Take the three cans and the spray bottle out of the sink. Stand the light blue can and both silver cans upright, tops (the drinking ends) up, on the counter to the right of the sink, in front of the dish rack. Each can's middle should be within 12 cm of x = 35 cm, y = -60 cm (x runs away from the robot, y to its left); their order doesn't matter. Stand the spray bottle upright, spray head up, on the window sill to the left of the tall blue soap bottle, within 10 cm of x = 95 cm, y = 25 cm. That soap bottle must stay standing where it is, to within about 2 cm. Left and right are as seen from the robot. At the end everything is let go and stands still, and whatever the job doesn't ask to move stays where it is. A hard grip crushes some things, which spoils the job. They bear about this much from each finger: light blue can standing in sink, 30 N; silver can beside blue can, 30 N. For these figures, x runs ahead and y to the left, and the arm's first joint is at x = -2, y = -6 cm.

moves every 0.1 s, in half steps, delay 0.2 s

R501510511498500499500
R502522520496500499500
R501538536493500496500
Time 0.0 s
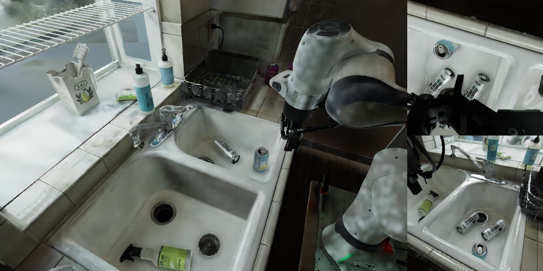C543 R561614376509598518479519404088e660545306

R501552553491500495500
R501560566492498493500
R503564573490498492500
R503566575490498491500
R502566577490498491500
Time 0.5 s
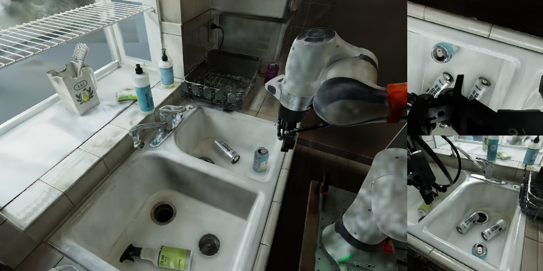C543 R562621381510599513479515403088e656542309

R500564578492498491500
R499562580492498491500
R498558582492498491500
R498558583492498491500
R497558585494498492500
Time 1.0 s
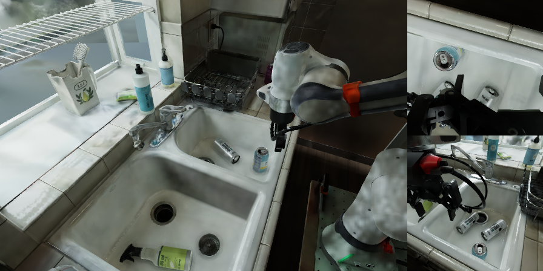C543 R562634392514599507479509403088e644535317

R498558588494498492500
R498558588494498492500
R498560588494498492500
R499560586494498492500
R497562585494498492500
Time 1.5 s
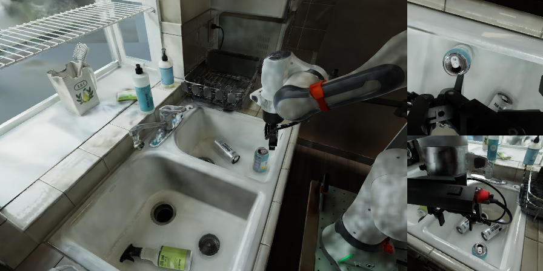C543 R562646404517599502479505402088e630530327

R496562583494498494500
R495560580491498495500
R494544563493500496500
R494542551
R494540538
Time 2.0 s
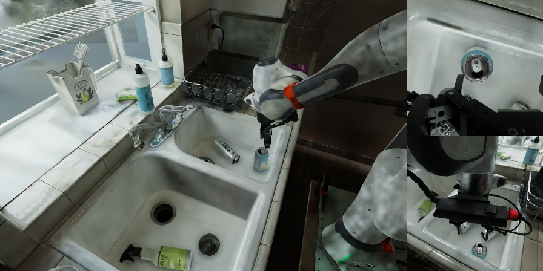C543 R563657417521598499480503402088e615530338

R495540528
R496534524
R498528518
R497522516
R496518513
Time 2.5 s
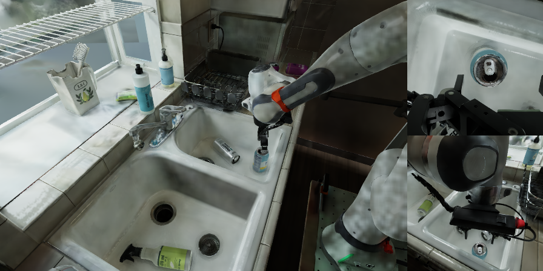C543 R563665421523597497480502402088e606531344

R496518511
R499518510
R499520510
R499514508
R499510508
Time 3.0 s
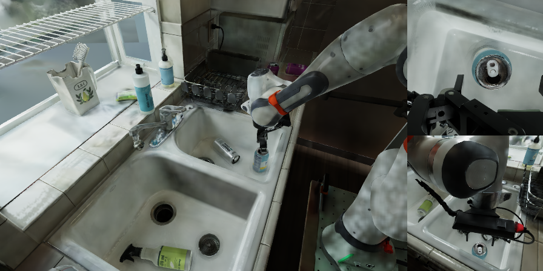C543 R563669422523597498480502402088e603532346

R498504506
R498500506
R498500506
R498500506
R498500506
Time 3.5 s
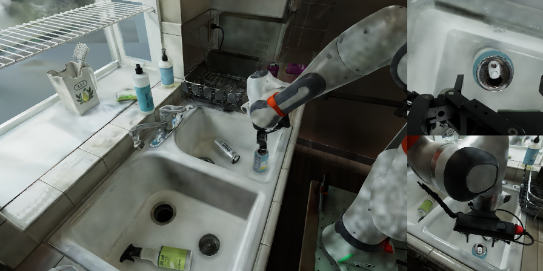C543 R564670422523597497480502402088e602532346

R499500504
hold
hold
hold
R499520502497500497500
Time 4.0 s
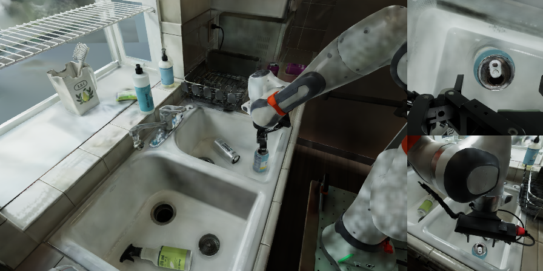C543 R564670423522598497480501402088e602533347

R500542500495500496500
R502568501494500494500
R504586501494498492500
R506592502496498492500
R506590502
R504572501
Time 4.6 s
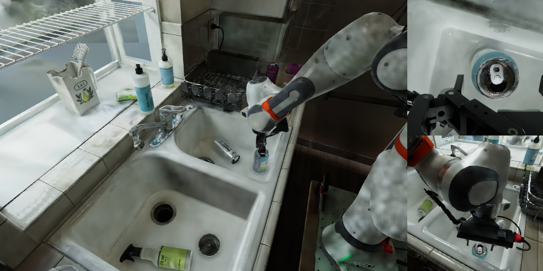C543 R564679422523597494480499402088e596535350

R500556500
R497536501
R496524501
R494512498
R492506497
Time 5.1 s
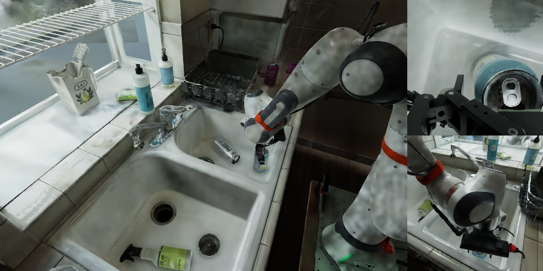C543 R566691422525597494480499402088e587540356

R493502496499500502476
R493500496499500502476
R493500496499500502479
R493500496499500502490
R495500496
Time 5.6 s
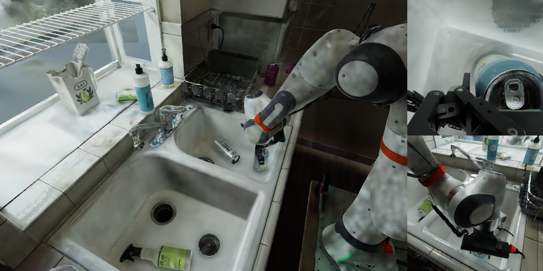C543 R566692423525597494480499402069e586541357

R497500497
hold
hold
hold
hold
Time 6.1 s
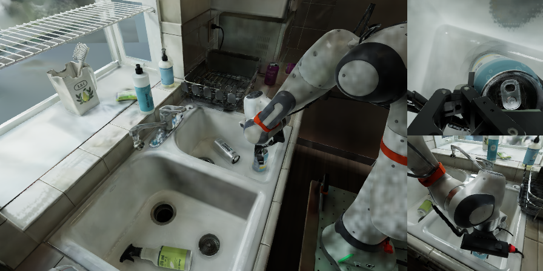C543 R565692422525597494481499402064e587540357

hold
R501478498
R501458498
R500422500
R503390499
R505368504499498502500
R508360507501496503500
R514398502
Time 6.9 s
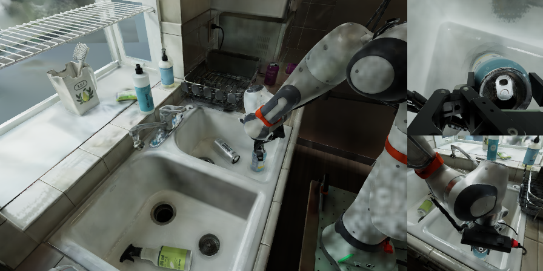C543 R563684423523597494481498402065e591538354

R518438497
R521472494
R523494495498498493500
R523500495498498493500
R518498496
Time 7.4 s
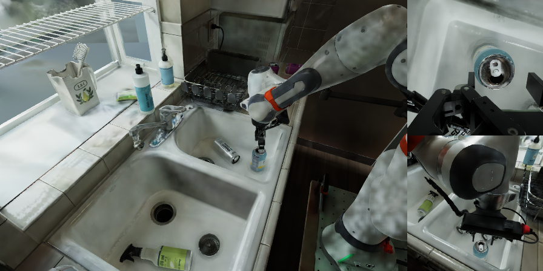C543 R562669424519598495481498402064e601533347

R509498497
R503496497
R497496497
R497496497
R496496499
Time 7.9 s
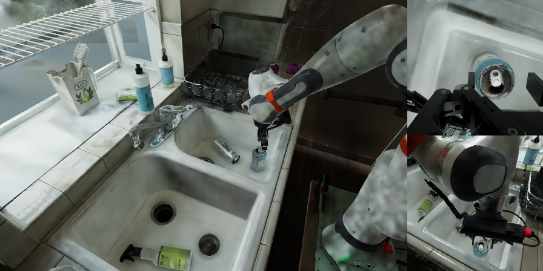C543 R565669424522597494482498402064e602533348

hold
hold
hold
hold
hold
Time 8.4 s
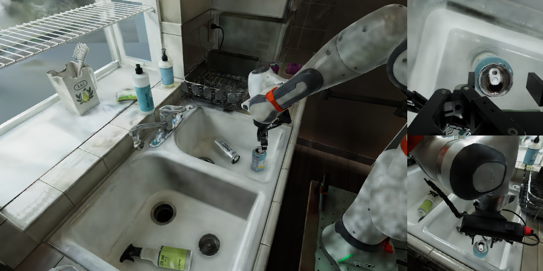C543 R564669424522597494483498402064e602533347

hold
R492514497501502498524
R486524498502502494524
R482548498500502494521
R480568504500502494511
R487588508
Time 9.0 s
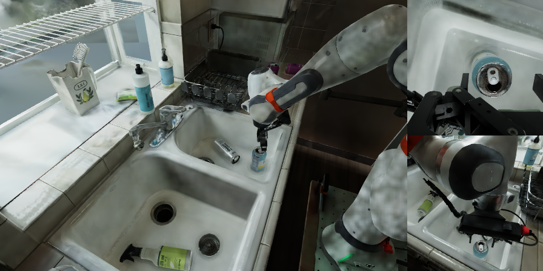C543 R564669423522597494481498402082e601533348

R489600513
R492600512
R492594510
R493578508
R493564508
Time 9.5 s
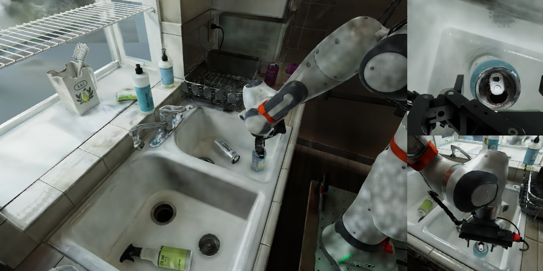C543 R564682422526596494481499402088e593536352

R491546508
R489530509
R489522509498500506475
R489518509498500506475
R489516509498500506478
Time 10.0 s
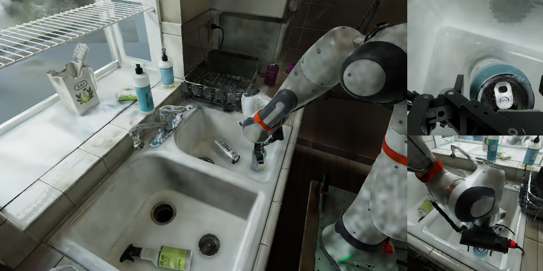C543 R565689422527596494480500402087e587540356

R489516509498500506489
R491516510
R492514510
R496510507
R496504505
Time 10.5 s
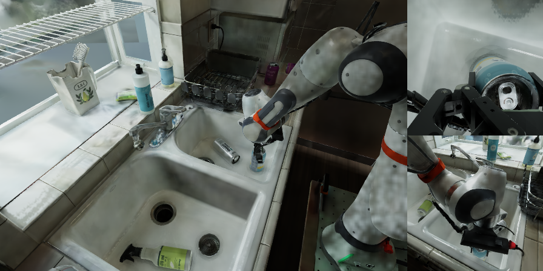C543 R564690423525597493480498402063e587540356

hold
hold
hold
hold
R501476498
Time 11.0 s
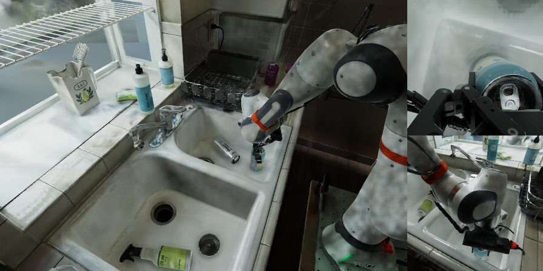C543 R563692424525597493480498402063e586541357

R501456498
R503420499
R506386496500498500500
R509364499501494503500
R514352502500492506500
R518390497501494504500
R521430492
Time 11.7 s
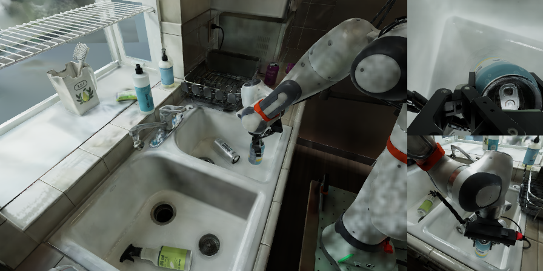C543 R560679426522597494481498402063e592537353

R525466489
R523488487497498495500
R523496487498498493500
R523494489498498493500
R518494491
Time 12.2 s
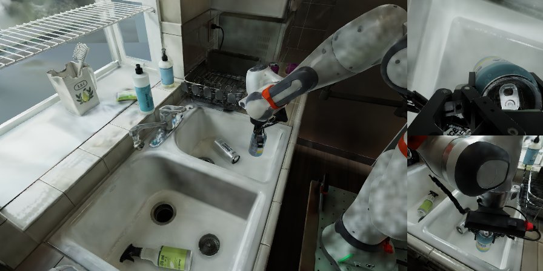C543 R560668426519598494483498402063e600533348

R511492493
R504492493
R500494494
R497496495
hold
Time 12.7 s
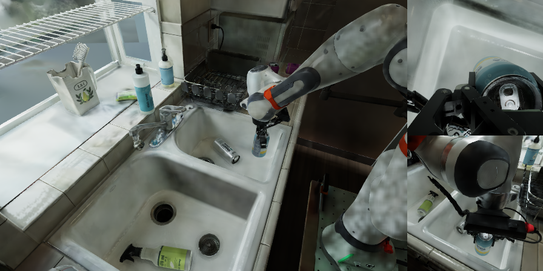C543 R563668425522597494484497401063e601533348

hold
hold
hold
hold
hold
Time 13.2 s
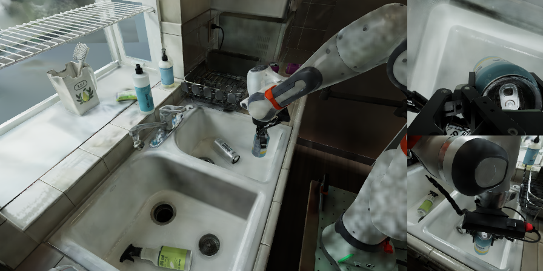C543 R563667425521597494484497401063e602533347

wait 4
R496480513500494506500
R492456525499488515500
R486420544498478525500
R481392557495470534500
R481374565493466540500
R483366572492464544500
R489380577491466546500
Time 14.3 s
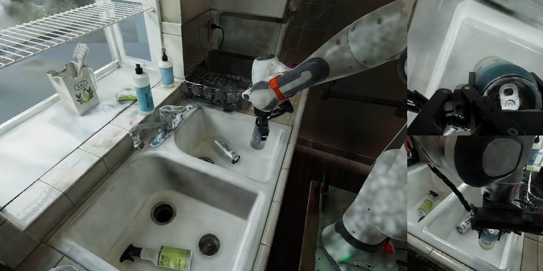C543 R562658431513599496494497400063e606532345

R492394582492466544500
R500418584491470539500
R503438587493474535500
R508458591492478531500
R512474599493482527500
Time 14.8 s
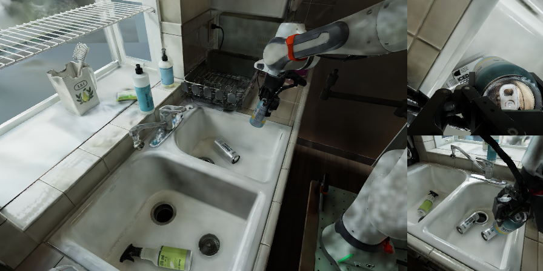C543 R563637444488599491513493401063e612531345

R519486603493484521500
R521492608494486519500
R525498609493488515500
R529502611494488513500
R531508609496490507500
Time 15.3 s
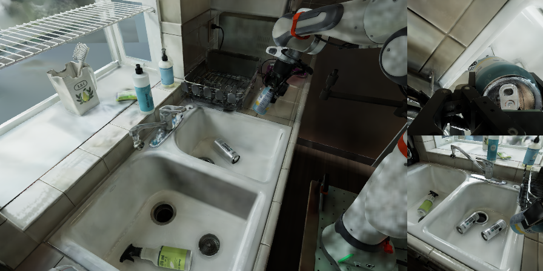C543 R569631457474595485522491403063e606534353

R536510609497492503500
R536514607499496497500
R540516604500498494500
R542518602504500489500
R545520601505502485500
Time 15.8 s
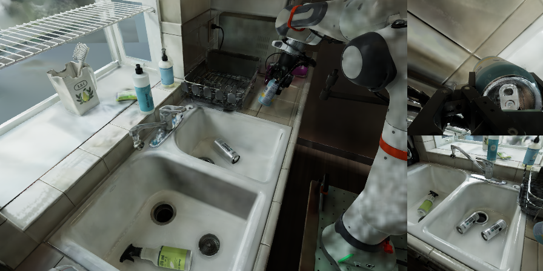C543 R578631472474595482524488404063e599541367

R550520599509504480500
R555520596509506473500
R560522593511508468500
R562522594514508465500
R565524597517510461500
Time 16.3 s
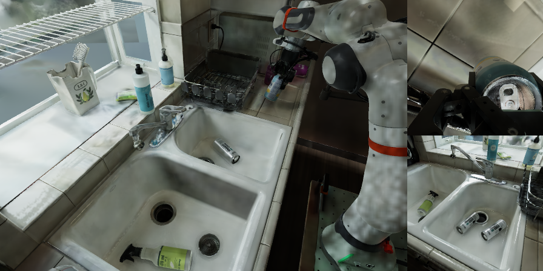C543 R588633486486598486518489402063e596549377

R563526597519510460500
R546522578516508471500
R538522569515506473500
R534520564514506475500
R535518560514506475500
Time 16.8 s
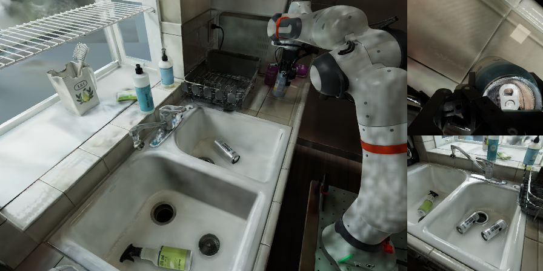C543 R599635498506600494510493401063e592555382

R528518556511504478500
R519524544509502486500
R509528537507500492500
R505532529506498496500
R504532527
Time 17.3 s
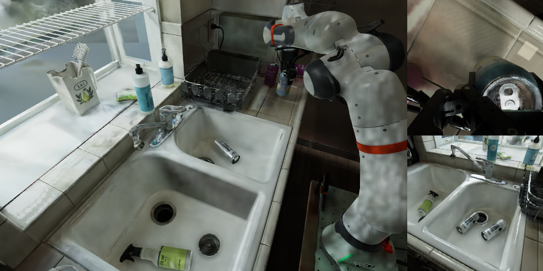C543 R604636504518598499506497400063e590559385

R503532522
R502534520
R502530520
R501526517
R501522515
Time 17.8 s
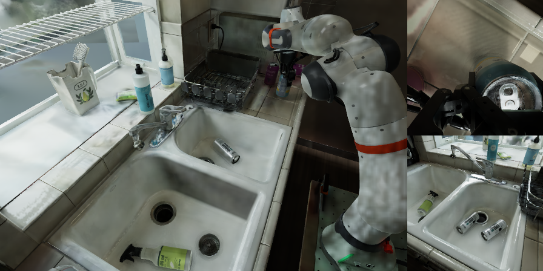C543 R604639505520598499506498400063e589560386

R499520515
R499518515
R499518515
R500518513
R499514508
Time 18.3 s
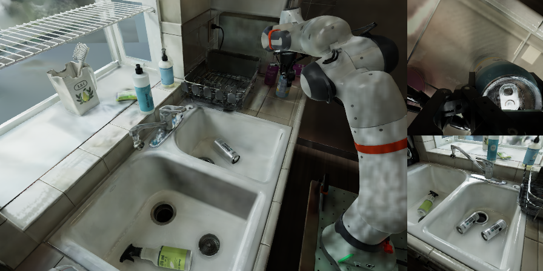C543 R605640506521598500506499400063e589561386

R498508506
R497502503
R496500501
R496498501
R494496500
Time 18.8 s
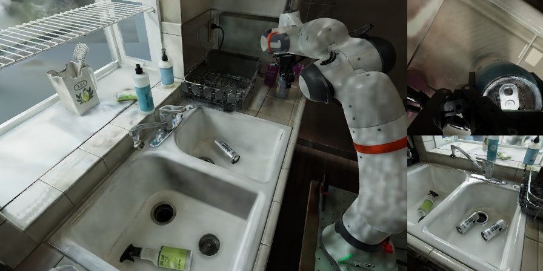C543 R605643507522598501507500400063e589562387

R494496500
R496494501
R496494499
R498494499
R499496497
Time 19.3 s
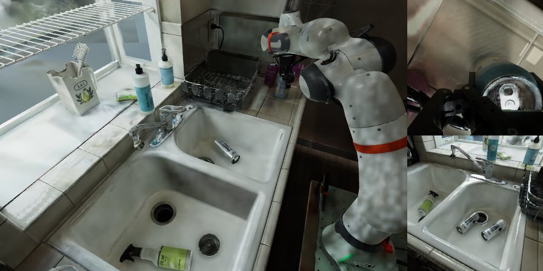C543 R605643507520598501506500400063e589562387

hold
hold
hold
hold
R501502498498500499525
R501502498498500499525
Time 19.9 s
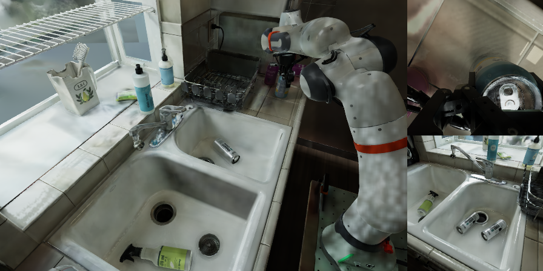C543 R604642507520598501507500400063e589561387

R501500498498502499522
R501500498498502499512
hold
hold
hold
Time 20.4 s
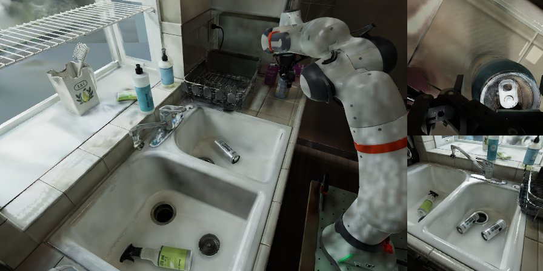C543 R605642507520598501507500400088e589562387

hold
hold
hold
R501504503
R501504503
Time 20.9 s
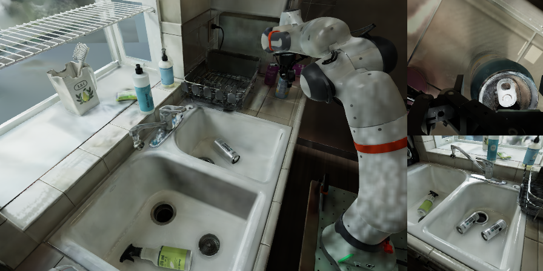C543 R604642507520598500507499400088e589561387

R501478503
R499450502
R487426494504504501500
R478410484507508504500
R461416466510514508500
R447428451513518511500
R439444436513522513500
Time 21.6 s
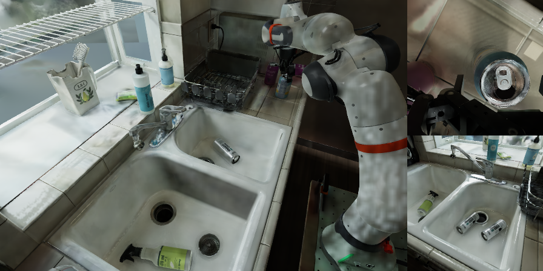C543 R602633508518598502504501400088e590560386

R437460424513522513500
R440474421515524513500
R443484418515524513500
R444494414515524513500
R445502410515524513500
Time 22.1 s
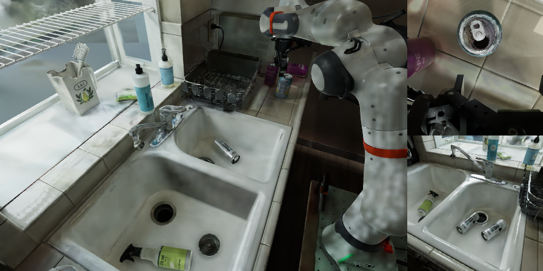C543 R588622501510599508489509401088e590550375

R447514407512524515500
R448522403510524516500
R452532402508522515500
R454538403508522515500
R456546403506520515500
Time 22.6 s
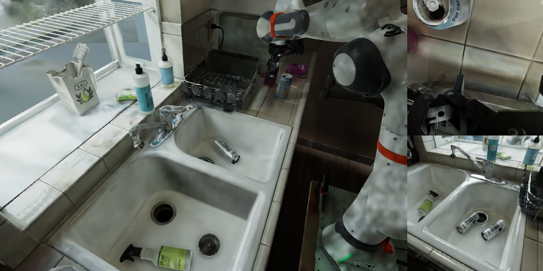C543 R575622489503599514471515405088e593541362

R456550403504520514500
R456554403504518514500
R455556405504518514500
R454558405504518514500
R454558403504518514500
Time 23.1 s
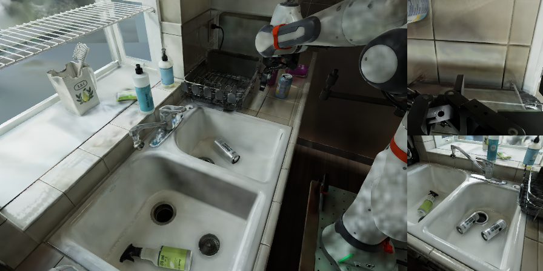C543 R566628477498599517455514412088e599535354

R452558404504518514500
R452556404504518514500
R452556404506518515500
R451556406506518515500
R453558407504516514500
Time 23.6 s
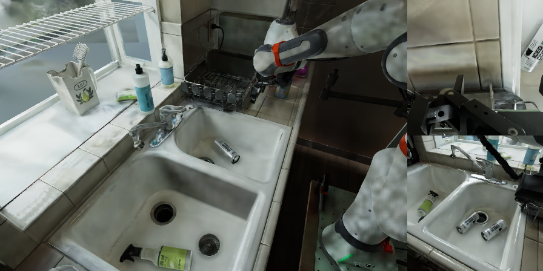C543 R557637465493598519441511420088e604533349

R453562407504516514500
R455566412504514514500
R457568412504514514500
R459572415503514511500
R460574417503514511500
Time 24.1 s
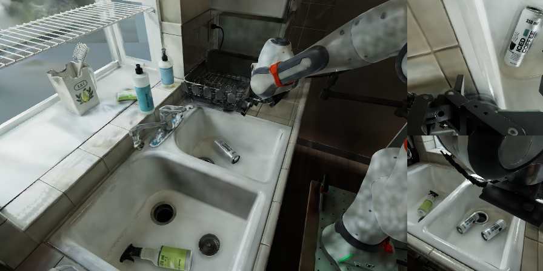C543 R547647454488597522430508429088e606532346

R460578424501512511500
R462584429501512511500
R464590437501510509500
R466596443502510507500
R471600453503508505500
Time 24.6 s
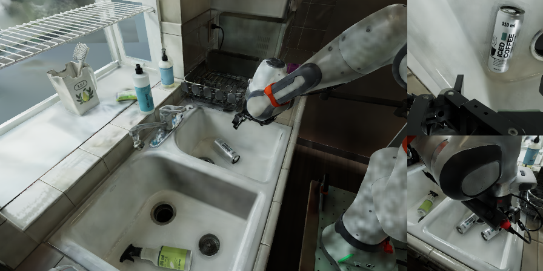C543 R539659443484596524422503438088e602533346

R477600461503506505500
R490578473
R502570486
R508558496505496497500
R506550500505494497500
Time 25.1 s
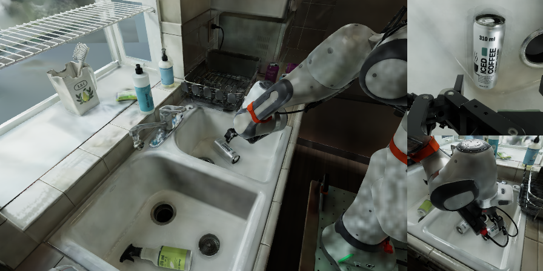C543 R533674437481595524417498444088e590537350

R506544502505494497500
R506540502506494496500
R506534502506492496500
R506530500506492496500
R508526501505492497500
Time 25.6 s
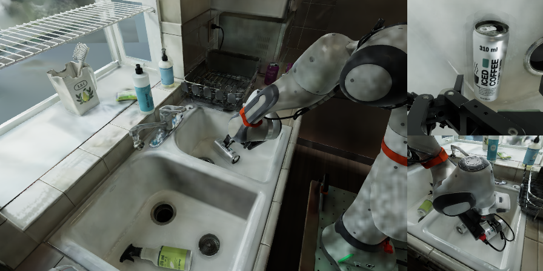C543 R532682437481595524417497445088e584540354

R509524499505494497500
R511524499505494497500
R511520499506494496500
R511514497506494496500
R509510497506494496500
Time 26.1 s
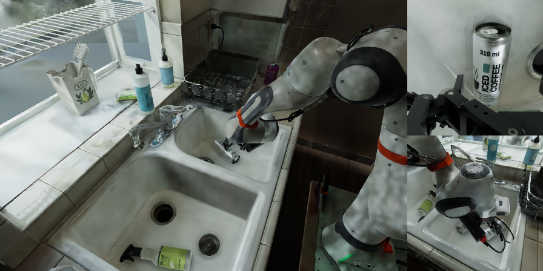C543 R532686437481595524417497445088e582543357

R509506497506494496500
R510504495506494496500
R510504495506494496500
R511504493505494497500
R511504491505496497500
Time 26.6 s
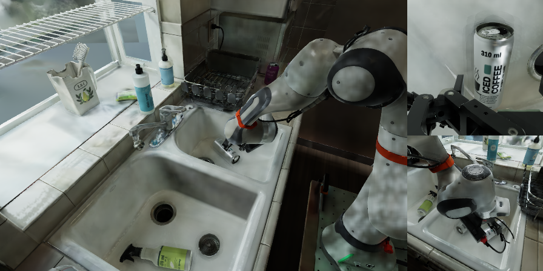C543 R532687438481595524417498444088e581544358

R511502491
R507500492
R502496494
R499494497
R498494499
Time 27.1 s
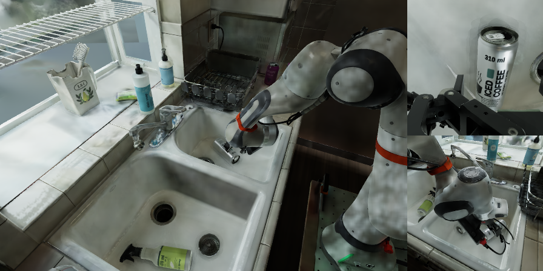C543 R533688437482595526418500442088e581544358

R498494499
R498494499
R498494499
R498496499
R501498498
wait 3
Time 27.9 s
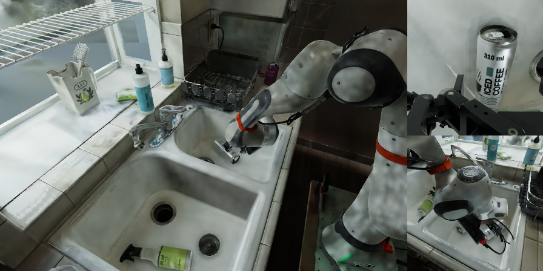C543 R533688437482595526418500443088e581544358

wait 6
R497520503
R493540508
R489566513500502500500
R488588523
R484600529
R483604532
R483592532
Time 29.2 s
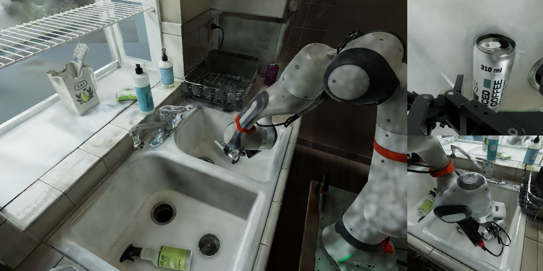C543 R533694436481595525418499443088e580546362

R484578530
R485558527
R484544524
R487530521
R488524517
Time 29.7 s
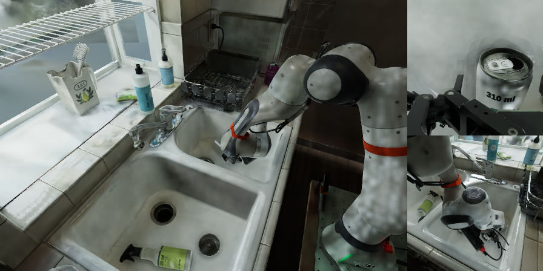C543 R532706438482595525418499443088e577555372

R491520516503502499469
R491518514503502499469
R491518514503502499473
R493518515503502499484
R494518513503502499494
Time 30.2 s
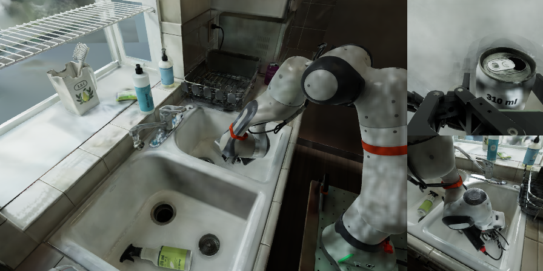C543 R531707439481595525418499443069e576556374

R497516508
R501516504
R504514499
R507514498
R508512496
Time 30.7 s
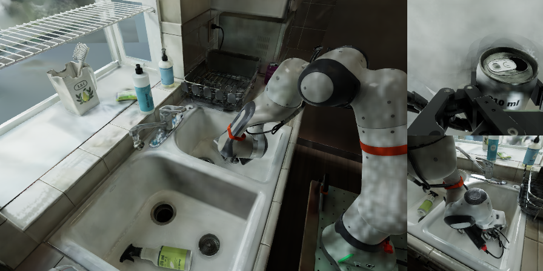C543 R529707440481595527418500443058e575558374

R508510496
R509510497
R509490497
R509470497
R514446490497494495500
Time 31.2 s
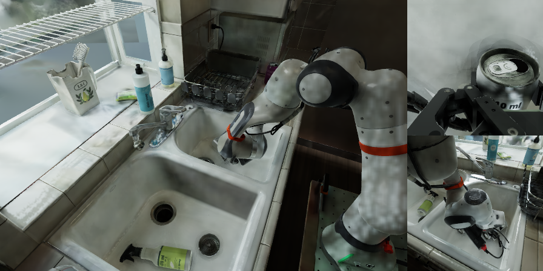C543 R529708441482595527418500443058e574558374

R513424481494488492500
R516396470492478487500
R522376459491472482500
R532372447492470480500
R539380439490472480500
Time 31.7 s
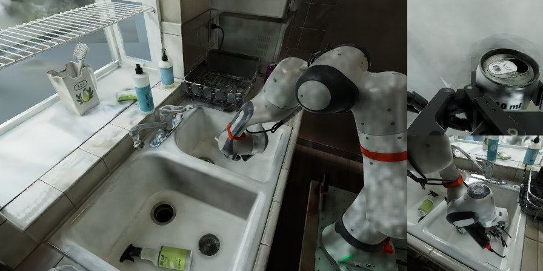C543 R532703443487596526421506438058e572555366

R535416440489480488500
R528448446489490494500
R523474455490496499500
R519484462492498499500
R513486466491498501500
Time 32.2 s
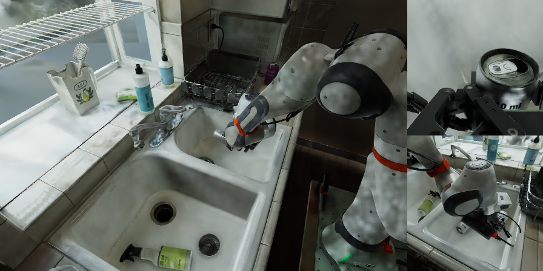C543 R535687440494597524432513428058e575545353

R511486468491498501500
R506482475493500502500
R502480482
R501484492
R499490497
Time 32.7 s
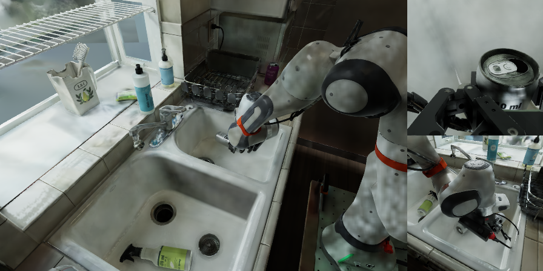C543 R537687436495598521432512427058e577543352

hold
R501502504
R501506504
R501506504
R501506504
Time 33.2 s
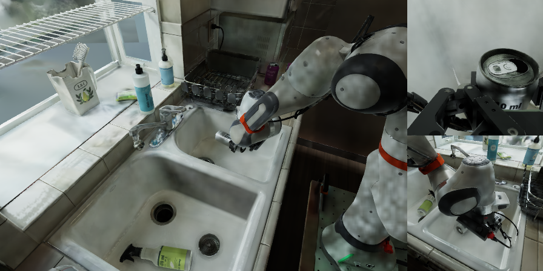C543 R537685435493598520432510428058e580541351

R498506506
R499506504
R499506504
R499504504
R496504505
R496502505
R494500506
R494498504
R494498504
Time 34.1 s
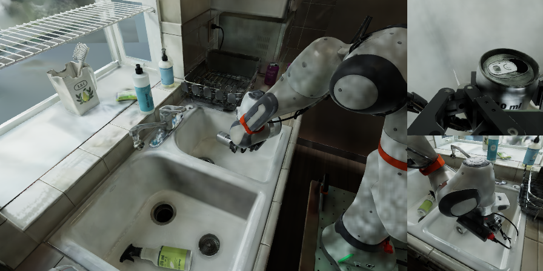C543 R537686435494598520432511428058e580542351

hold
hold
hold
hold
hold
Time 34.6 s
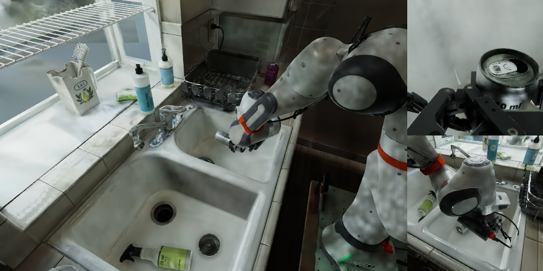C543 R537686436494598520432511427058e579542351

R511488499500494494500
R520474498502488488500
R535454495501480479500
R546436488500476475500
R553420480497472472500
R557410475495468469500
R562408472494466468500
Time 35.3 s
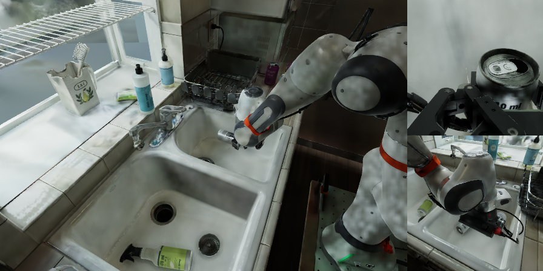C543 R541681438503597524443521421058e582540349

R564406473494466468500
R564404479494464468500
R563404483491464470500
R562402491489462471500
R562402497485460470500
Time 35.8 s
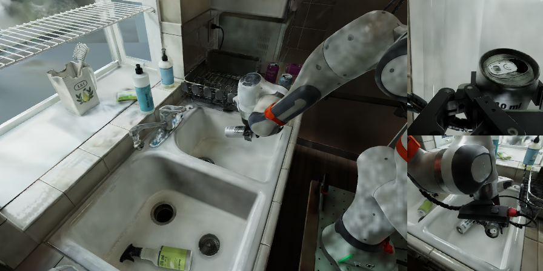C543 R553665438521594527468533411058e597534346

R563400508482458471500
R562400516478458470500
R562404529476458471500
R561406539474458470500
R558416547474462470500
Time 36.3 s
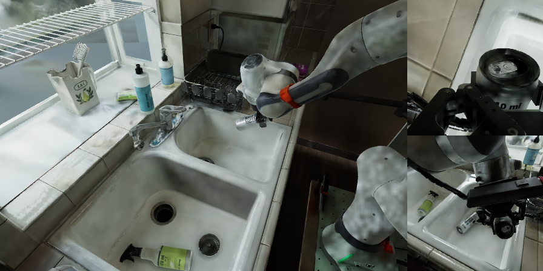C543 R564647442534590528496531405058e612531345

R555426550477464469500
R553438551480468466500
R549448554483472463500
R550460559488474458500
R553468564494474456500
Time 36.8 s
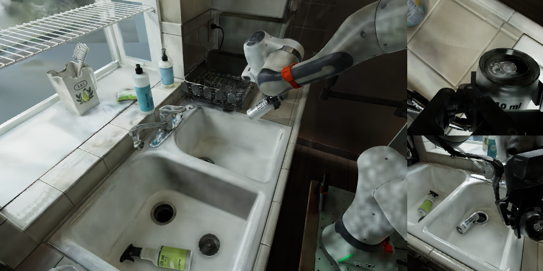C543 R575631452544586526521519404058e613531346

R558476566499474453500
R560482566503474453500
R562488567505472453500
R560494568508472456500
R560500568509470459500
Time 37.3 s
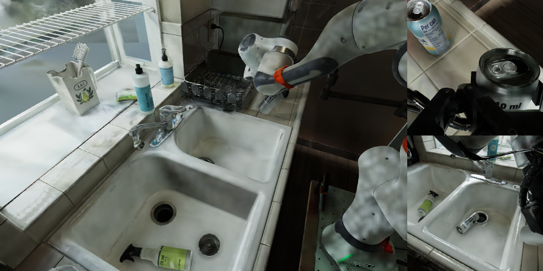C543 R585625465561571535539512409058e603532347

R563508565509470459500
R563514563509470461500
R559518557509472465500
R542520539506480475500
R536520531507482479500
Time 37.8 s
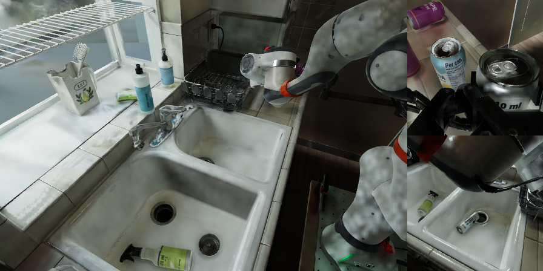C543 R597623479570548553557506418058e596534349

R531518527506484483500
R529518526505484485500
R529518520504486487500
R520524511501490492500
R512528502
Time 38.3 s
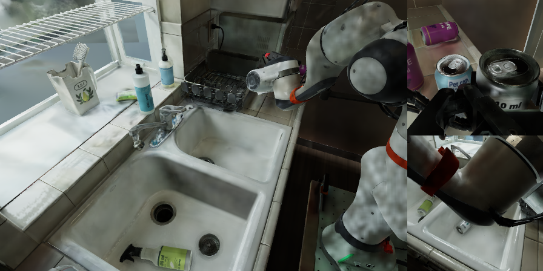C543 R604624487570533564567502426058e591537351

R506532496
R504532495
R504532495
R504532495
R504526493
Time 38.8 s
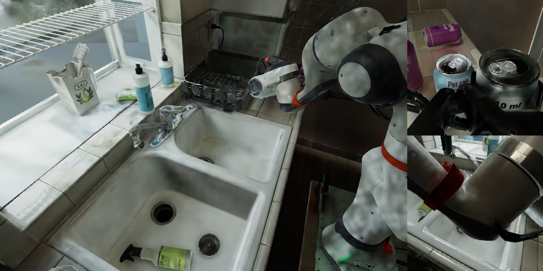C543 R605627488569530566569500428058e587538352

R503522492
R503516492
R501514492
R501514492
R501514492
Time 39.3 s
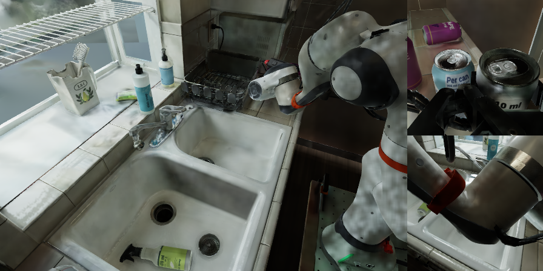C543 R605629488569529566569500428058e585540353

R503512492
R503508492
R502504494
R501500496
hold
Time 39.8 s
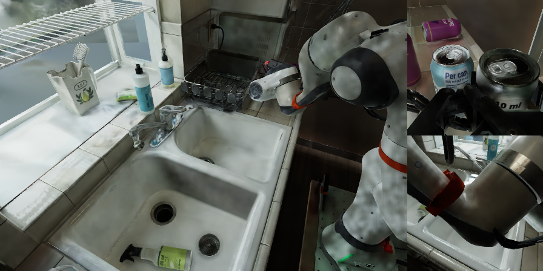C543 R606630488569530566570500428058e585539353

hold
hold
hold
hold
hold
hold
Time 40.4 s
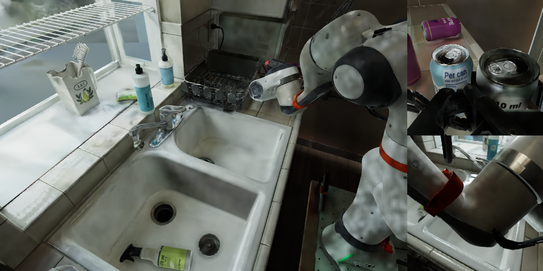C543 R606630488568531566569500428058e586539353

hold
hold
R500500500500500500530
R500500500500500500530
R500500500500500500527
R500500500500500500517
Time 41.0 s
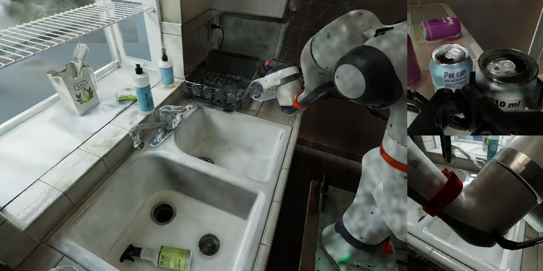C543 R606630487568532566569501428066e586539352

R500500500500500500508
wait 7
R489488490
R479476480
R464476463497506508500
R453480444495510515500
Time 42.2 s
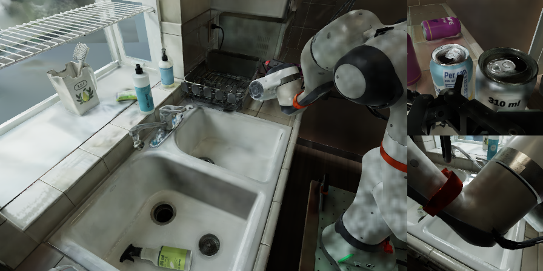C543 R605630487568532566570501428088e587539352

R445496431491516527500
R441508424489520532500
R440516419488524536500
R440518419487524538500
R440520419487526538500
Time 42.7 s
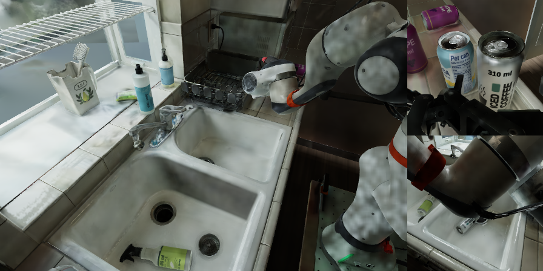C543 R595629479567543561564508424088e593535349

R440520421488526536500
R439520423488528536500
R437520424489528534500
R438522427491532533500
R437522429492534531500
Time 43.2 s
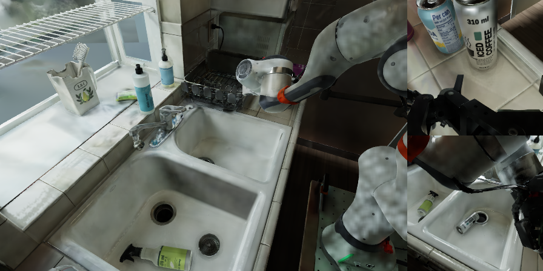C543 R583635466561564547549516414088e599533347

R438526431493538527500
R438528433494538525500
R439532436492540523500
R438536438493540521500
R439540442492540516500
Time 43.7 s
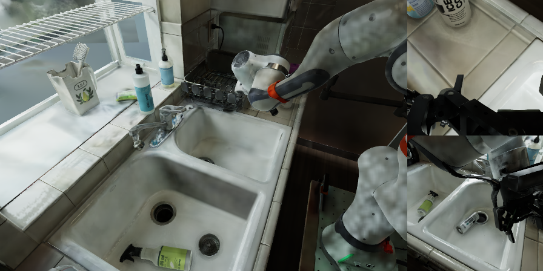C543 R572642453551580531529518406088e600533346

R440544445493540515500
R440546446493540515500
R439548448493538515500
R436548451493538515500
R433548455492536516500
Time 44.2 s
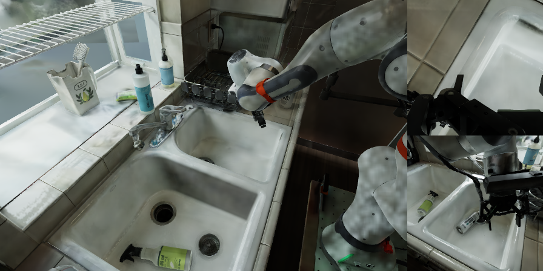C543 R560650441541590514505513401088e596534346

R431550460492536518500
R430552462490538518500
R430554464490538518500
R427554465490540518500
R425556467487540519500
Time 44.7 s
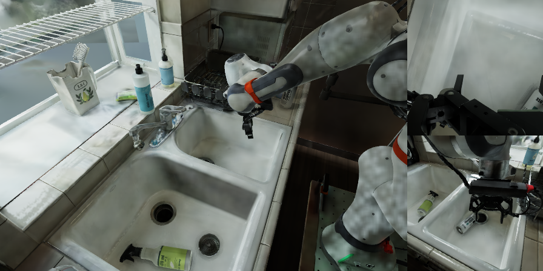C543 R548657430528596499483504401088e591535346

R423556466487540519500
R422556468485540520500
R422558468485540520500
R422558468485540520488
R421560470485540520488
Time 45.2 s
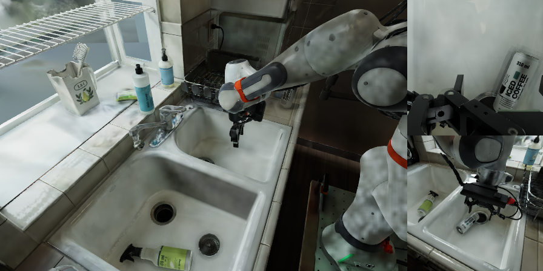C543 R534665422509599486462490408088e586537347

R420560467483540520491
R426560469483538520500
R446552478487530513500
R461556483491522510500
R471558486492516506500
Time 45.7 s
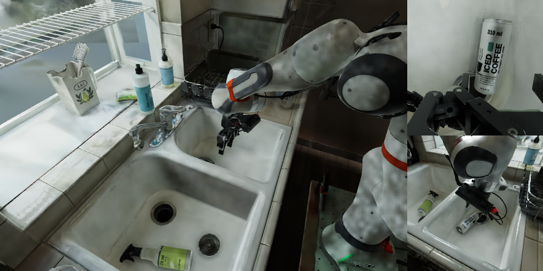C543 R519672415488596477445474421076e581540348

R475560486492512504500
R482556486495510503500
R489554490496506501500
R492550491
R496546492
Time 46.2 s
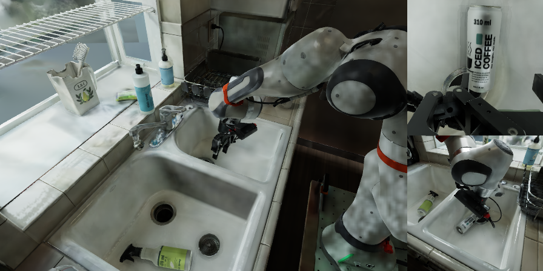C543 R514678413480595475440468427076e577543350

R498546493
R496546492
R496546492
R496542492
R497536495
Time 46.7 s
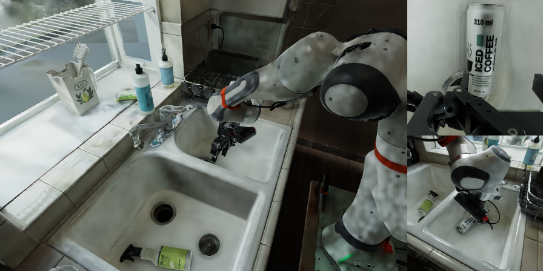C543 R513681413480595475440467427076e575544351

R497532495
R497528497
R497526497
R498524499
R497518501
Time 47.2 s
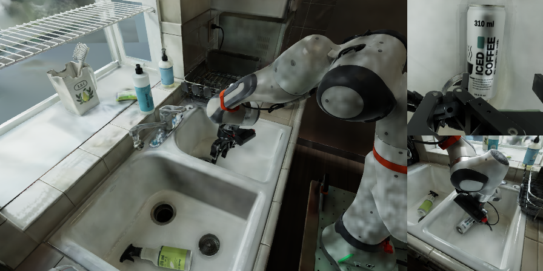C543 R513684412480594474439467428076e574545351

R497508503
R495502503
R497496501
R498496499
R501496498
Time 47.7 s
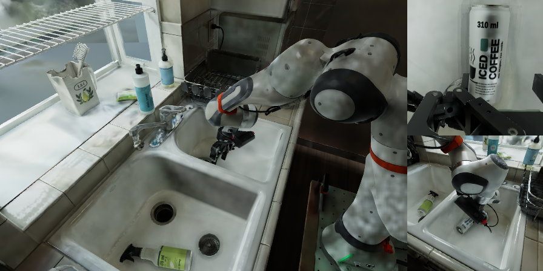C543 R513687412481595474439467428076e572547352

R501496496
R501496496
R501496496
R501496496
R501496496
R501496496
R501516492
R498536487498502499500
R497562484
R499586485
R499596491
R499596496
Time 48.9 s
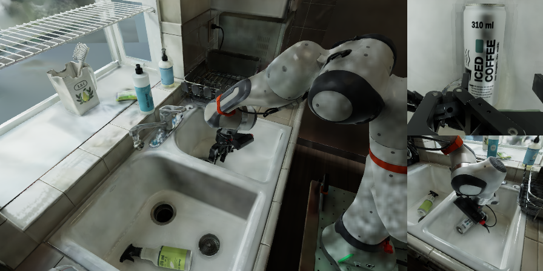C543 R511690410479594472438466429076e570548353

R497580501
R494564506
R492546510
R492534512
R494524513
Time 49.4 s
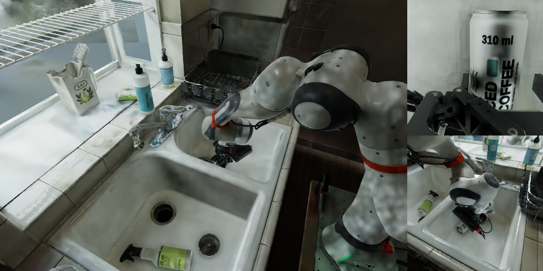C543 R511703407481594472438466430076e564555355

R496516513
R498514512504500499481
R499512510504500499481
R499512510503500499485
R499512508503500499495
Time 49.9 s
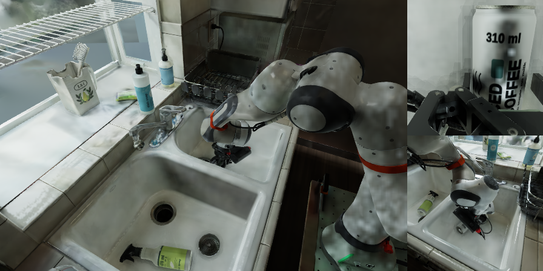C543 R511705407481594472438466429068e562556356

R499512508
R500512506
R500512506
R501512504
R501510503
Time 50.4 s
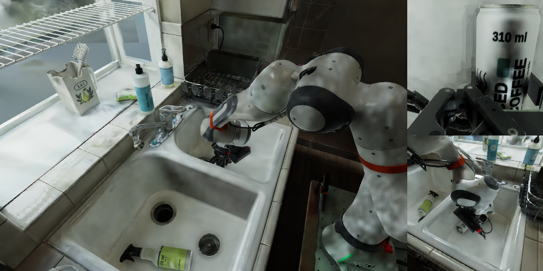C543 R510706408480594473438467429058e562557356

R503510503
R504510501
R504492501
R504476501
R513456506502494494500
R523436512504490489500
R539416521506482481500
R549402523508476477500
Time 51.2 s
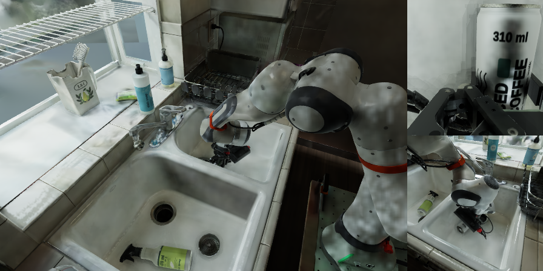C543 R511706409482595474438468428058e562556356

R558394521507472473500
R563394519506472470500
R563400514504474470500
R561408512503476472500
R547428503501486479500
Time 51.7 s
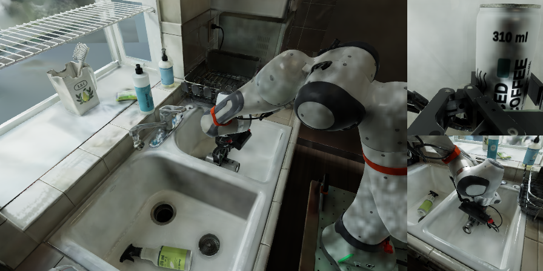C543 R518694417500598480449483416058e566552353

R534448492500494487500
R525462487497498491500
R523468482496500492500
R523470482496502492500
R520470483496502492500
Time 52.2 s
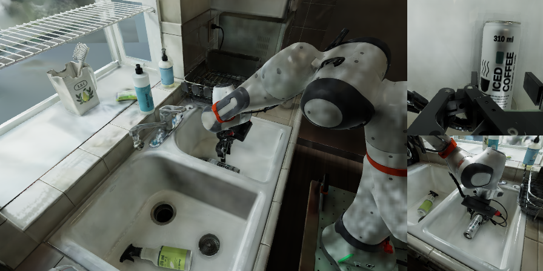C543 R522687420509598483456489411058e568549351

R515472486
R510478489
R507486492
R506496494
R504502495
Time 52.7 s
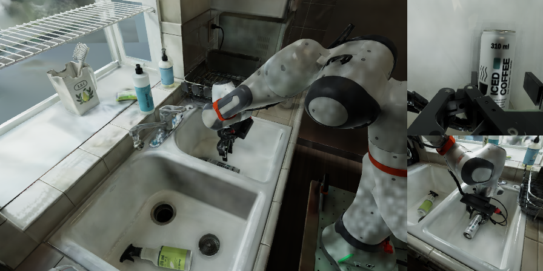C543 R524684419512598482455489411058e569548350

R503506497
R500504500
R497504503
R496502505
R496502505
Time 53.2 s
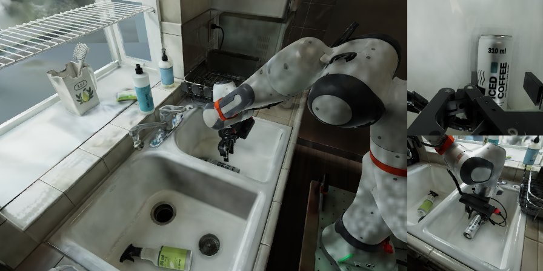C543 R526683418512597481454489412058e570547350

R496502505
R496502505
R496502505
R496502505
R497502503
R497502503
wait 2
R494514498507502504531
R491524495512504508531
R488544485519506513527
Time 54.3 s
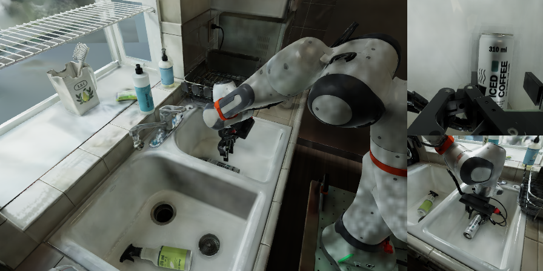C543 R525683418512598482455489412059e570547350

R485556474524508516517
R487568470522510516508
R491574470518510514500
R499578479510508509500
R504582489504506506500
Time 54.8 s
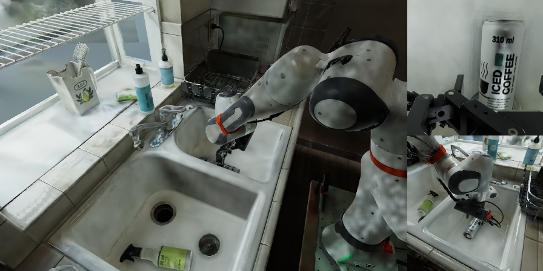C543 R522692417504600496453499412088e568548348

R507578498
R507572504
R506560508
R499548508
R495532509
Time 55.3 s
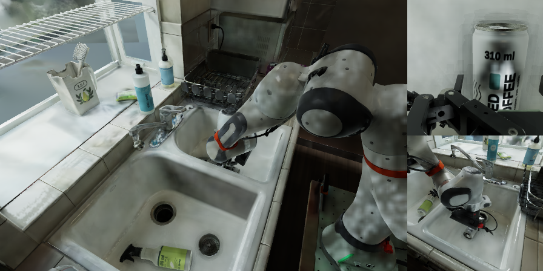C543 R522704414502600500450501413088e563553349

R494520506
R494512506499498504470
R494508504499498504470
R496508505497498503473
R499508504497500503484
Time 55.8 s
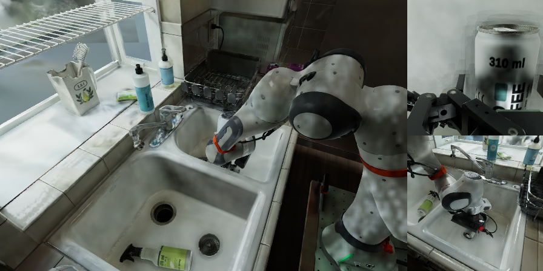C543 R522708415503600500450502413080e561555351

R499508504497500501494
R499508502
R500508500
R501506498
R503506497
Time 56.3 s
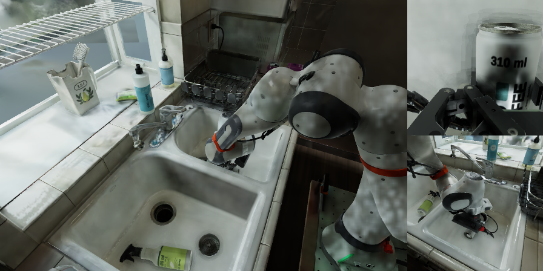C543 R522709416501600500450500413058e561556351

R503506497
R503504497
R503504497
R503486497
R503470497
R513444504502496494500
R522418516504490489500
R535392528506484481500
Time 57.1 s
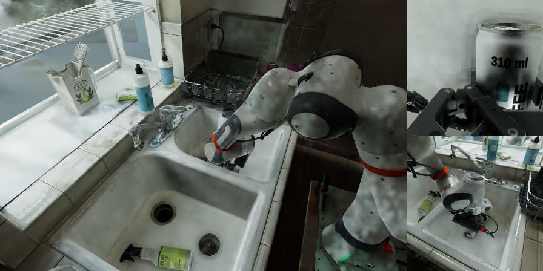C543 R522709416502600499451500413058e561556351

R544372533508480475500
R548372533509480473500
R549380529509482473500
R535412514506490483500
R522442503505496491500
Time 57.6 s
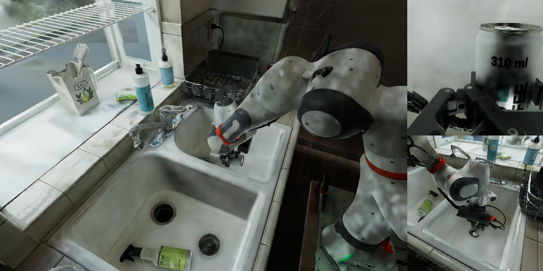C543 R528695423516599504464509407058e564551347

R512464496
R509474492
R509476492
R509476492
R507478492
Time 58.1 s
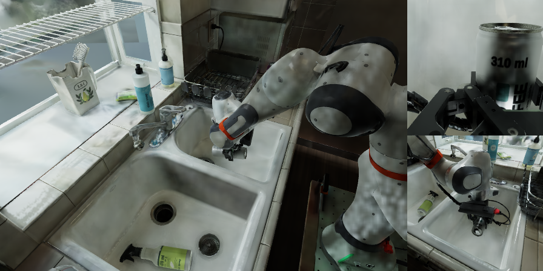C543 R531688425521598506468513406058e567548345

R506482489
R503488491
R503496492
hold
hold
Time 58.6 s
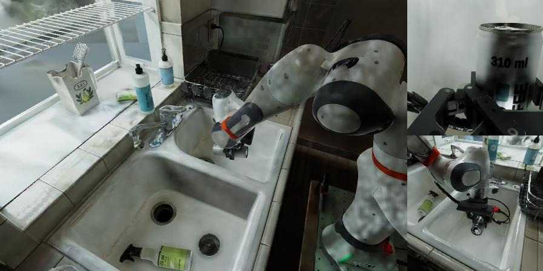C543 R532685425521597507467514407058e569546344

R499504504
R497502503
R496502505
R496502505
R498502506
R498502506
R498502506
R498502506
R508484513503494492500
R519468519504490487500
R537440529508484477500
R546416532508480469500
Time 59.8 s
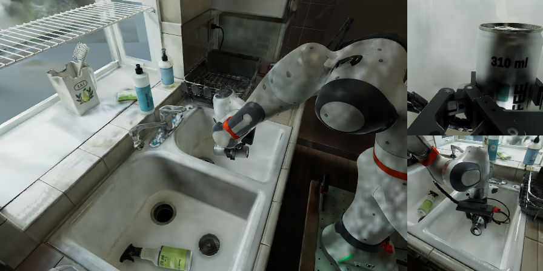C543 R533684425522597508469515406058e571545344

R554398533509476465500
R556388533508474463500
R561386533508474463500
R561388533508474463500
R563392533509474461500
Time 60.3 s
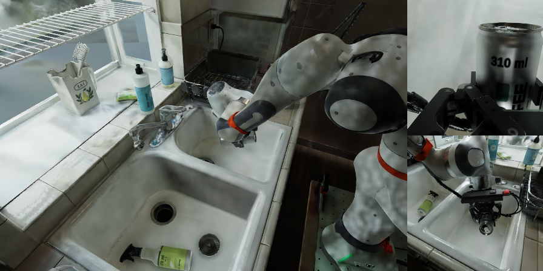C543 R542670433541589521489527404058e574542341

R561396533509472461500
R561402533508472463500
R559406532506470462500
R559412532504470461500
R560420530502470461500
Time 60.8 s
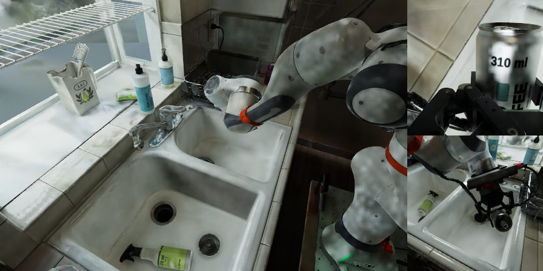C543 R554650443558572537515535408058e581538340

R561434531501470460500
R561444531499470460500
R561460533499472460500
R560472535499472458500
R558486536497472457500
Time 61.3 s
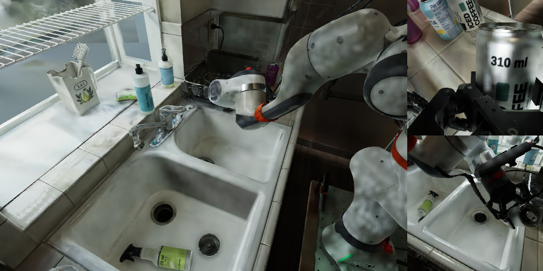C543 R565634453567551554541535416058e586536340

R557494538498474455500
R556500542500474454500
R556506548501474452500
R555512552501474452500
R552518553502474454500
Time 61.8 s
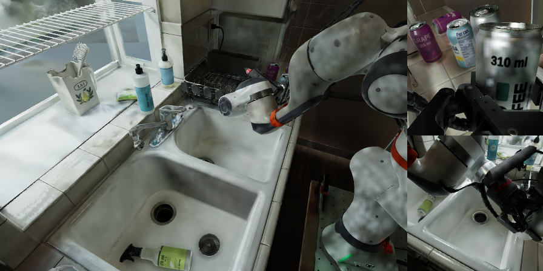C543 R576629462568529568563524426058e586536341

R538518538501482466500
R536520533501484471500
R530520531500486475500
R530520531501486477500
R528520524499490483500
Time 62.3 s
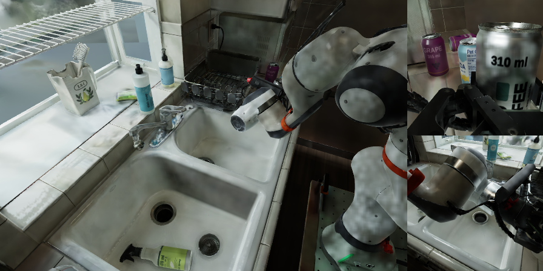C543 R583629470562509578577508437058e578540341

R521526513499494489500
R513532504497498495500
R508536501
R506538500
R506538500
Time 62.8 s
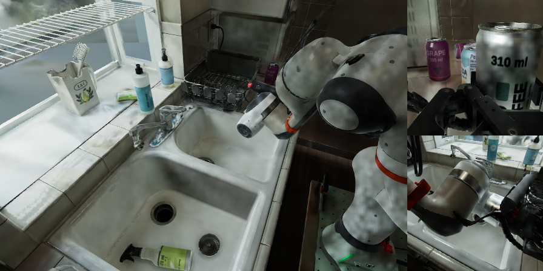C543 R586631474559501581581502441058e572543342

R506540500
R506534500495502503500
R504528499495502503500
R504522501495502503500
R504520501494502504500
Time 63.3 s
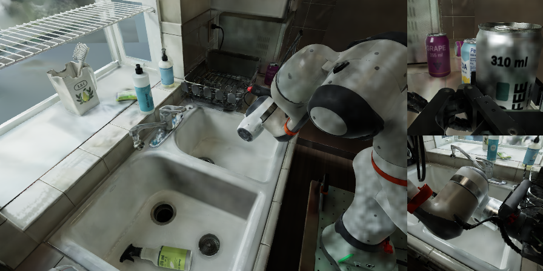C543 R586634474558501582582501442058e569546342

R504520501494504504500
R506518502494504504500
R506516500495504503500
R504510499
R501506498
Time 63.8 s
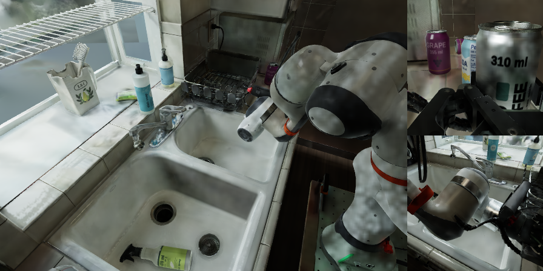C543 R587636474558502582582501442058e569546342

R499502497
R499502497
hold
hold
hold
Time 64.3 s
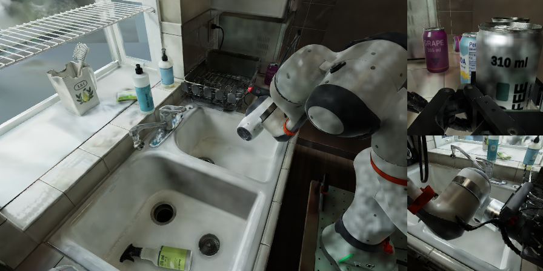C543 R587636474559503581581502441058e569546343

hold
hold
hold
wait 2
R501502498500500500530
R501502498500500500530
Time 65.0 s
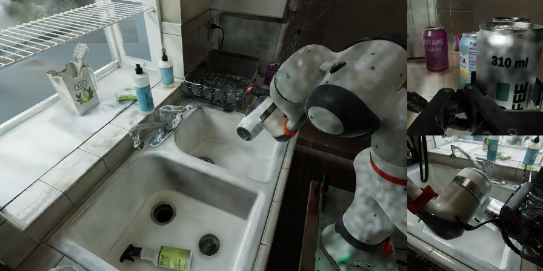C543 R587636474559503581581501441058e569546343

R501500498500500500527
R503498499502500501517
R502498501502500501508
hold
hold
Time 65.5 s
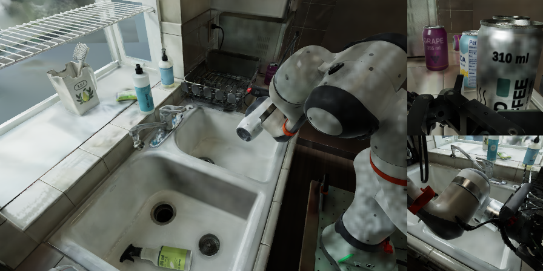C543 R587637474559504581581500441088e568547343

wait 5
R493490489
R484482478
R470474458
R459468440499500502500
R451472425496504507500
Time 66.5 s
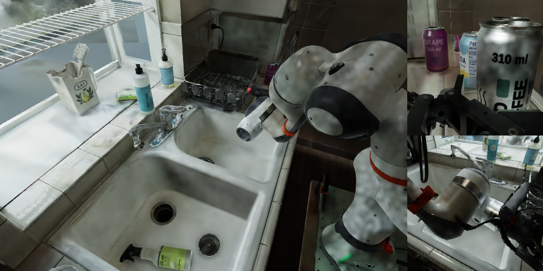C543 R586636473559503581581501441088e569546342

R450480416491508508500
R449488414488510511500
R449494414486512510500
R448498415485512512500
R447500417485512512500
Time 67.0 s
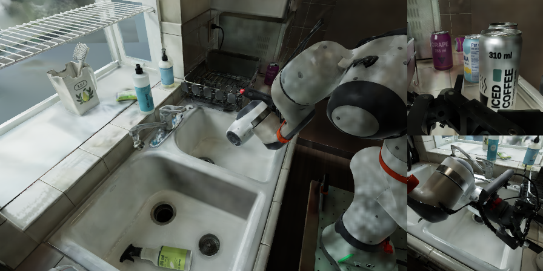C543 R576633462561504579579505439088e574542337

R445500419487512513500
R442498422487512513500
R439500423488514511500
R438500425488514511500
R438500425490514511500
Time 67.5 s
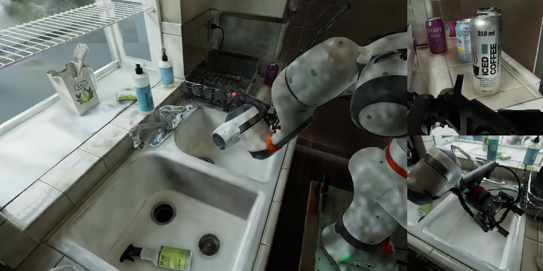C543 R566635447566514574574508433088e577539335

R436500426490512511500
R438500427490512511500
R438502427490512511500
R438502427490514511500
R436504426490514511500
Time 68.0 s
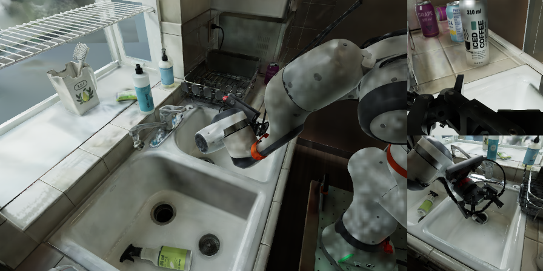C543 R555638433569525568567511427088e577539332

R435504428490514511500
R435506430491514510500
R435508430491514510500
R433508429492514510500
R433510429492512510500
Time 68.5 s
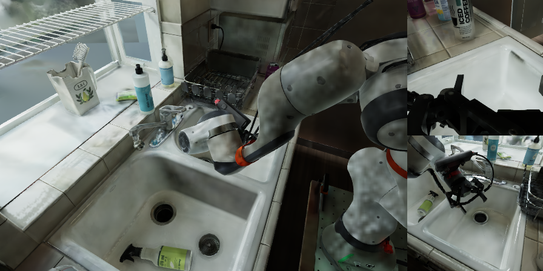C543 R544640419571537560559514421088e575540330

R432510431492514510500
R433510429494514511500
R433512429494516511500
R433514429494516511500
R434514432494516511500
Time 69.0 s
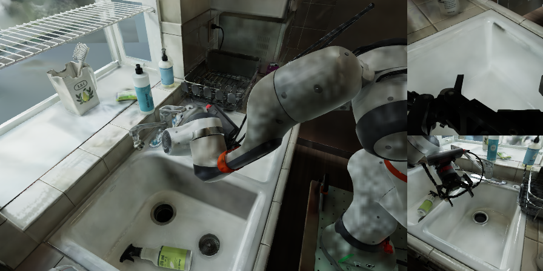C543 R532644406571548551551514415088e571543327

R434516432496516513500
R433516434496518513500
R434516432494518513500
R433518434494518513500
R431518433493518515500
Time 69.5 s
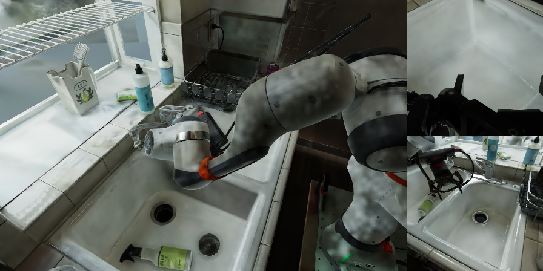C543 R521648392570558542542514410088e567546325

R431520433493518515500
R433522434493518515500
R433522434494518513500
R433524434492518512500
R433526434492518512500
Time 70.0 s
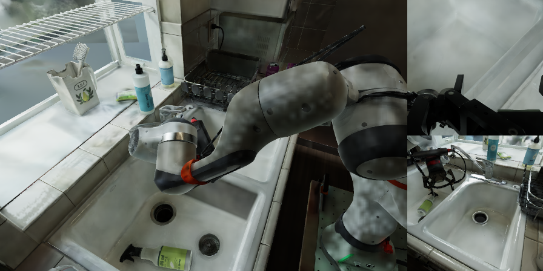C543 R510652379566568531531512406088e563549324

R433528434492518512500
R433530434492518512500
R431532435492518510500
R431536435494518511500
R430538437494518511500
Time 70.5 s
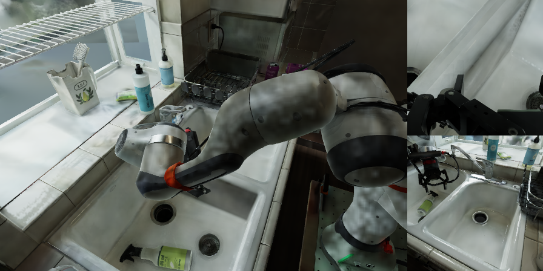C543 R499657366561577519519509402088e559552323

R430542437492516510500
R429544441492516512500
R428548443492516512500
R428550443494514513500
R428552443494514513500
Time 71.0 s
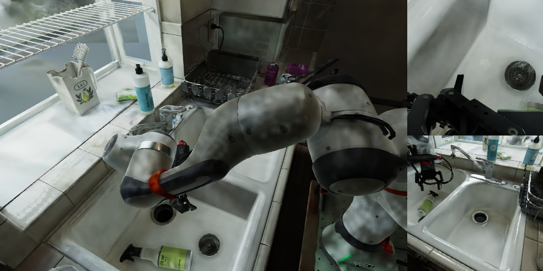C543 R488664354557582507508503400088e555557323

R426554442494514511500
R426556442494514511500
R426558442494514511500
R428560443492514510500
R428560443492514510500
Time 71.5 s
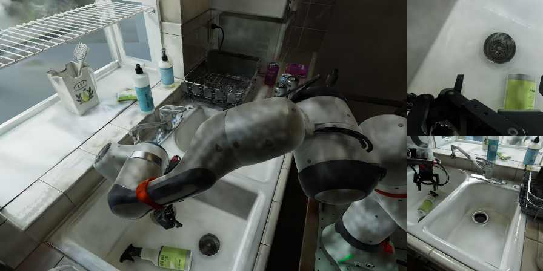C543 R477672342551586498499498400088e550564323

R428560445492514510500
R428562445493514508500
R431560448495512509500
R445550461496508507500
R459550472498506506500
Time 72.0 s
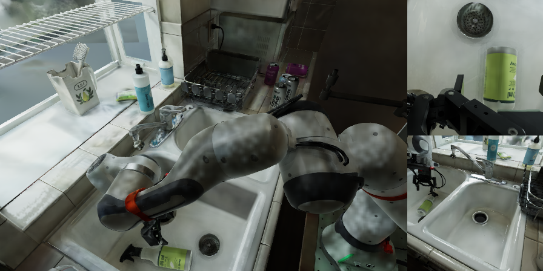C543 R467681331545589488490492401088e545571323

R470550477499504504500
R475548481
R478542482499504502500
R483538488
R486534491
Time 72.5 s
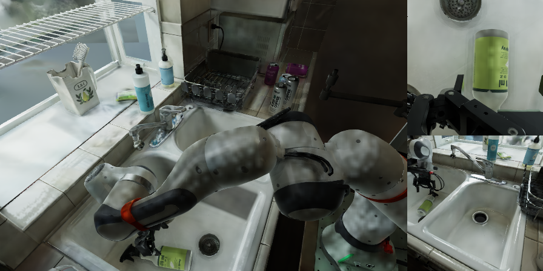C543 R462689327542589485487490401088e542577323

R490532492
R492532493
R492532493
R494532492
R494526492
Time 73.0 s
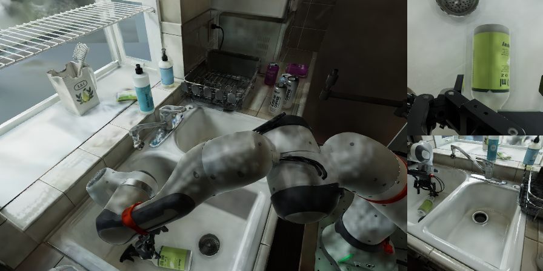C543 R462693326542589485486490402088e541580323

R494520494
R494516494
R494512494
R494512494
R494512494
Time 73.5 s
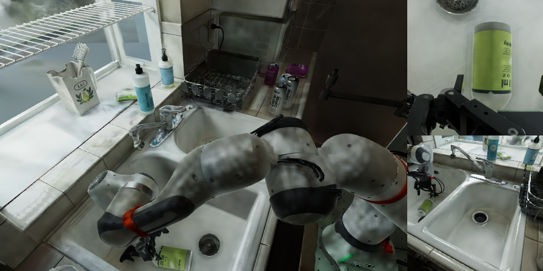C543 R462695326542590485486490402088e540581323

R493512496
R494508498
R496504499
R496502501
hold
hold
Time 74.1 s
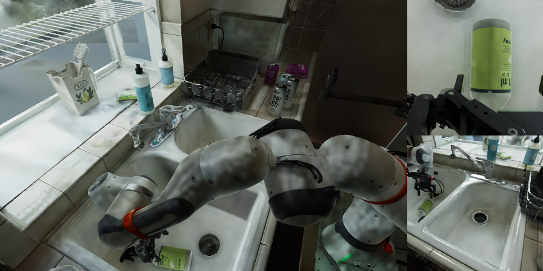C543 R462697325541590485486490402088e540582323

hold
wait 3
R508520496
R513542492499502497500
R520570490
R525590489501504498500
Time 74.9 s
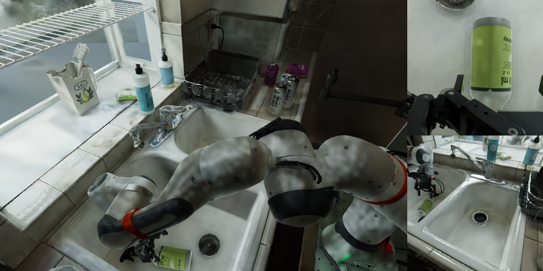C543 R461698325541590485486490402088e540583323

R520572492
R521568492
R519562494
R517554493
R516548495
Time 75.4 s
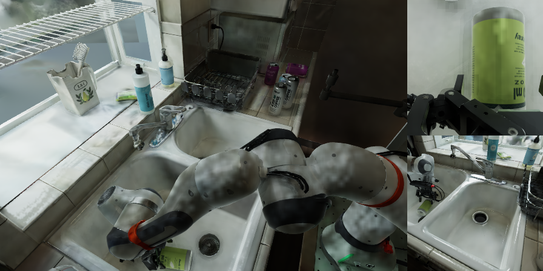C543 R464712323543589484484490402088e538589322

R514534496
R511524497
R509512499
R507504498
R507500498497500501470
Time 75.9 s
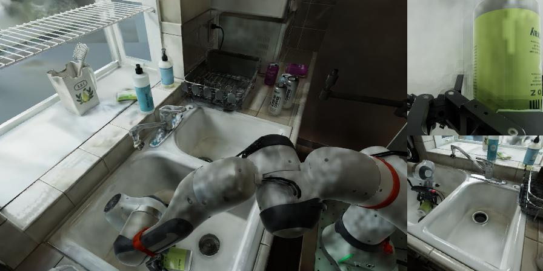C543 R466720323543589484484490402088e537593322

R507498498497500501470
R507498498498500499473
R507498498500500500484
R508498501500498500490
R508498501500498500491
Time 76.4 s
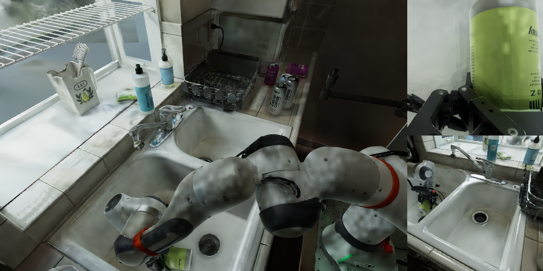C543 R466720322542589483483490402068e537593322

R508498501500498500491
R508498501
R506498500
hold
hold
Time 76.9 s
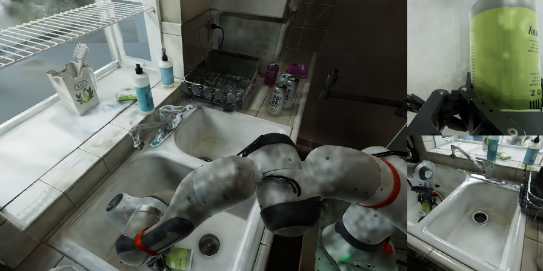C543 R467720322542589483483490402067e537592322

R499478502
R499460502
R496424501
R492390504
R490366505504500501490
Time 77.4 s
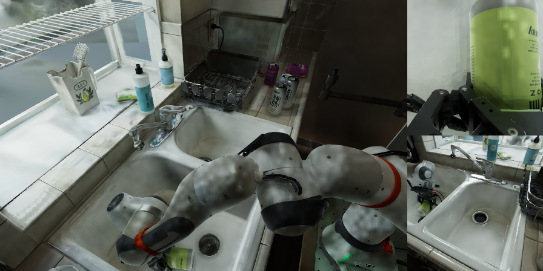C543 R467719322542589483484489402067e538590322

R492354510504500501490
R499388510
R504428512505502497490
R509464511507504498490
R509486511508504496490
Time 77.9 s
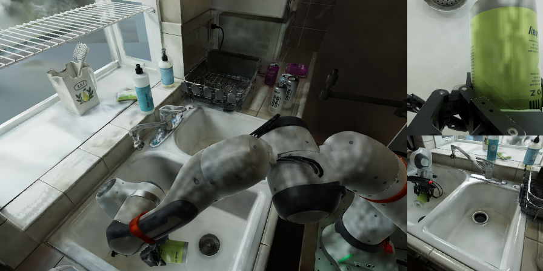C543 R464700322539590482485487402067e541580322

R504492512508502496490
R498488512507502498490
R495486509507502498490
R494488506
R495490503
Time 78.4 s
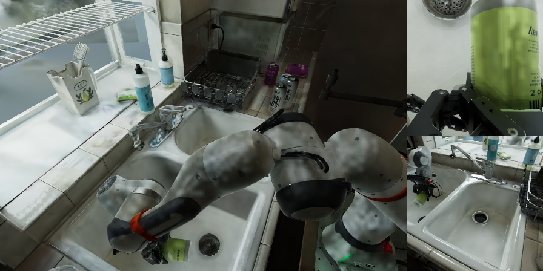C543 R466699322540590483484489402067e542577322

R496492501
R496496501
hold
hold
R498506499
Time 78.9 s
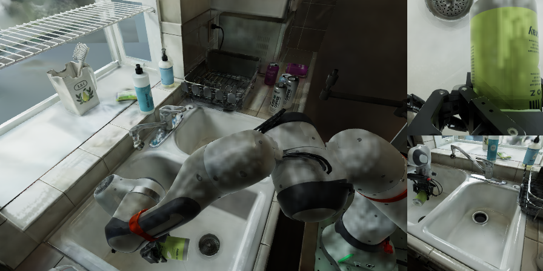C543 R465697323540590485483491402067e542577322

R500506500
R499506502
R497506501
R497506501
R497506501
R497504501
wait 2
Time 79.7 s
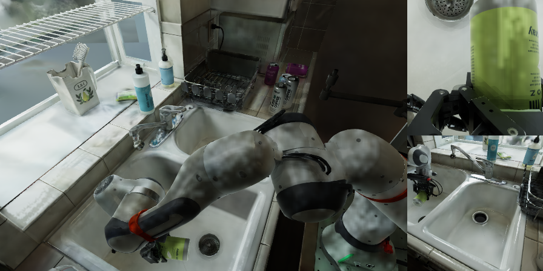C543 R466697323541590485483491402067e542577322

hold
hold
hold
hold
hold
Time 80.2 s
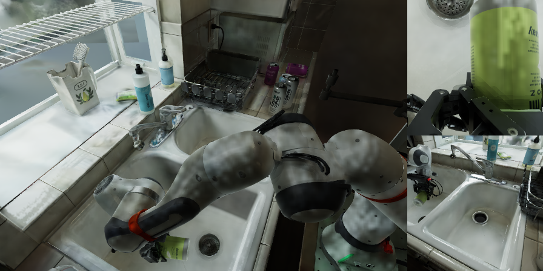C543 R465697323540590485483491402067e542577322

R494474500499500504490
R487448502500500506490
R477408505503502511490
R474372508504502512490
R473344512506504515490
R472332514506506515490
R472332514505506516490
R472338514507506517490
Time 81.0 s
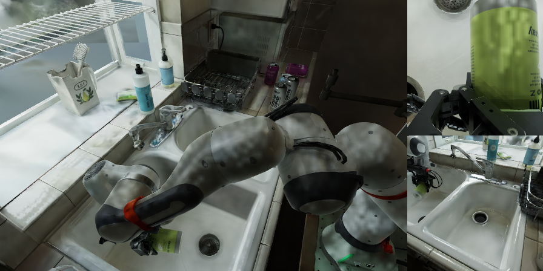C543 R458681325534593486484491402067e545571323

R468344513507506517490
R464348513509506518490
R458352513510508520490
R451354515510508522490
R441358519512508527490
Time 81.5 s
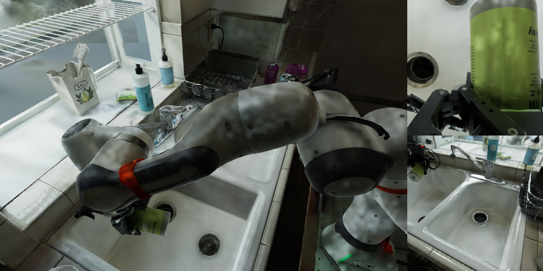C543 R450651328522597489482493402067e552560324

R432362522513508530490
R425382522515508532490
R419400522514510534490
R415426520514510534490
R411444521514510534490
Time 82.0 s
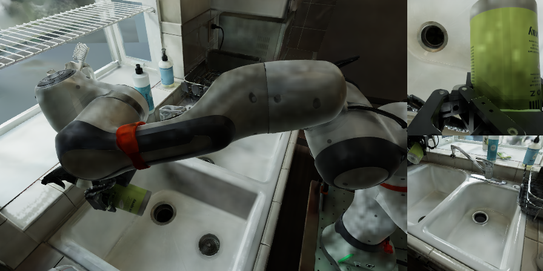C543 R438625332504600496478497403067e555557325

R406462522515508537490
R400474524515508537490
R395486524515510537490
R393492526515510537490
R390496527515510537490
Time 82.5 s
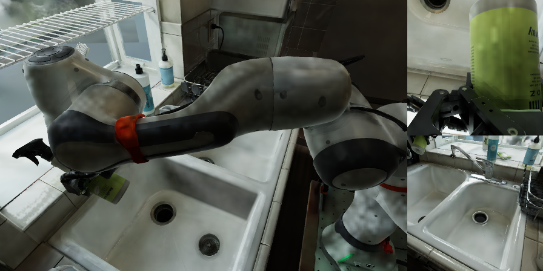C543 R424615337483598504473499404067e554558325

R390500527516510535490
R390502527516508535490
R390502527515508537490
R389504529515508537490
R390504533517510539490
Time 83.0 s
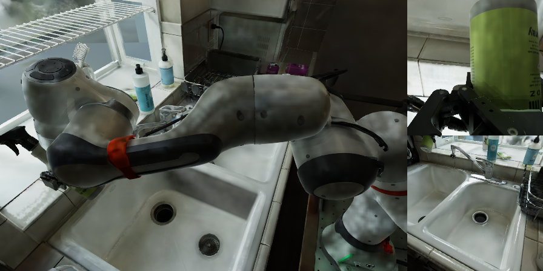C543 R406615342465593513467500406067e550564325

R389502535518510542490
R389500537518510546490
R393494536519508551490
R400490536520508553490
R410482536522508556490
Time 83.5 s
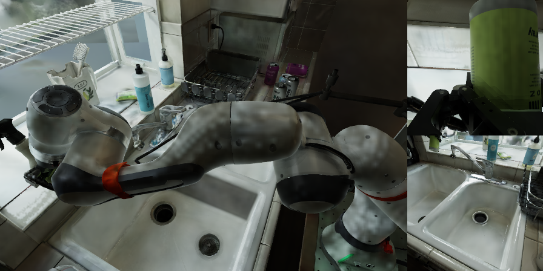C543 R389617349446581524460500408067e543574324

R423476529522508554490
R444476515518504542490
R454472510518502540490
R458468512517502539490
R464466513515502537490
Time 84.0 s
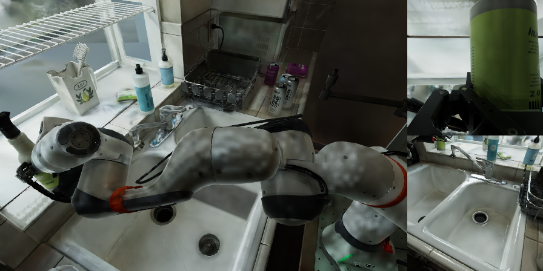C543 R376617355428559535455498410067e539584324

R474482508512500527490
R482494503509498518490
R488498498506498513490
R492498497503498509490
R494496500504498508490
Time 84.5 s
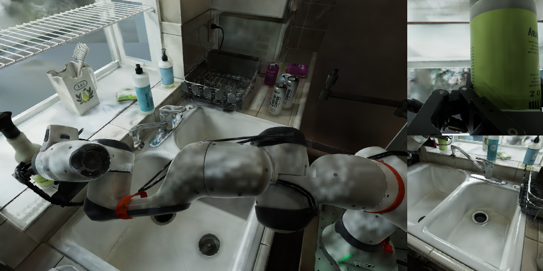C543 R372617357421546540454497411067e537590323

R495496503504498508490
R495494503504498508490
R495494503504498508490
R495494503504498508490
R497494503503498505490
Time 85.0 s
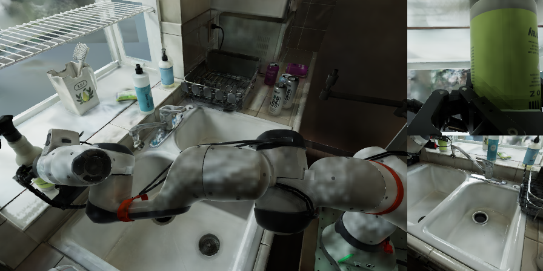C543 R371619357420545540454497411067e537591323

R497494503503498505490
R497494503503498505490
R497494503503498505490
R499494504
R499496502
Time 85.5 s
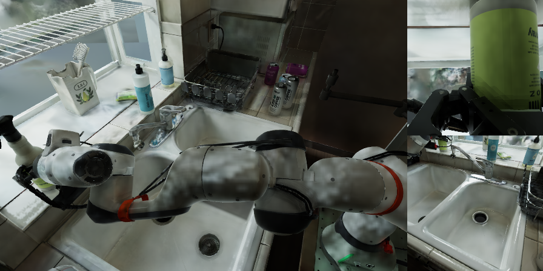C543 R371619357420544540454497411067e537592323

R502496501
R502496501
R502496501
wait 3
R502498501500500500521
R502498501500500500521
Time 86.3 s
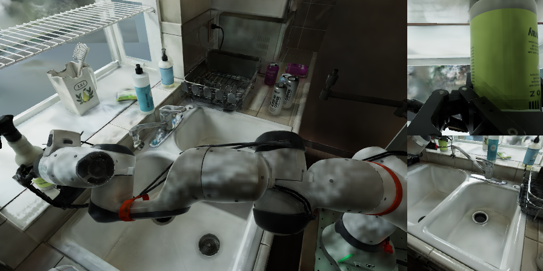C543 R371618357419542540455497411067e537592323

R502498501500500500520
R502504501499502497510
R503508499
R503508499
R504508501
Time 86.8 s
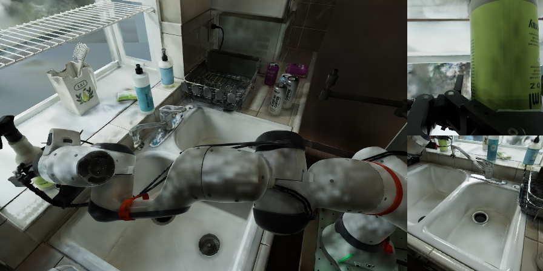C543 R370617357418541540455497411088e537592323

R504508501
R504506501
hold
hold
R520480490
R540462482
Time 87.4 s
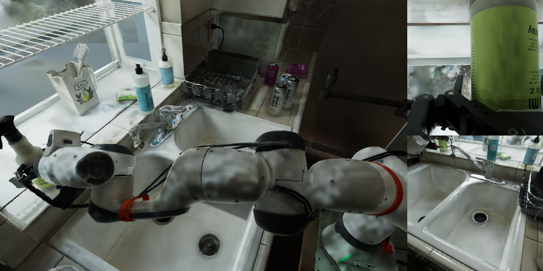C543 R371618357419543540455497411088e537591322

R557444473
R569436468
R578436469
R583440471
R563462481
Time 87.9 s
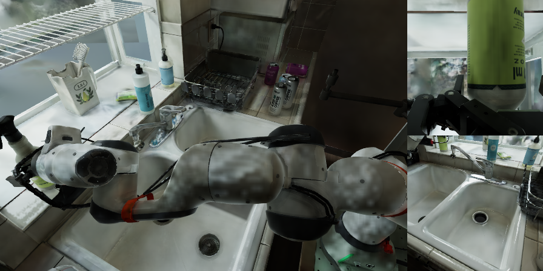C543 R376610353419542541454498411088e541581315

R543482491
R523496499
R509498503
R501496503503496505500
R497490501503496505500
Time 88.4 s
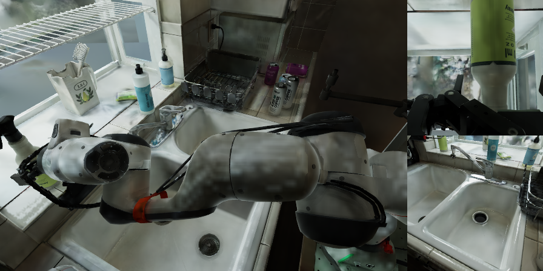C543 R386605349421545541453497412088e549569308

R496490499501496504500
R496490499
R496494499
R498496499
hold
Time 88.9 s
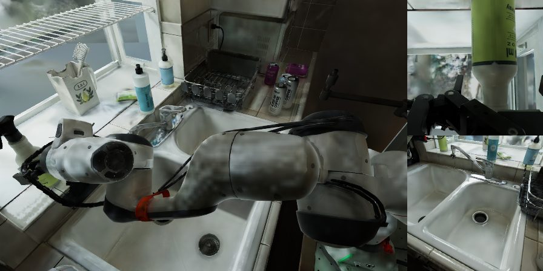C543 R386604350419543540455497411088e549568308

hold
hold
hold
hold
hold
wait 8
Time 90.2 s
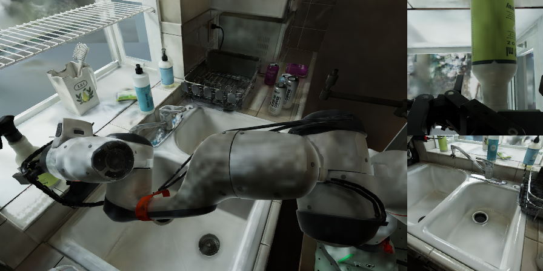C543 R386604350419543540455497411088e549568309

done
